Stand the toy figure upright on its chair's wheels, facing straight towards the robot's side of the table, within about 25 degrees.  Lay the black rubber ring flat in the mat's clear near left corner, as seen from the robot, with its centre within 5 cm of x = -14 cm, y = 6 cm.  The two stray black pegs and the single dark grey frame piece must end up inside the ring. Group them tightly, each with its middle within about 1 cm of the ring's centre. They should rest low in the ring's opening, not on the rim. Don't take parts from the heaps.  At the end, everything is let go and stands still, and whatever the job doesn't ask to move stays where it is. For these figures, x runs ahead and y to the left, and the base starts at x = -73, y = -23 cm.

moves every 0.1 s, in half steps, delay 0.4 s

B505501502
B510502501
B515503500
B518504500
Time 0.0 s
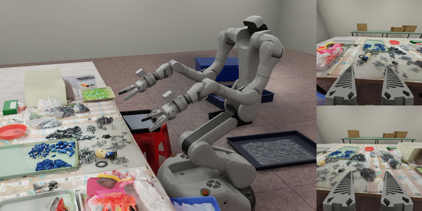C520 R439670745416543468464499593119e589650792 L482673641416544468464498593119e632650687 E500533

B520505501
B521506501
B521506500
B521506500
B521506500
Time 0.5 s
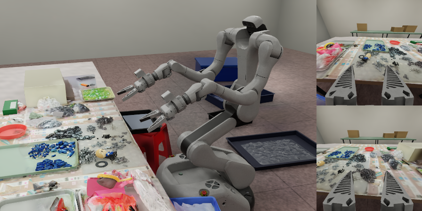C520 R437670744416543468464499593119e586650791 L479673640416544468464498593119e630650686 E500533

B521506500
B521506500
B522506500
B522506500
B522506500
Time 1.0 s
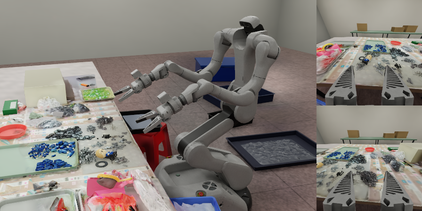C520 R431670740416543468464499593119e581650787 L473673636416544468464498593119e624650682 E500533

B521505500
B521505500
B521505500
B521506500
B521506500
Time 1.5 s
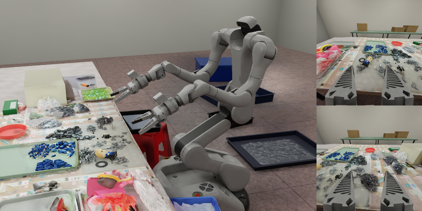C520 R426670737416543468464499593119e576650784 L469673632416544468464498593119e619650679 E500533

B522506500
B522506500
B522506500
B521506500
B521506500
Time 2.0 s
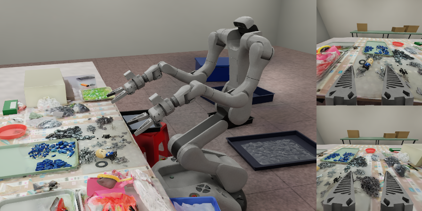C520 R420670733416543468464499593119e570650780 L463673629416544468464498593119e614650675 E500533

B521506500
B521505500
B521505500
B521505500
B521506500
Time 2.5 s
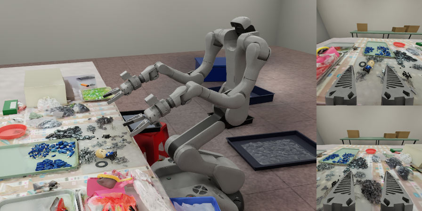C520 R415670730416543468464499593119e565650777 L458673625416544468464498593119e609650671 E500533

B522506500
B522506500
B522506500
B522506500
B521506500
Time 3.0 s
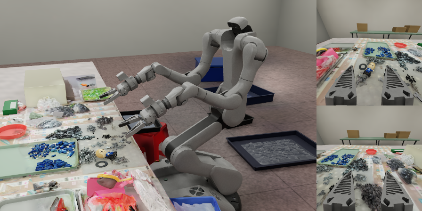C520 R410670726416543468464499593119e560650774 L453673622416544468464498593119e603650668 E500533

B521506500
B521505500
B521505500
B521505500
B521506500
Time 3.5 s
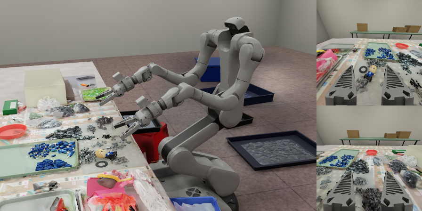C520 R404670722416543468464499593119e554650769 L447673618416544468464498593119e597650664 E500533

B521506500
B522506500
B522506500
B522506500
B521506500
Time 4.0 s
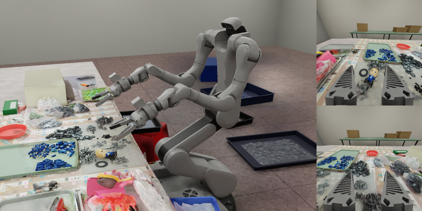C520 R399670719416543468464499593119e549650766 L442673615416544468464498593119e593650661 E500533

B521506500
B521506500
B521505500
B521505500
B521505500
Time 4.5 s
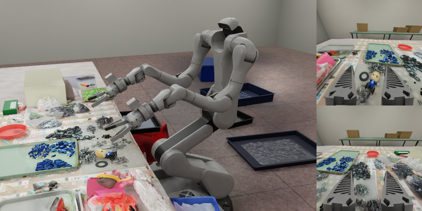C520 R393670715416543468464499593119e543650762 L436673611416544468464498593119e587650657 E500533

B521506500
B522506500
B522506500
B522506500
B522506500
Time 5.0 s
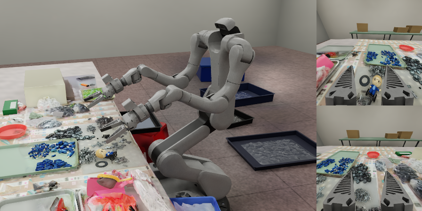C520 R389670712416543468464499593119e539650759 L431673608416544468464498593119e582650654 E500533

B521506500
B521506500
B521505500
B521505500
B521505500
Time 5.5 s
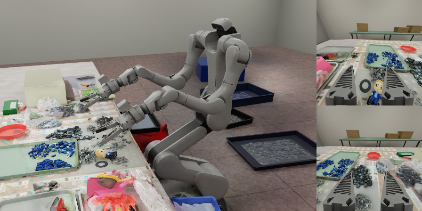C520 R383670708416543468464499593119e533650756 L426673604416544468464498593119e577650650 E500533

B521506500
B521506500
B521506500
B522506500
B522506500
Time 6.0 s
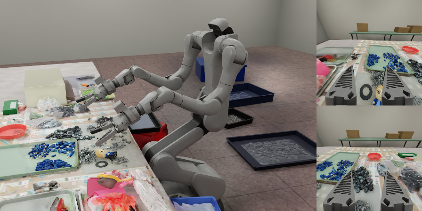C520 R377670704416543468464499593119e527650752 L420673600416544468464498593119e571650646 E500533

B522506500
B521506500
B521506500
B521505500
B521505500
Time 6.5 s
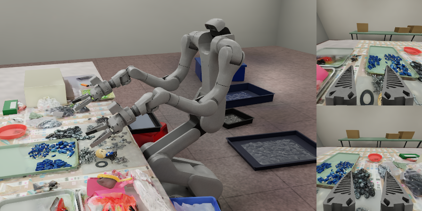C520 R373670701416543468464499593119e523650749 L415673597416544468464498593119e566650643 E500533

B521505501
B521506500
B521506500
B522506500
B522506500
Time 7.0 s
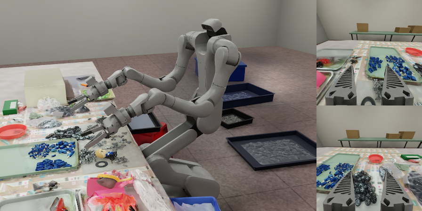C520 R367670698416543468464499593119e517650745 L410673594416544468464498593119e561650640 E500533

B522506500
B522506500
B521506500
B521505500
B521505500
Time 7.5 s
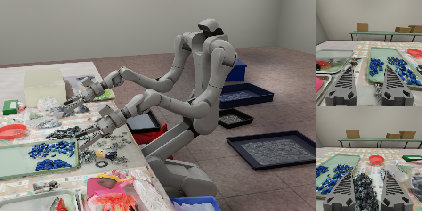C520 R362670694416543468464499593119e511650741 L404673590416544468464498593119e555650636 E500533

B521505500
B521506500
B521506500
B521506500
B522506500
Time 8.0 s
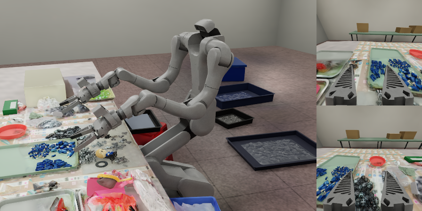C520 R357670691416543468464499593119e507650738 L399673586416544468464498593119e550650632 E500533

B522506500
B522506500
B522506500
B521506500
B521505500
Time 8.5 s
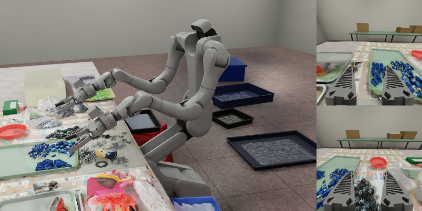C520 R351670687416543468464499593119e501650734 L394673582416544468464498593119e544650629 E500533

B521505500
B521505500
B521506500
B521506500
B521506500
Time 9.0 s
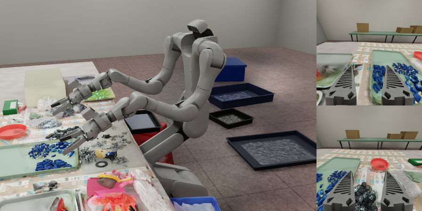C520 R346670683416543468464499593119e495650730 L388673579416544468464498593119e539650625 E500533

B521506500
B522506500
B517505500
B512503500
B507502500
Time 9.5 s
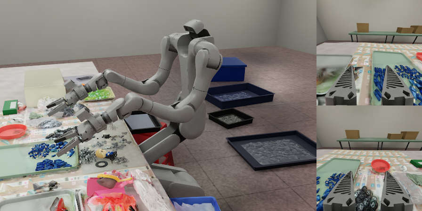C520 R341670680416543468464499593119e491650727 L383673576416544468464498593119e534650622 E500533

hold
hold
hold
hold
R516510524505496493460 L522512509502504490460
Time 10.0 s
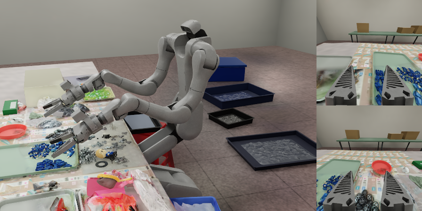C520 R337670677416543468464499593119e487650725 L380673573416544468464498593119e530650619 E500533

R533520547510490487460 L546522519503508482460
R539526563513490484460 L556524520503510477460
R523518544509494488460 L536518512501506486460
R522516541509494488460 L536516512503506486460
R532520549510490485475 L547520523504510480480
R537520564513490484490 L556524522503510477500
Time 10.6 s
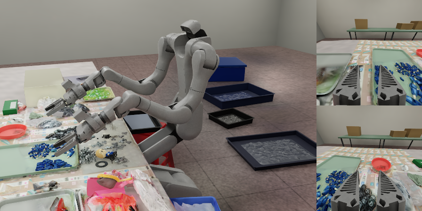C520 R341672682420549466460498592070e485650730 L385676576419551472467500594070e531650617 E500533

R519510544507494492500 L533512509501506487500
R520510542507494492500 L533514509501508492500
R517510526505496493500 L523510511502506490500
R522516543511494489500 L540520512504504480500e531428379
R534522550512490485500 L558524506502506473500e524402363
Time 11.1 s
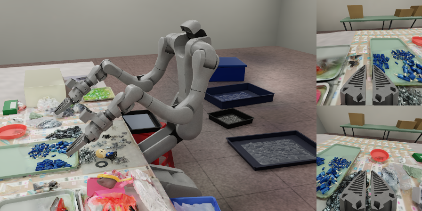C520 R349677695430562465452495588016e480650742 L397682580427565478474503597022e533647609 E500533

R522514543511494489500 L553516495501504477500e520412385
R523516561513494488500e466456607 L571522494500504472500e517412397
R529518574516492487500 L580524493499506470500e513410408
R528520580517492485500 L584526495500508468500e508412421
R516512552510496491500 L556514484499504480500e506432447
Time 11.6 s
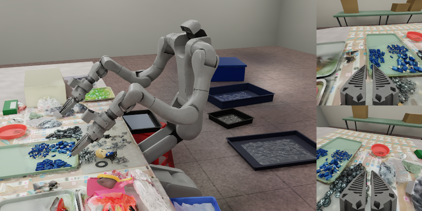C520 R355681700437569464446495584016e476647754 L401685586430570485480501598022e537641598 E500533

R513510555510496491500 L542508480498502484500
R531518551511490487500 L548516504501506481500
R534520567515490484500 L554522515503510477500e491444468
R519510544508494490500e491452550 L533510498501504487500e498448471
R516506545507496492500e492448548 L528502490500502489500
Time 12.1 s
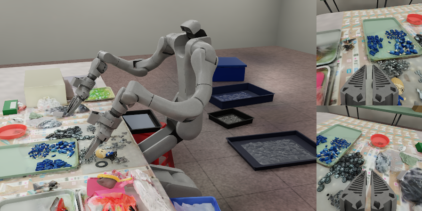C520 R363685713448579467440494580016e470637775 L416691589444583491487503599022e539625582 E500533

R523512556511492489500 L544514509503508482500
R529516568514490486500 L555522513503510477500
R509502547509496493500 L529506498498504488500
R510502545509494493500e491454527 L504494489
R529516552511490487500e493448529 L499496497e501466487
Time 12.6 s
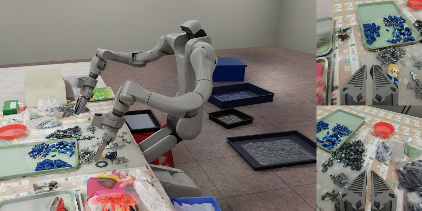C520 R372691724461587470433495574016e468626787 L427696593458591497494501600022e537616577 E500533

R517502561511492489500 Le500458485
R503496542507496494500 L491486486
R505498530504496495500 L492490493
R512504530507494494500
R510504530507496494500 L503504503e498462488
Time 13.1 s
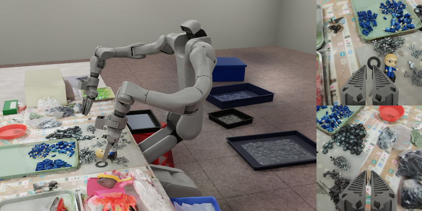C520 R381696736475594477426497568016e467615794 L434700595466594498498501600022e535609574 E500533

R504500521504498495500 Le499454487
R505502519503498497500 L489484485
R504502517503498497500
R505504515 L504506501
R502500512503498499500 L504506501e496460490
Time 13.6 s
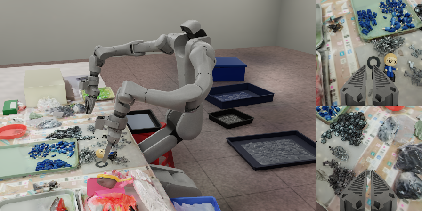C520 R385698744483597481423499564016e466611796 L433698594465594498498502600022e535604573 E500533

R504502510 Le496454490
R503502508501496498500 L490482487
R503502510501498496500 L500500500
R498500506 L507510505
R496498500 L507508503e497482497
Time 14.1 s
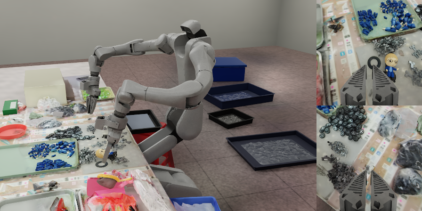C520 R387699748485597483422499563016e466610796 L433699595466594498498502600022e535600571 E500533

Le499482497
Re500492504 L496494499
Re500492504
R492492499 L503504503
hold
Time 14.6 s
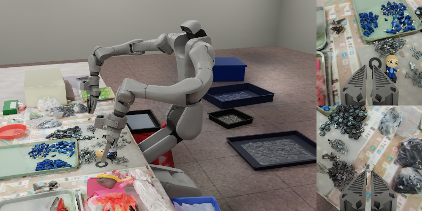C520 R387699749487598483422500562016e466609796 L432698594465594497497502600022e534596571 E500533

hold
hold
hold
hold
hold
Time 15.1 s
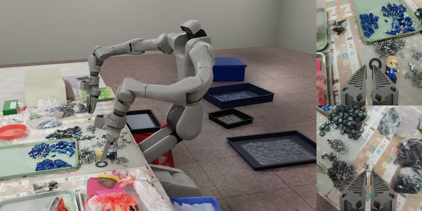C520 R387699749487598484422500562016e466608796 L432698594465594497497502600022e534595570 E500533

L496504500
L493508501
L492510499
L494506500e491488501
L494508500e489484500
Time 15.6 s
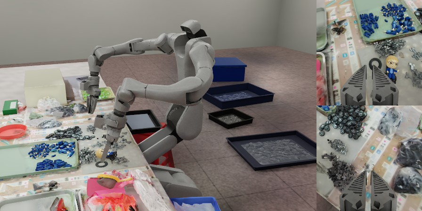C520 R387699749487598484422500562016e466608796 L432698594465594498497501600022e534595570 E500533

L483498493
L485502494
L491504496
L493506497
L493508497
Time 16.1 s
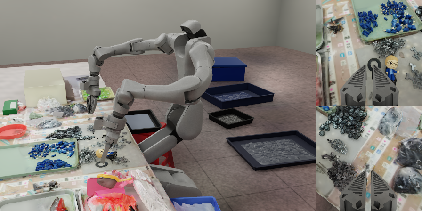C520 R387699749487598484422500562016e466608796 L431700595465594498498501600022e532594571 E500533

L492510499
L494508500e489490500
L496510500e491488501
L488500493
L491506494
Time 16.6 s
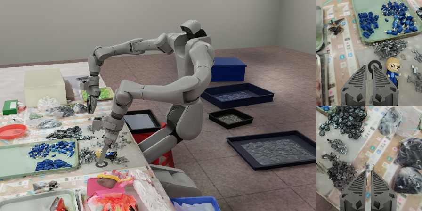C520 R387699749487598484422500562016e466608796 L429701595465594498497501600022e531594571 E500533

L495508496
L498510499
L501514498
L501514498
L501512498
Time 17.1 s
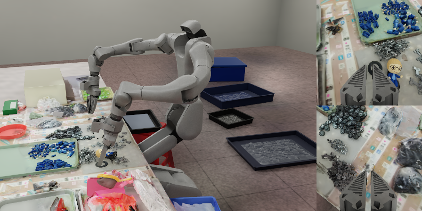C520 R387699749487598484422500562016e466608796 L428704595465594498497501600022e529593571 E500533

L501510498
L503510499
L503510499
L501510498
L501510498
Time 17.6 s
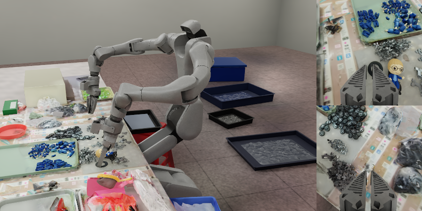C520 R387699749487598484422500562016e466608796 L428705595465593498497501600022e529594572 E500533

L501510498
L501510498
L500500500
hold
hold
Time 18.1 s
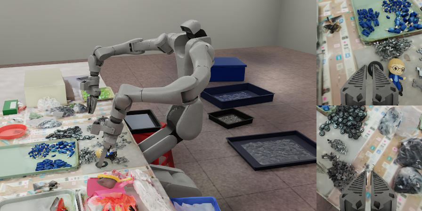C520 R387699749487598484422500562016e466608796 L428707595465593498497501600022e529595572 E500533

hold
hold
L499504502
L500506500
L501504498500500500495
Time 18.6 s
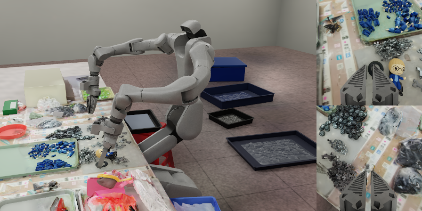C520 R387699749487598483421500562016e466608796 L428707595465593498497502600022e529595572 E500533

L501504498500500500495
L501504496500500500492
L501504496500500500493
L501504496500500500494
L501504496500500500495
L501504496500500500495
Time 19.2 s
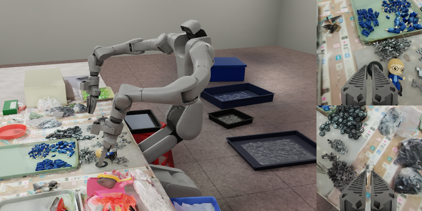C520 R387699749487598483421500562016e465608796 L428707595464593498497501600016e529595572 E500533

L501504496500500500495
L501504498500500500506
L501504498
L501504496
L501504496
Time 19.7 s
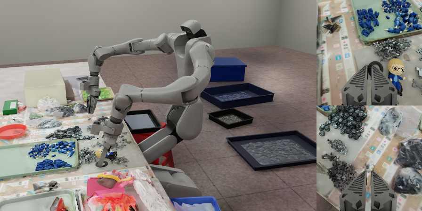C520 R387699749487598483421500562016e465608796 L428707595464593498498501600012e529595572 E500533

L501504498
L501504498
L501504496
L501504496
L501492498
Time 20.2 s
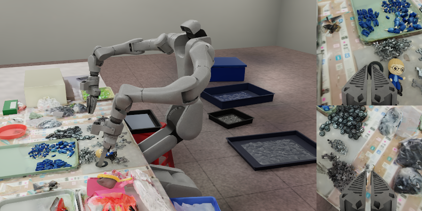C520 R387699749487598483421500562016e465608796 L428707595464593499498501600012e529594572 E500533

L501480498
L504454500
L509438499
L516434504
L523438507
L538456518498510499500
L552470525498520499500
L548482521500518500500e534470490
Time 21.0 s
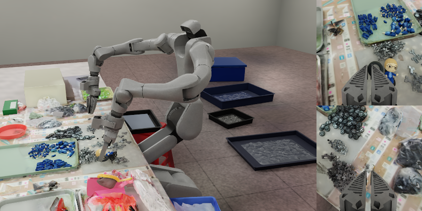C520 R387699749487598483421500562016e465608796 L430698596464593499497500600012e531591571 E500533

L551494518498520499500e536474491
L549492522497522501500
L561500531499524502500
L545506518500514500500
L547516517499510497500
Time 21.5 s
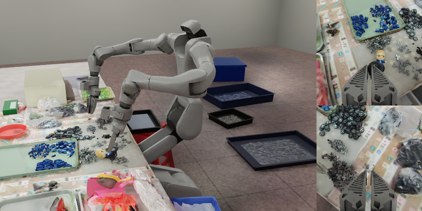C520 R387699749487598483421500562016e465608796 L440690603465594503509500600012e539585568 E500533

L553524523498512499500
L561528531500514500500
L554536526501510498500
L542540519
L534538518500504500500
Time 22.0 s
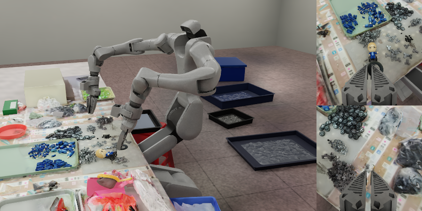C520 R387699749487598483421500562016e465608796 L452691610465593508524501597012e547583567 E500533

L525530512
L523524512
L513514505
L504514500
L501516498
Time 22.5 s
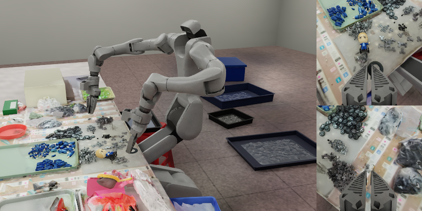C520 R387699749487598483421500562016e465608796 L463699616466593510531501595012e553584567 E500533

L502518501
L500516500
L500514500
L500514500
L500514500
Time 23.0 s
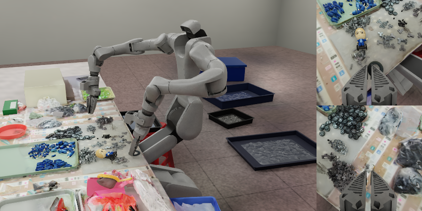C520 R387699749487598483421500562016e465608796 L465703617466593510531501595012e554585567 E500533

L498510499500500500495
L498506499500500500495
hold
L500500500
hold
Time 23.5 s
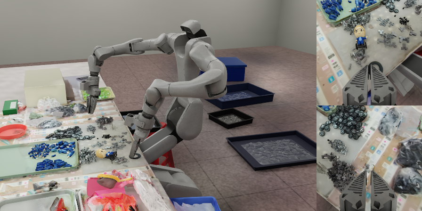C520 R387699749487598483421500562016e465608796 L465706617466593510531501595000e554586567 E500533

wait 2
R496506490500502500500 L500486500500500500520
R493512480500506500500 L500474500500500500520
R494514472500508500500 L497450492500500500515
R496518473500506500500 L496432488
R501516481 L494446487
R504508491 L486450477
R503502499 L480444470
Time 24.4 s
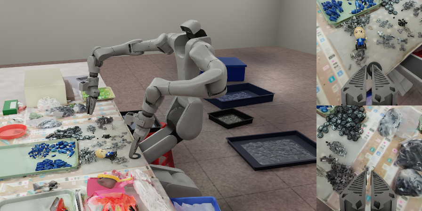C520 R385700746485598484423499564016e464610795 L465703617466593511531500595018e554585567 E500533

L483456474
Re496486505 L477472465495514496500
Re496484505 L467478452495530491500
R488490502 L472484463496522494500
L474492464496518494500
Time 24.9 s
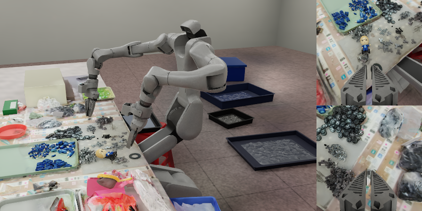C520 R385702743485598484424499565016e463612792 L462688613466593511531501595018e555579567 E500533

R504506500 L463496448495524491500
L464494451497524492500
L456490448496524494500
L446486446495524496500
Re496486505 L448484453496520499500
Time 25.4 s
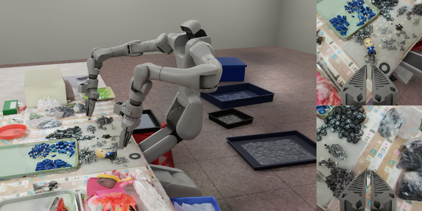C520 R385702743485598484424499565016e463611792 L455686602474596513550502586018e547578567 E500533

Re496484505 L452482459498512499500
R487488501 L462486465500506500500
L468490472499506502500
R503504503 L475494477
R504504501 L480496481
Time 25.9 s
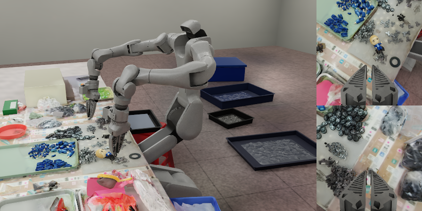C520 R386703743486598484424500565016e463610793 L448687590482597514564501576018e538576568 E500533

R504504500 L485496483500502500500
L488498487
L487496488498502499500
L489496489
Re497488503 L489496491
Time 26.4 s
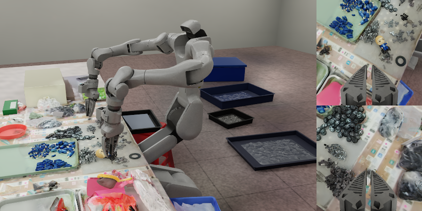C520 R385703743485598484424499565016e462609793 L442686584483597515567501574018e533575569 E500533

Re497486503 L489498489500502500500
R488488497 L492498493
L495496496
R504504501 L496496499e497488501
R504504501 Le497488501
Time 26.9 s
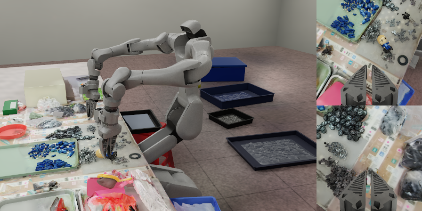C520 R385703743485598484424499565016e462608794 L440686581484598514568500573018e530574570 E500533

L492490499
L496494500
hold
hold
hold
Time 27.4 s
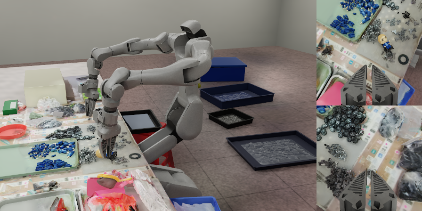C520 R385702743485598484424499565016e462607794 L440686581484598514569501573018e530573570 E500533

hold
hold
R500508500
R501514503
R504514501
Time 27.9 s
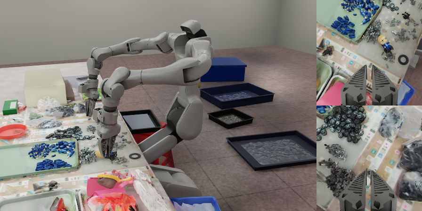C520 R385702743485598484424499565016e462607794 L439685581484598514569501573018e530573570 E500533

R504514501
R504516501
R504512500
R503510499
R503508499
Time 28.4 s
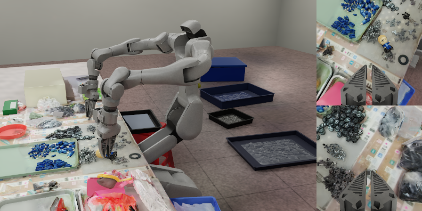C520 R385704744485598484424499565016e462607794 L439685581484598514569501573018e530573570 E500533

R503510499
R502510501
R502508501e497492501
R502504501e497492501
R500500500 B500500500
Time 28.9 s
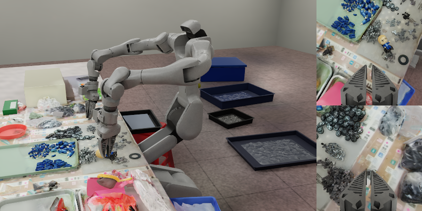C520 R385706743485598484424499565016e462608794 L439685581484598514569501573018e530573570 E500533

R500500500
R502492501
R504494501
R503496499
hold
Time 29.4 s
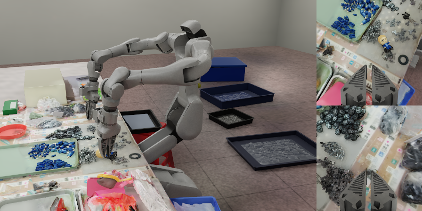C520 R385706744485598484424499565016e462607794 L439685581484598514569501573018e530573570 E500533

hold
R500498500500500500495
R500500500500500500495
R500502500501500498495
R500502500501500498495
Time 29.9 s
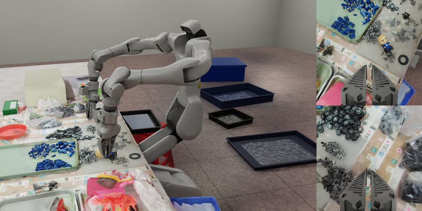C520 R386706744485598484424499565016e463607794 L439685581484598514569501573018e530573570 E500533

R499500502500500500495
hold
hold
R500502496
hold
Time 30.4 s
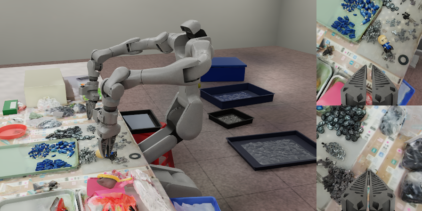C520 R386706744486598484424500565001e462607794 L439685581484598514569501573018e530573570 E500533

hold
hold
hold
R499502502500500500516
R500500500500500500516
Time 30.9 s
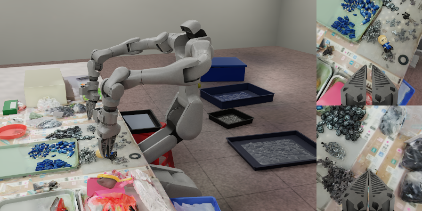C520 R386706744486598484424500565000e462607794 L439685581484598514569501573018e530573570 E500533

R499500502502500501512
hold
hold
hold
hold
hold
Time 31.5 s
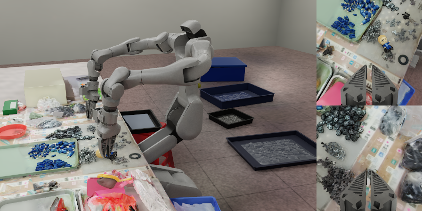C520 R385706744485598484424499565014e462607794 L439685581484598514569501573018e530573570 E500533

hold
hold
hold
R496500499
R490500498
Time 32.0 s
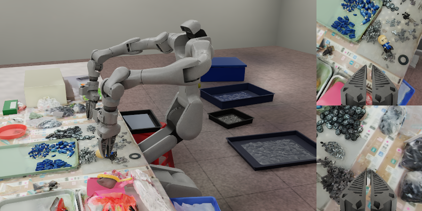C520 R386706744485598485424499565015e462607794 L439685581484598514569501573018e530573570 E500533

R491502501
R495504502
R497504503
R497502503
R497502503
R497502503
R497502503
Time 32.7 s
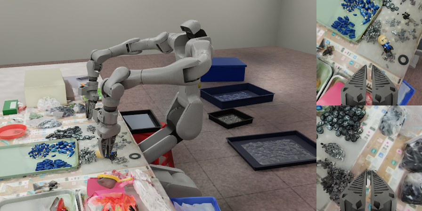C520 R385706743486598484424500565015e462607793 L439685581484598514569501573018e530573570 E500533

hold
hold
hold
hold
R500502500
hold
hold
hold
hold
hold
R500504500
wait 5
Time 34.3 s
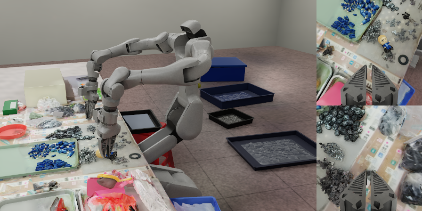C520 R384707743486598485424499565015e462607793 L439685581484598514569501573018e530573570 E500533

R499502502
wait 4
R500502500500500500495
R500502500500500500495
R500502500500500500494
R499502502500500500495
R499502504500500500495
R499502504500500500495
R499502504500500500495
R499500504500500500506
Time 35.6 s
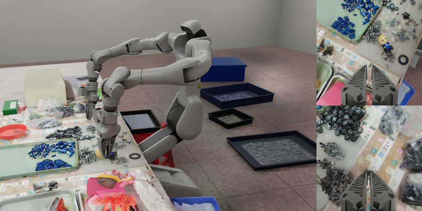C520 R385707743486598484424500565009e462607793 L439685581484598514569501573018e530573570 E500533

R499500504
R499502504
hold
R499488502
R499474502
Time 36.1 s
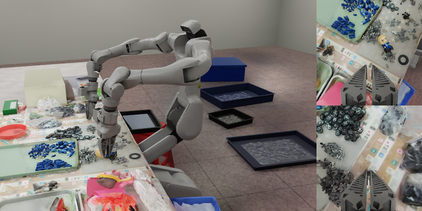C520 R385707743486598484424500565009e462607793 L439685581484598514569501573018e530573570 E500533

R505446493
R509424482
R521436463500496500500
R533458451500492500500
R538474448500490500500
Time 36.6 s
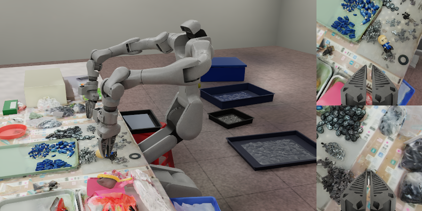C520 R385703743486598484424500565009e461606793 L439685581484598514569501573018e530573570 E500533

R541488447500490500500
R547496443501488498500e493494495
R548496440499486497500
R522486455497490501500
R528494457499490502500
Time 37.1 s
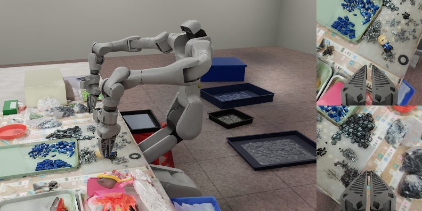C520 R391693734486598484421499561009e460604793 L439685581484598514569501573018e530573570 E500533

R539496447500490500500
R549496438499488497500
R526492457500490500500
R529494455500490500500
R538494444500488500500
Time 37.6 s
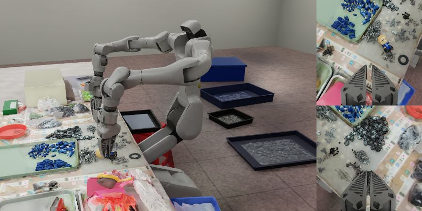C520 R403693720489598483415499553009e458603791 L439685581484598514569501573018e530573570 E500533

R547496437498486499500
R531494456498490499500e487486488
R532496457500492500500e484482487
R526484440499490504500
R536486431497486503500
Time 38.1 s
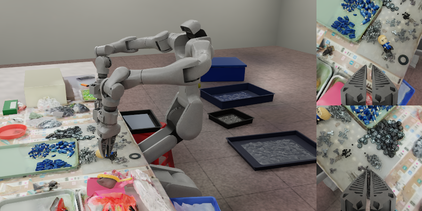C520 R411693708490598482411499545009e454603786 L439685581484598514569501573018e530573570 E500533

R529494454498490499500
R531496454498490499500e482482480
R539498447500490500500e477478471
R534482427497488503500
R523486449497490501500
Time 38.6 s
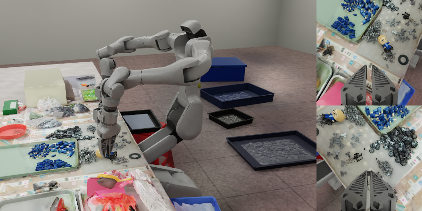C520 R420693696492598481407499537009e450602781 L439685581484598514569501573018e530573570 E500533

R531494454498490499500
R541498447500490500500e478480463
R548498435498488499500e474474453
R522484446497490501500
R526488452498490499500
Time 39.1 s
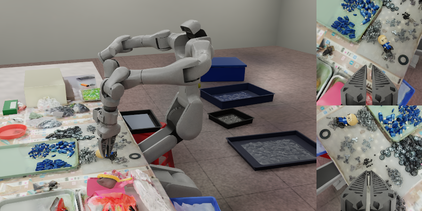C520 R428693686493598480405499530009e447600775 L439685581484598514569501573018e530573570 E500533

R536496448500488500500
R548498440500488500500
R533496455500492500500e485476462
R531496454498490499500e486472460
R531488439497488501500
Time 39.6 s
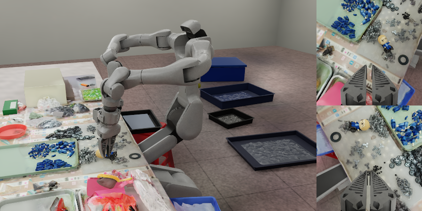C520 R436693674495598480402500522009e442597765 L439685581484598514569501573018e530573570 E500533

R541492435499488502500
R532496457500492500500
R532500457498490499500
R540502449501488498500
R549502438501486498500e498486430
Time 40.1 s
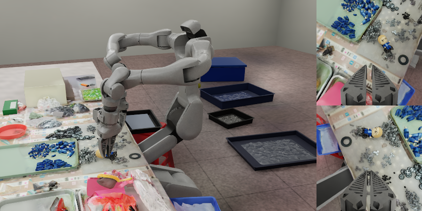C520 R446693662497598479401500513009e439594754 L439685581484598514569501573018e530573570 E500533

R537498457501490498500e498480452
R531502456497490501500
R538512448498488499500
R546518445501488498500
R533512461500492500500
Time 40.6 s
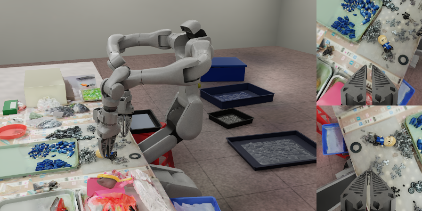C520 R455694650499598479400500504009e439594740 L439685581484598514569501573018e530573570 E500533

R527512470500492500500
R523516470500492500500e508494464
R524516473501492498500e507492466
R515508474500494500500
R512506481
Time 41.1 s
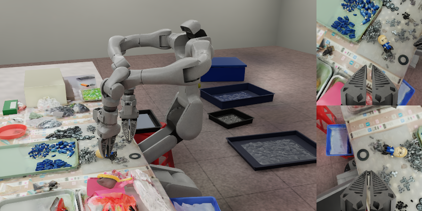C520 R463697638501598478400500495009e441595728 L439685581484598514569501573019e530573570 E500533

R512508487500496500500
R511508489
R510506491500496500500
R510506491e503490488
R509508493e503490488
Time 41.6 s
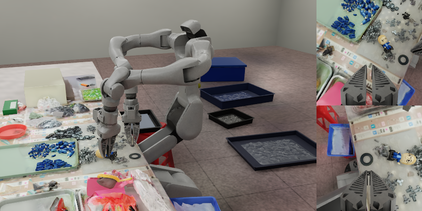C520 R467700633502598479400500491009e443595722 L439685581484598514569501573019e530573570 E500533

R505500487
R505498493
R504498500
hold
hold
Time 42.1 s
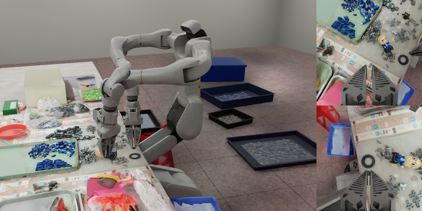C520 R469702631502598479401499489009e444594719 L439685581484598514569501573019e530573570 E500533

hold
R502500479501498498500
R500502461
R499500470
R504500474
R502502473
R502502473
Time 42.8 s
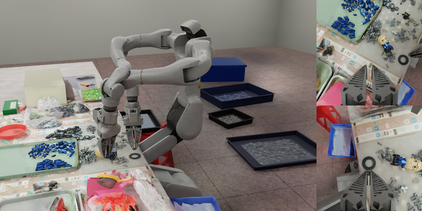C520 R469702628503598479401500489009e445594717 L439685581484598514569501573019e530573570 E500533

R503502477
R502500486
R501504492e500492494
R501510496e499494497
R499510493
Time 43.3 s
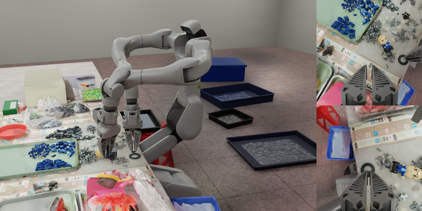C520 R469702622503598479401500488009e448595710 L439685581484598514569501573019e530573570 E500533

R500510496
R499512497
R500510500
R500506500
hold
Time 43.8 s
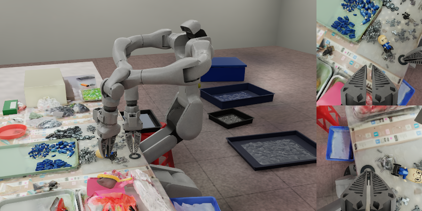C520 R469704620503598479401500488009e449595708 L439685581484598514569501573019e530573570 E500533

hold
hold
R500502500498500499514
R500500500498500499507
hold
hold
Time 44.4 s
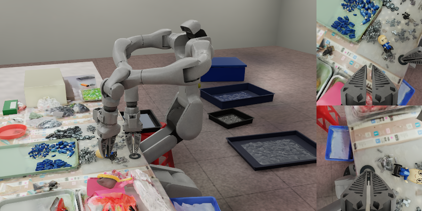C520 R469706620503598479401500488009e449595708 L439685581484598514569501573019e530573570 E500533

R500488500
R500478500
R489456511
R478440522
R459452537500504500500
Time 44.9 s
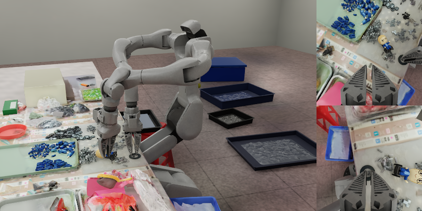C520 R469705620503598478401500488016e448594710 L439685581484598514569501573019e530573570 E500533

R448472548500508500500
R451484547502508501500
R450492549502508501500
R450496555500508500500
R447498556500508500500
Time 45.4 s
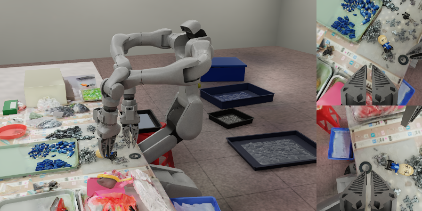C520 R465697625503598478401501489016e445590715 L439685581484598514569501573019e530573570 E500533

R444498553500508500500
R444498553500508500500
R445496556499510502500
R445496556499510502500
R444496553500508500500
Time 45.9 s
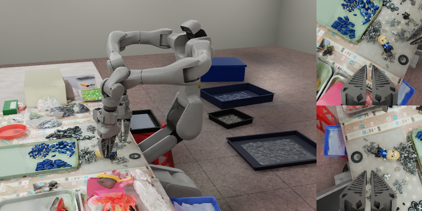C520 R451695639502598479400501496016e439587729 L439685581484598514569501573019e530573570 E500533

R445498551500508500500
R445498556500508500500
R446500558500510500500
R447498556500510500500
R448502555500508500500
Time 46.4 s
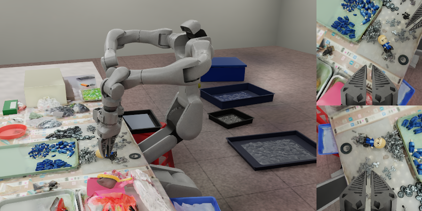C520 R440695651500598479400500503016e438586741 L439685581484598514569501573019e530573570 E500533

R448504555499506502500
R452506550499506502500
R468502530
R474502522
R474504522500502500500
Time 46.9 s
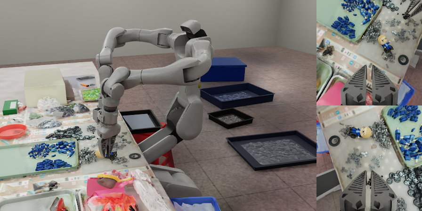C520 R427696664498598479400500509016e438585753 L439685581484598514569501573019e530573570 E500533

R474504522
R478504517
R481502514500504500500
R485500511
R487500510
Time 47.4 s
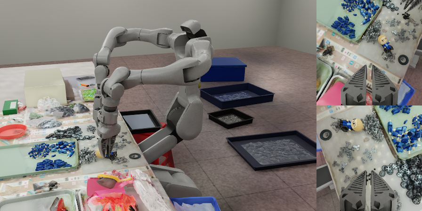C520 R420698672498598479401500512016e439585760 L439685581484598514569501573019e530573570 E500533

R489502511
R488502508
R488500508
R489498506
R493498501
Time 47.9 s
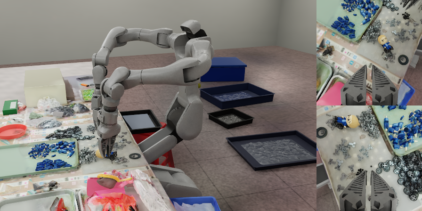C520 R416699676498598480401500513016e439585762 L439685581484598514569501573019e530573570 E500533

R496498499
hold
hold
hold
R495504481
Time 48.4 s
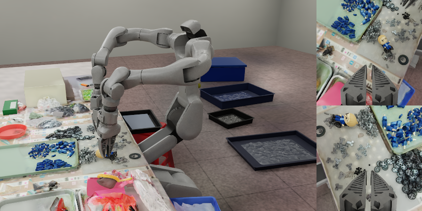C520 R415700677498598480401500513016e439586762 L439685581484598514569501573019e530573570 E500533

R494510467
R500512463
R503514471
R503516477
R504514480498500499500
R504508484
R504510491
R504512495
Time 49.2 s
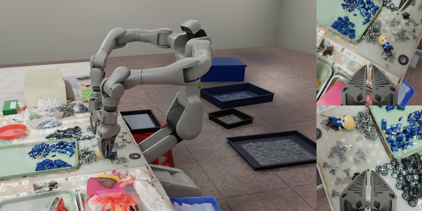C520 R413702672497598480401499514016e439587757 L439685581484598514569501573019e530573570 E500533

R503512497
R501510498
R501508498
R503508499
R502510501
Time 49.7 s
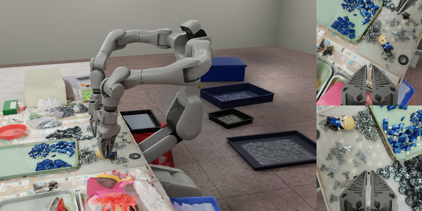C520 R413705670497598479401500514016e438589755 L439685581484598514569501573019e530573570 E500533

R502508501
R502506501
hold
hold
hold
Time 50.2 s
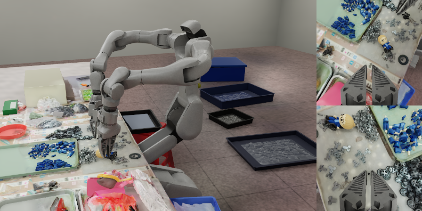C520 R413706669497598479401500514016e439590755 L439685581484598514569501573019e530573570 E500533

hold
hold
hold
R500502500
hold
hold
hold
hold
R500502500
R500504500
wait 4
R500502500500500500495
R500502500500500500495
R502502501500500500495
R500500500500500500495
R500500500500500500495
R500500500500500500495
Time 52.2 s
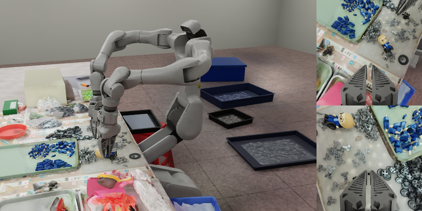C520 R413707669497598479401500514012e439590755 L439685581484598514569501573019e530573570 E500533

R500500500500500500495
R500488500500500500495
R500478500500500500506
R510452491
R520434482
R536446469499494502500
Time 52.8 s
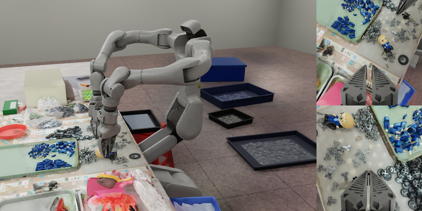C520 R413707669497598479401500513006e439589755 L439685581484598514569501573019e530573570 E500533

R550470462500486500500
R552482461500486500500
R553488459500486500500
R558492457500484500500
R562494452500482500500
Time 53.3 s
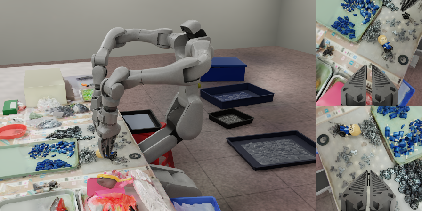C520 R419697665497598479401499511006e438586754 L439685581484598514569501573019e530573570 E500533

R566498453501482498500
R566500453501482498500
R566498453501482498500
R565498455501484498500
R565500455501484498500
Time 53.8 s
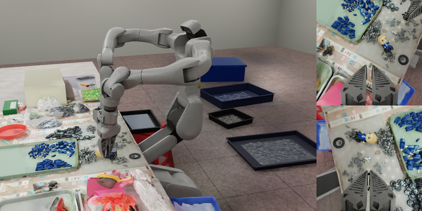C520 R432695655499598478400499498006e437585745 L439685581484598514569501573019e530573570 E500533

R565502455500482500500
R565506455500484500500
R561510456500488500500
R558510458501490498500
R541506473501494498500
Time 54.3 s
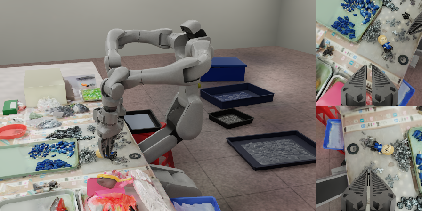C520 R447695644503598479401500483006e438586734 L439685581484598514569501573019e530573570 E500533

R534508479501496498500
R532510480500496500500e509498473
R532510480e509496473
R523504481500496500500
R517504483
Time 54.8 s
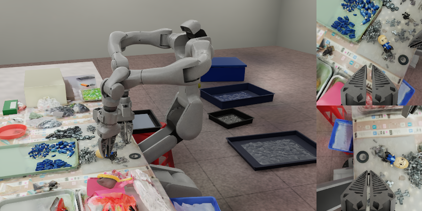C520 R460698634505598479403500474006e441588723 L439685581484598514569501573019e530573570 E500533

R513504488
R512504492
R514504493
R516504491501498498500
R516502491
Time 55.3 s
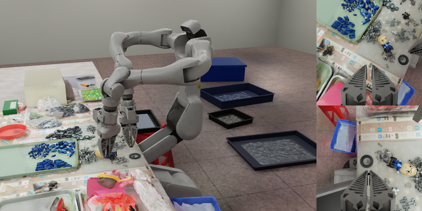C520 R465700630505598479404499472006e443588718 L439685581484598514569501573019e530573570 E500533

R509502493
R504500495
hold
hold
hold
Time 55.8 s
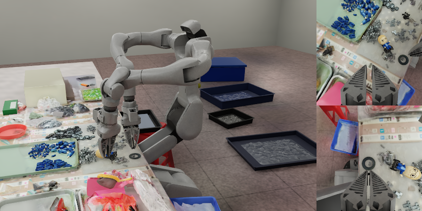C520 R468701629506598480404500471006e444589716 L439685581484598514569501573019e530573570 E500533

R510500480
R517502464
R517502473
R517502479
R515502478
R515502478
R514502482
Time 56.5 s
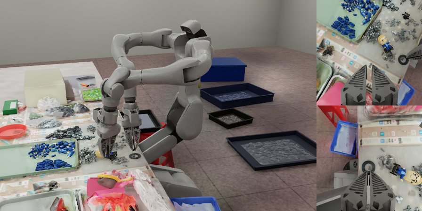C520 R469701624506598479404500471006e446590712 L439685581484598514569501573019e530573570 E500533

R509500488
R506506496
R503510497
R501512496e501498496
R501514498e501498498
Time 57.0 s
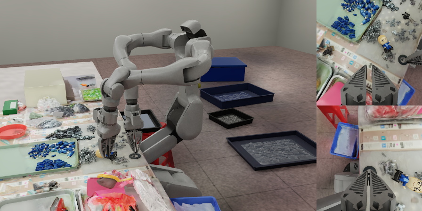C520 R472702619506598479404500471006e449591707 L439685581484598514569501573019e530573570 E500533

R501510498
R502508501
R502504501
R500502500
hold
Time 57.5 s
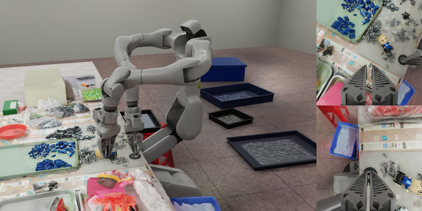C520 R473704618506598480404500471006e450592706 L439685581484598514569501573019e530573570 E500533

hold
R497502501500500500514
R500502500500500500510
R500500500500498500506
hold
hold
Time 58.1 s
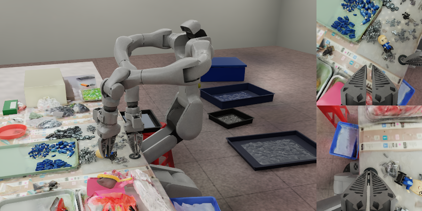C520 R473705618506598480404500471008e450592706 L439685581484598514569501573019e530573570 E500533

hold
hold
hold
R500490500
R500478500
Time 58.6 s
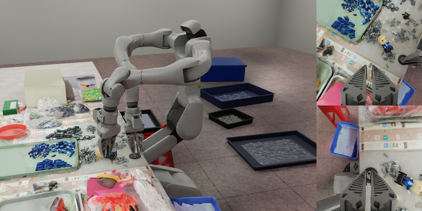C520 R473705618507598480404500471015e450592706 L439685581484598514569501573019e530573570 E500533

R488458514
R476444527
R459458542500506500500
R453478552500512500500
R453488552500512500500
R452492554500510500500
R451498558500510500500
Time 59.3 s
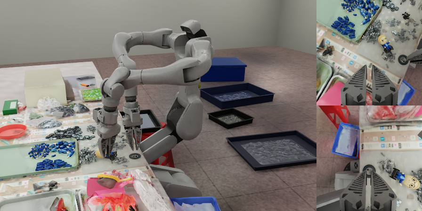C520 R469697623506598479404500471015e446587711 L439685581484598514569501573019e530573570 E500533

R450498555500512500500
R450498555500512500500
R449498557501510498500
R448498555501510498500
R448498555500510500500
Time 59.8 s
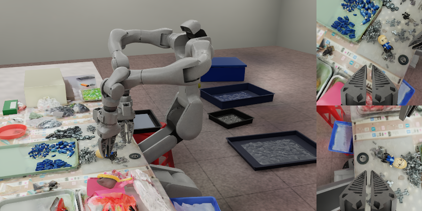C520 R458695635504598479402499479015e441584724 L439685581484598514569501573019e530573570 E500533

R448498555498510499500
R450498555498510499500
R448498555500512500500
R449498557500512500500
R448498555500510500500
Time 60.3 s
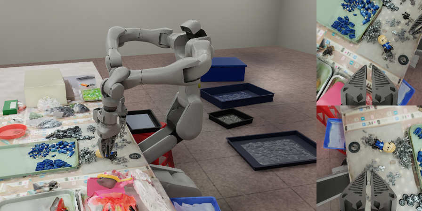C520 R446695649503598479401500487015e438582738 L439685581484598514569501573019e530573570 E500533

R450498555500510500500
R448498555499510502500e508508555
R450498555500510500500e508510555
R455502559501512498500
R452504560500512500500
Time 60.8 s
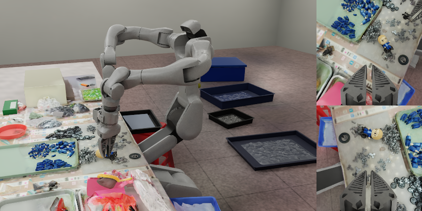C520 R434695663501598479400500495015e438581752 L439685581484598514569501573019e530573570 E500533

R448502559500512500500
R451502553500510500500
R448506555500510500500
R452506550498508499500
R468502532498506499500
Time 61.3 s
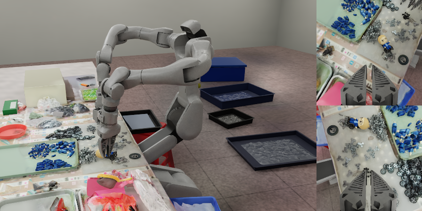C520 R421696678499598479400500504015e440582765 L439685581484598514569501573019e530573570 E500533

R472504526500506500500
R474508526
R475508524500504500500e507514516
R481504520e507514514
R489510522500504500500
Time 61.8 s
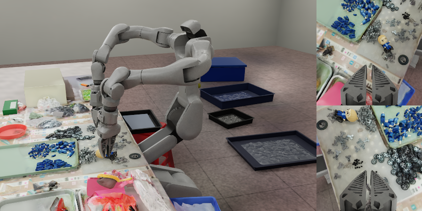C520 R411697688498598479400500510015e443582772 L439685581484598514569501573019e530573570 E500533

R491508518
R490506513
R493506512501502498500
R490506513
R490506513500504500500
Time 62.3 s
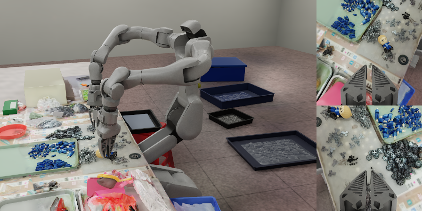C520 R407698692497598478401499512015e444584775 L439685581484598514569501573019e530573570 E500533

R493504508
R499502504
hold
hold
hold
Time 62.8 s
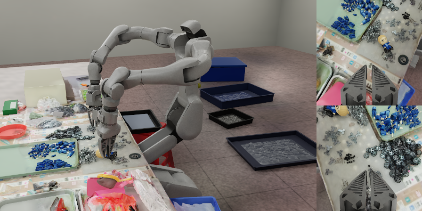C520 R404699695496598479401499514015e444584776 L439685581484598514569501573019e530573570 E500533

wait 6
R499502491500484500500
R500506483500468500500
R496504477500460500500
R495502474499460502500
R494502476499460502500
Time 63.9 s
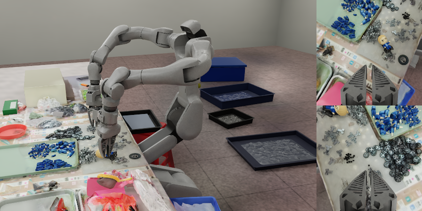C520 R405700695498598478401500510015e444584775 L439685581484598514569501573019e530573570 E500533

R498504478499460502500
R497506480499464502500
R499508482502468501500
R499516491502482501500
R500520496e499518493
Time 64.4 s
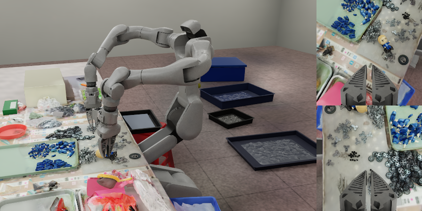C520 R405701690505598479403500475015e442583771 L439685581484598514569501573019e530573570 E500533

R499518502
R500516504
R498514506
R497512503
R497508501
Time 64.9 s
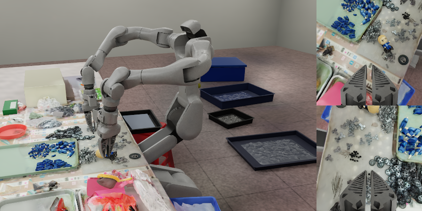C520 R405703687508598479407499462015e441584767 L439685581484598514569501573019e530573570 E500533

R498508499
R496508499
R498504499
hold
hold
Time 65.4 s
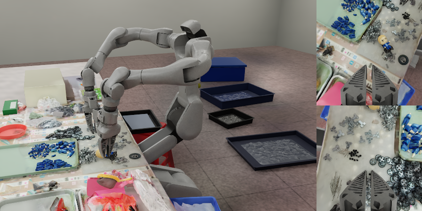C520 R405706688508598480407500463015e441586767 L439685581484598514569501573019e530573570 E500533

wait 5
R496502499499498502495
R496502499499498502495
R500500500500500500495
R500500500500500500495
R500500500500500500495
R497500501500500500495
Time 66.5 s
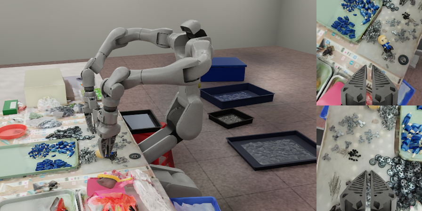C520 R405707688508598480407500463011e441587767 L439685581484598514569501573019e530573570 E500533

R497500501500500500495
R499490502500500500495
R500480500500500500506
R506456491
R515438484
R531448465
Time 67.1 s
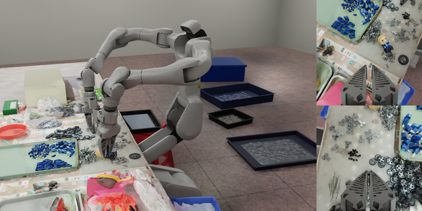C520 R405706688508598480407500462006e441586767 L439685581484598514569501573019e530573570 E500533

R543466453
R542482459
R544490460
R549496453
R554500451e493516469
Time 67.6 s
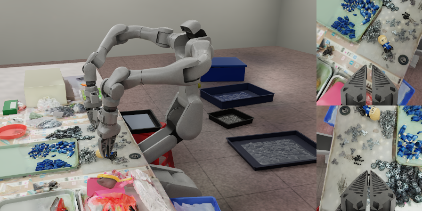C520 R411697682508598479407499463006e441582766 L439685581484598514569501573019e530573570 E500533

R557502454e494522467
R562508458
R560506457
R557504454
R558504452
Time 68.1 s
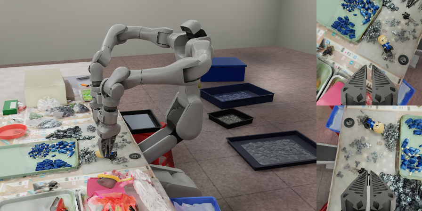C520 R422694670507598479407498463006e439582760 L439685581484598514569501573019e530573570 E500533

R559506455
R559506455
R560504453
R557504454
R557506456
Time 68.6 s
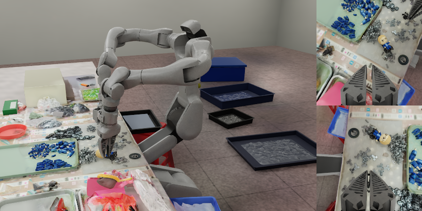C520 R434695659507598479407498463006e438585751 L439685581484598514569501573019e530573570 E500533

R559506455
R559506455
R557512454
R557516456
R555516460e514506450
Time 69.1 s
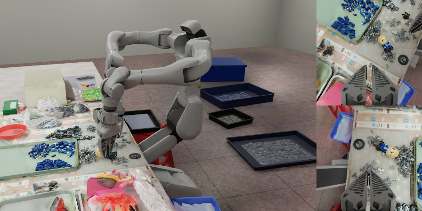C520 R447695647507598479407498463006e438590738 L439685581484598514569501573019e530573570 E500533

R538512474e507488466
R525506476
R521506474
R526510478
R524510484e506490479
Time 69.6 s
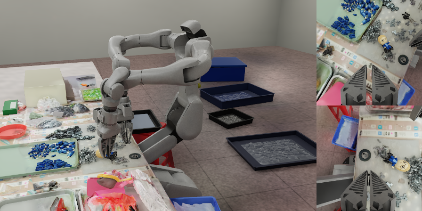C520 R461698636508598480407500463006e441594725 L439685581484598514569501573019e530573570 E500533

R520508489e503482482
R509500484
R510502487
R510504491
R514506493
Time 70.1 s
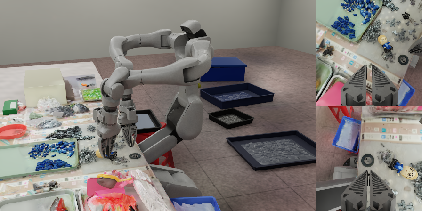C520 R465700631508598480407500463006e443594720 L439685581484598514569501573019e530573570 E500533

R514506493e502486490
R510504496e499482491
R499496493
hold
hold
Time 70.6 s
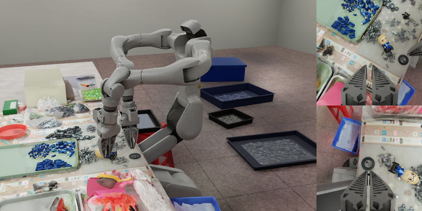C520 R468701629508598480407500463006e444593717 L439685581484598514569501573019e530573570 E500533

hold
hold
hold
hold
R510502485
R519504473
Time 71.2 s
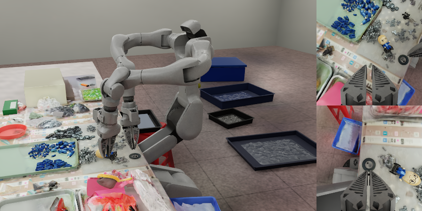C520 R468701628507598480407499463006e445591715 L439685581484598514569501573019e530573570 E500533

R520504478
R517506483
R515506484
R515506484
R512504487e505494487
R509508495e503492493
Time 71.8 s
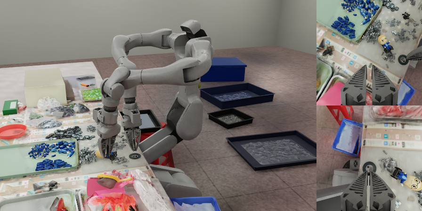C520 R470701624507598479407499463006e447591712 L439685581484598514569501573019e530573570 E500533

R501508496
R499508497
R499510497
R501514498
R500510500
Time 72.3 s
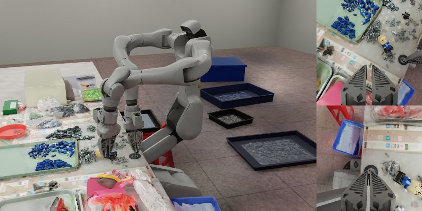C520 R473703621508598480407500463006e448592708 L439685581484598514569501573019e530573570 E500533

R500506500
hold
hold
R500502500498500499514
R500502500498500499510
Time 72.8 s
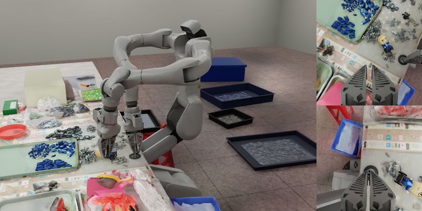C520 R473705621508598480407500463006e449593708 L439685581484598514569501573019e530573570 E500533

R499502502500500500506
hold
hold
hold
hold
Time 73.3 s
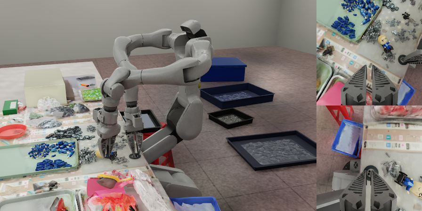C520 R473705621508597479407500463015e448593709 L439685581484598514569501573019e530573570 E500533

hold
R499486504
R496472505
R490468515
R483476526
R483482526
R490488513
R493490512
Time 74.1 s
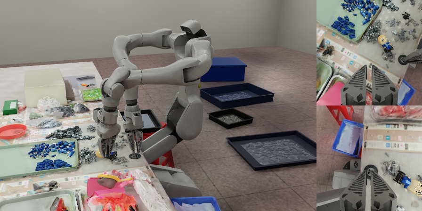C520 R472703622508598479407499462015e448591710 L439685581484598514569501573019e530573570 E500533

R493490512
R492490514
R493492512
R494494510
R494494510
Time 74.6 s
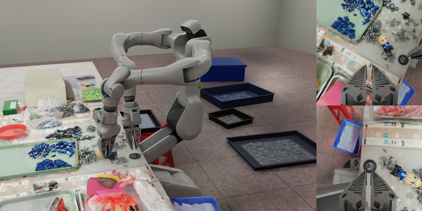C520 R469700627508598479407499462015e445589714 L439685581484598514569501573019e530573570 E500533

R493494512
R494494509
R497496503e497486501
Re499488497
R504496495
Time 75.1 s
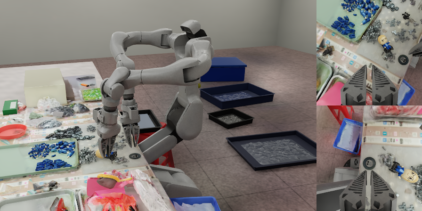C520 R467698630508598479407500463015e443587717 L439685581484598514569501573019e530573570 E500533

R505498498
R505498498
R503498497
hold
hold
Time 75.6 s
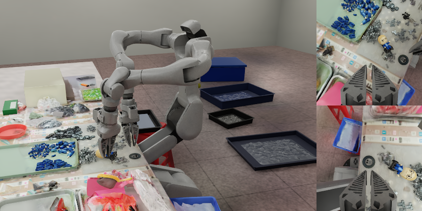C520 R467698631507598479407499463015e443586718 L439685581484598514569501573019e530573570 E500533

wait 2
R499470504
R495442507
R491448505
R483452517
R479444526
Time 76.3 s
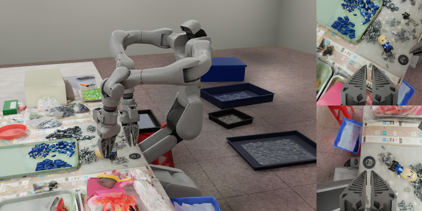C520 R467697630508597479407500463015e442584718 L439685581484598514569501573019e530573570 E500533

R479456520
R472474532497508501500
R463480550494516500500
R454480555494520500500
R454486555494518500500e487488585
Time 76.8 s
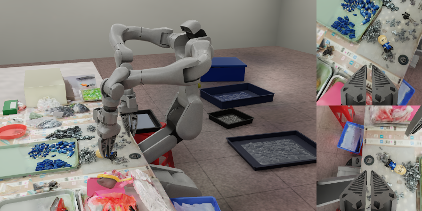C520 R465684634508597479407500463015e441577723 L439685581484598514569501573019e530573570 E500533

R453494557493518501500e492494589
R451496558491518501500
R470498537496512499500
R465498538496512500500 L493504517499492497536
R458500550494514500500 L487504532498482495536
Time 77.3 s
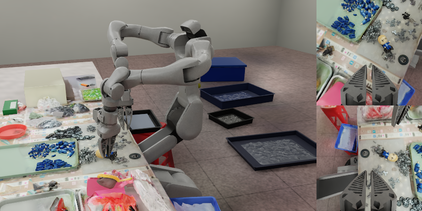C520 R456681646505596474403499475015e438574739 L439685581484598514569501573019e529573570 E500533

R449500562494518500500 L488508545497478490520e452498517
R467498539496512500500 L496508531499486493500e464494514
R465498538495510502500 L490500526496486494500
R458500550495514502500 L485500531496482494500
R452500560494518500500 L487508544497480490500
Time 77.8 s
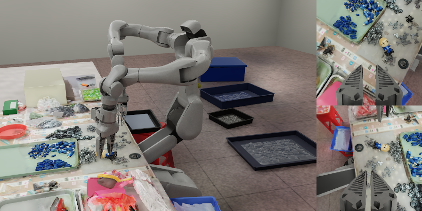C520 R447680658503595469401499487015e438575758 L438686585485598512562500578052e526573572 E500533

R466498536496512500500e520520551 L499512530499486493500
R467498539496512500500e525524551 L496510531499486493500
R463504554496514500500 L489504532497480492500
R454504566496518500500 L469488533493478495500
R469504544496512499500 L475486518496488499500
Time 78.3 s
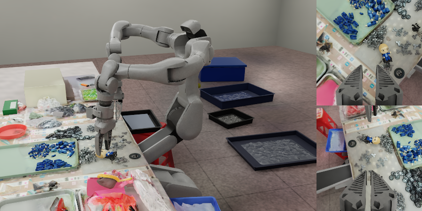C520 R438680669499594465400498499015e443578774 L434686592489599508550499587053e516574576 E500533

R468500541496510500500 L479490520497488497500
R460500551496512500500 L485500533496480494500e454480546
R454498561496514500500 L480498539494480493500
R467498539497510501500 L476494523496488499500
R467500539497508501500 L486500524498488495500
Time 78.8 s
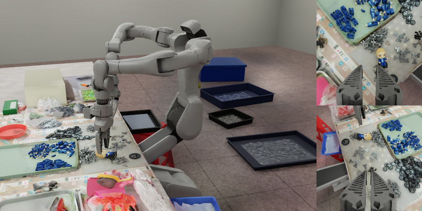C520 R430680680495592462400499510015e451582787 L433688600494600505536497593053e505567585 E500533

R464500546497508501500 L493504529499484493500e462484552
R461500549497510501500 L488502530496484494500e462480556
R467500539497508501500 L473490524496488500500
R477500525497506501500 L480494518498492499500
R488500513 L487500516499490497500
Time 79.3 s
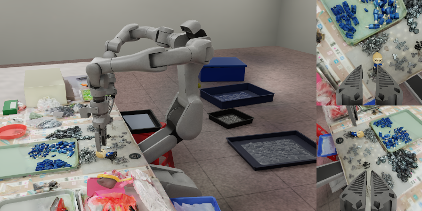C520 R422680691492591459402500518015e459584796 L431689607500600502521498598053e496565594 E500533

R493500506 L492502520497490497500e476488549
R497500503 L494502519497490497500e477486551
R497500503 L479490520497492501500
R497502503 L483494515498494499500
R497502503 L488500513501494498500
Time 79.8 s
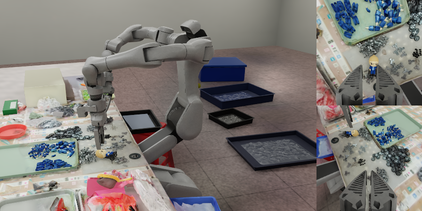C520 R417680698490590458403500522015e464586800 L429690613503600500510499600053e489564605 E500533

L497504512499494497500
L501504513499494497500e488500534
L497502512e488498534
L486492509
Re496490499 L490494504
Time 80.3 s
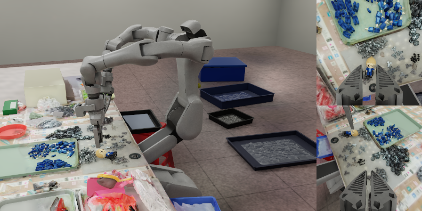C520 R417680698490590458403500523015e464586800 L426690616505600499502500600053e485563614 E500533

Re496490499 L496498500
R486486492
hold
R507506503
R503504503
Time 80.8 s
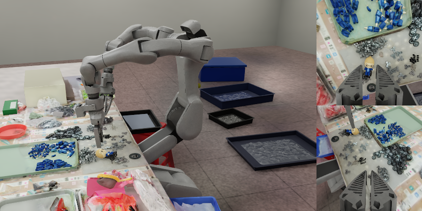C520 R418681699491590458403500522015e465586800 L426690618506600499501501600053e484562618 E500533

hold
hold
hold
hold
L501520498
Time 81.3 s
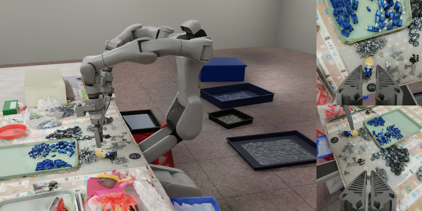C520 R416680698490590458403499523015e464585800 L426690618506600499501501600053e484562618 E500533

L503538499
L506532502
L505530504e492518514
L504532501e491518516
L500526506
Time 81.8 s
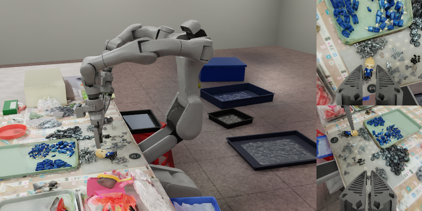C520 R416680698490590458403499523015e464585800 L426693617505600499501501600053e484563618 E500533

L501518503
L504518501
L503518503e495516513
L503518503e493514517
L499510508
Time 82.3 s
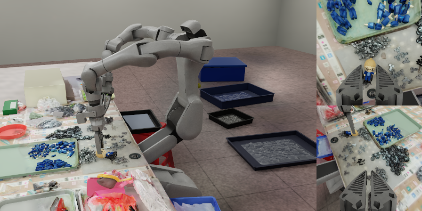C520 R416680698490590458403499523015e464585800 L426698617505600499501501600053e483566619 E500533

L497508507
L500510506
L503516503
L503512503e495514513
L503508503e495510513
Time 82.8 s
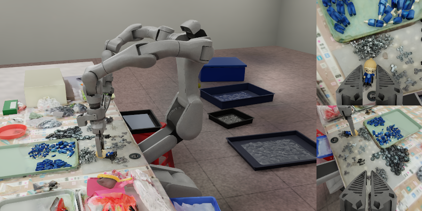C520 R416680698490590458403499523015e464585800 L427702617505600499501501600053e482568621 E500533

L497500507
L498500506
L500500506
hold
hold
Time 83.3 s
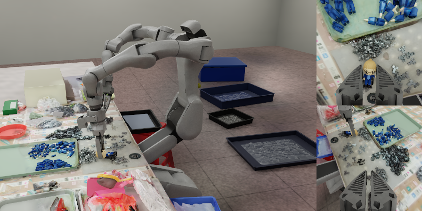C520 R416680698490590458403499523015e464585800 L427704617506600499501501600053e482569622 E500533

hold
hold
L500500500501500498495
L500500500501500498495
L504502500499500497492
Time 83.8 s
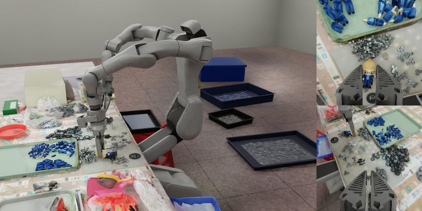C520 R416680698490590458403499523015e464585800 L427704618505600499501501600053e482569623 E500533

L503502499500500500492
L502500501500500500492
L502500501500500500492
L500500500501500498495
L500500500501498498495
L501502498500500500506
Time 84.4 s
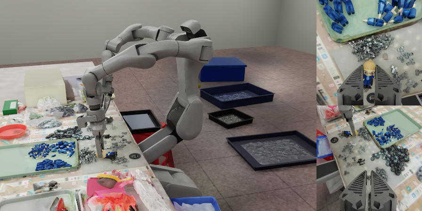C520 R416680698490590458403499523015e464585800 L427704617506600499501501600044e482570623 E500533

hold
hold
hold
hold
L500474500500498504500
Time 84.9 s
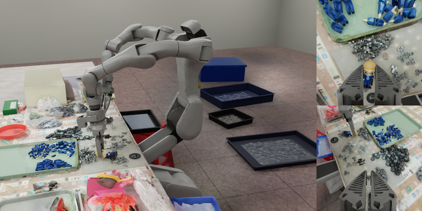C520 R416680698490590458403499523015e464585800 L427704617506600499501501600044e482569623 E500533

L500448500501498509500
L493438497501500518500
L488442497501502524500
L489454500504504532500
L489462496506506539500
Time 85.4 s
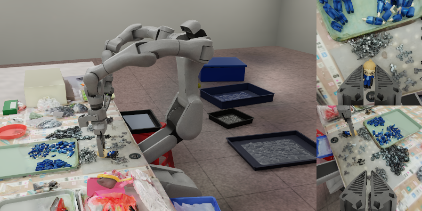C520 R416680698490590458403499523015e464585800 L428702618505600499501501600044e484565619 E500533

L493464497508508540500
L491462501508508540500
L491464501508508540500e595500409
L493466501508508540500e595518413
L497474501508508540500
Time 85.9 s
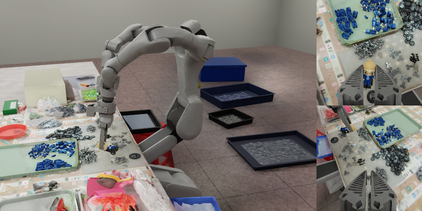C520 R416680698490590458403499523015e464585800 L429692619480598502506499600044e499547600 E500533

L496476500508508540500
L494478500508502538500
L496482500507496537500
L497488497506488535500
L501496496506480533500e552590467
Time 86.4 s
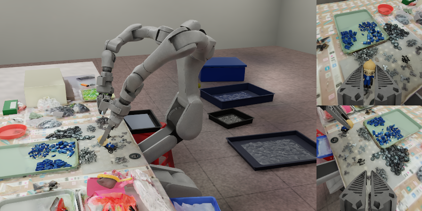C520 R416680698490590458403499523015e464585800 L429685620449585511517498599044e521549580 E500533

L501502496506478533500e536598476
L512516496508476529500
L513522499508478529500
L514524503506480528500
L517532505506480528500
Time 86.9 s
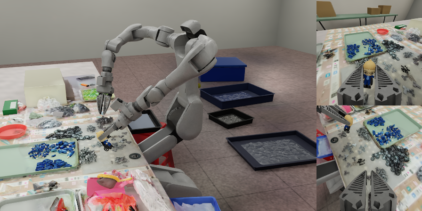C520 R416680698490590458403500523015e464585800 L427679620423563508510498600044e535565570 E500533

L517534507506480528500
L520540510507482526500e500640528
L518538514505482526500e567658527
L533554503504480523500
L541568499504478523500e617676562
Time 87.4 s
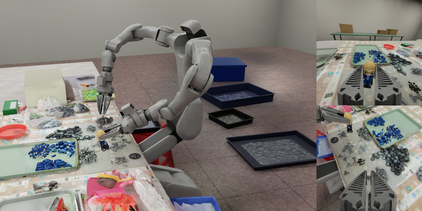C520 R416680698490590458403500523015e464585800 L427678618406534491488492599044e533592571 E500533

L543576500501484513500e595636558
L543582505501490503500e572594546
L541582510501496492500e546554529
L519548512498502495500
L507530509
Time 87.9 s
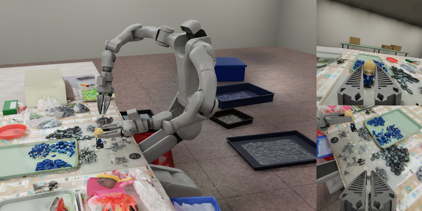C520 R416680698490590458403500523015e464585800 L425675619403509479478483596044e541619578 E500533

L502518505
L500512504e528516511
L500514504e533520513
L513536510
L510526508
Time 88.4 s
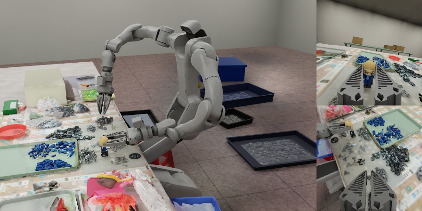C520 R416680698490590458403500523015e464585800 L430686620403512477475483595044e550629583 E500533

L500510504
L499508504
L499508504
L501508503
L501506503
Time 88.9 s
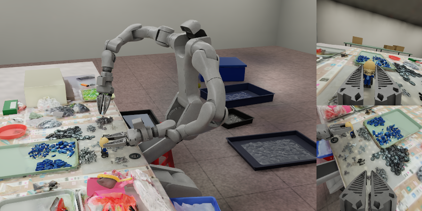C520 R416680698490590458403500523015e464585800 L430687620403512477476483595044e553632584 E500533

L500504500
hold
hold
hold
L500502500501500498529
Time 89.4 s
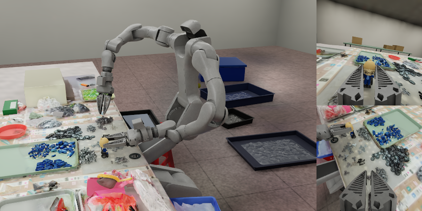C520 R416680698490590458403500523015e464585800 L430688620403512478476484596044e553632585 E500533

L500502500501500498529
L500500500500500500518
hold
hold
hold
hold
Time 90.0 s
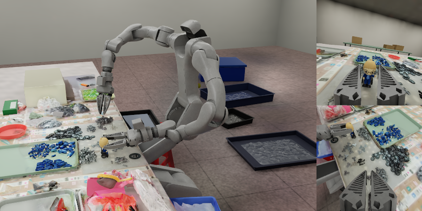C520 R416680698490590458403500523015e464585800 L430688620403512478476484596070e553632584 E500533

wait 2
L513486501
L525474502
L533466498
L534460496e549478485
L533450494e556472484
L543460500
L529478499
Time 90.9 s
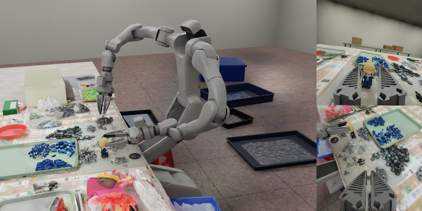C520 R416680698490590458403500523015e464585800 L433684621403511478477483596071e555630583 E500533

L510494496
L501504496
L501504496
L501504496
L501504498
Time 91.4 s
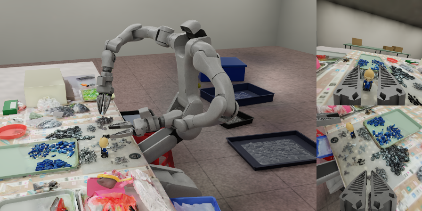C520 R416680698490590458403500523015e464585800 L439673620403512478477483596071e563623579 E500533

hold
hold
hold
hold
hold
hold
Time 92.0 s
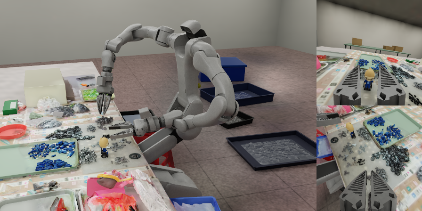C520 R416680698490590458403500523015e464585800 L439673620403512478476484596071e564623579 E500533

hold
hold
hold
hold
hold
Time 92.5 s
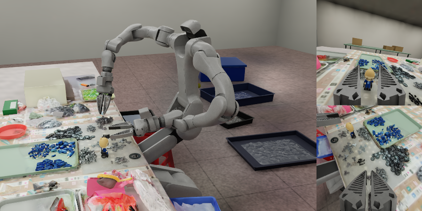C520 R416680698490590458403500523015e464585800 L439673620403512478476484596071e564623579 E500533

hold
hold
hold
hold
hold
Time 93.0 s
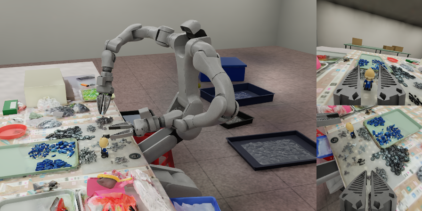C520 R416680698490590458403500523015e464585800 L439673620403512478476484596071e564623579 E500533

done
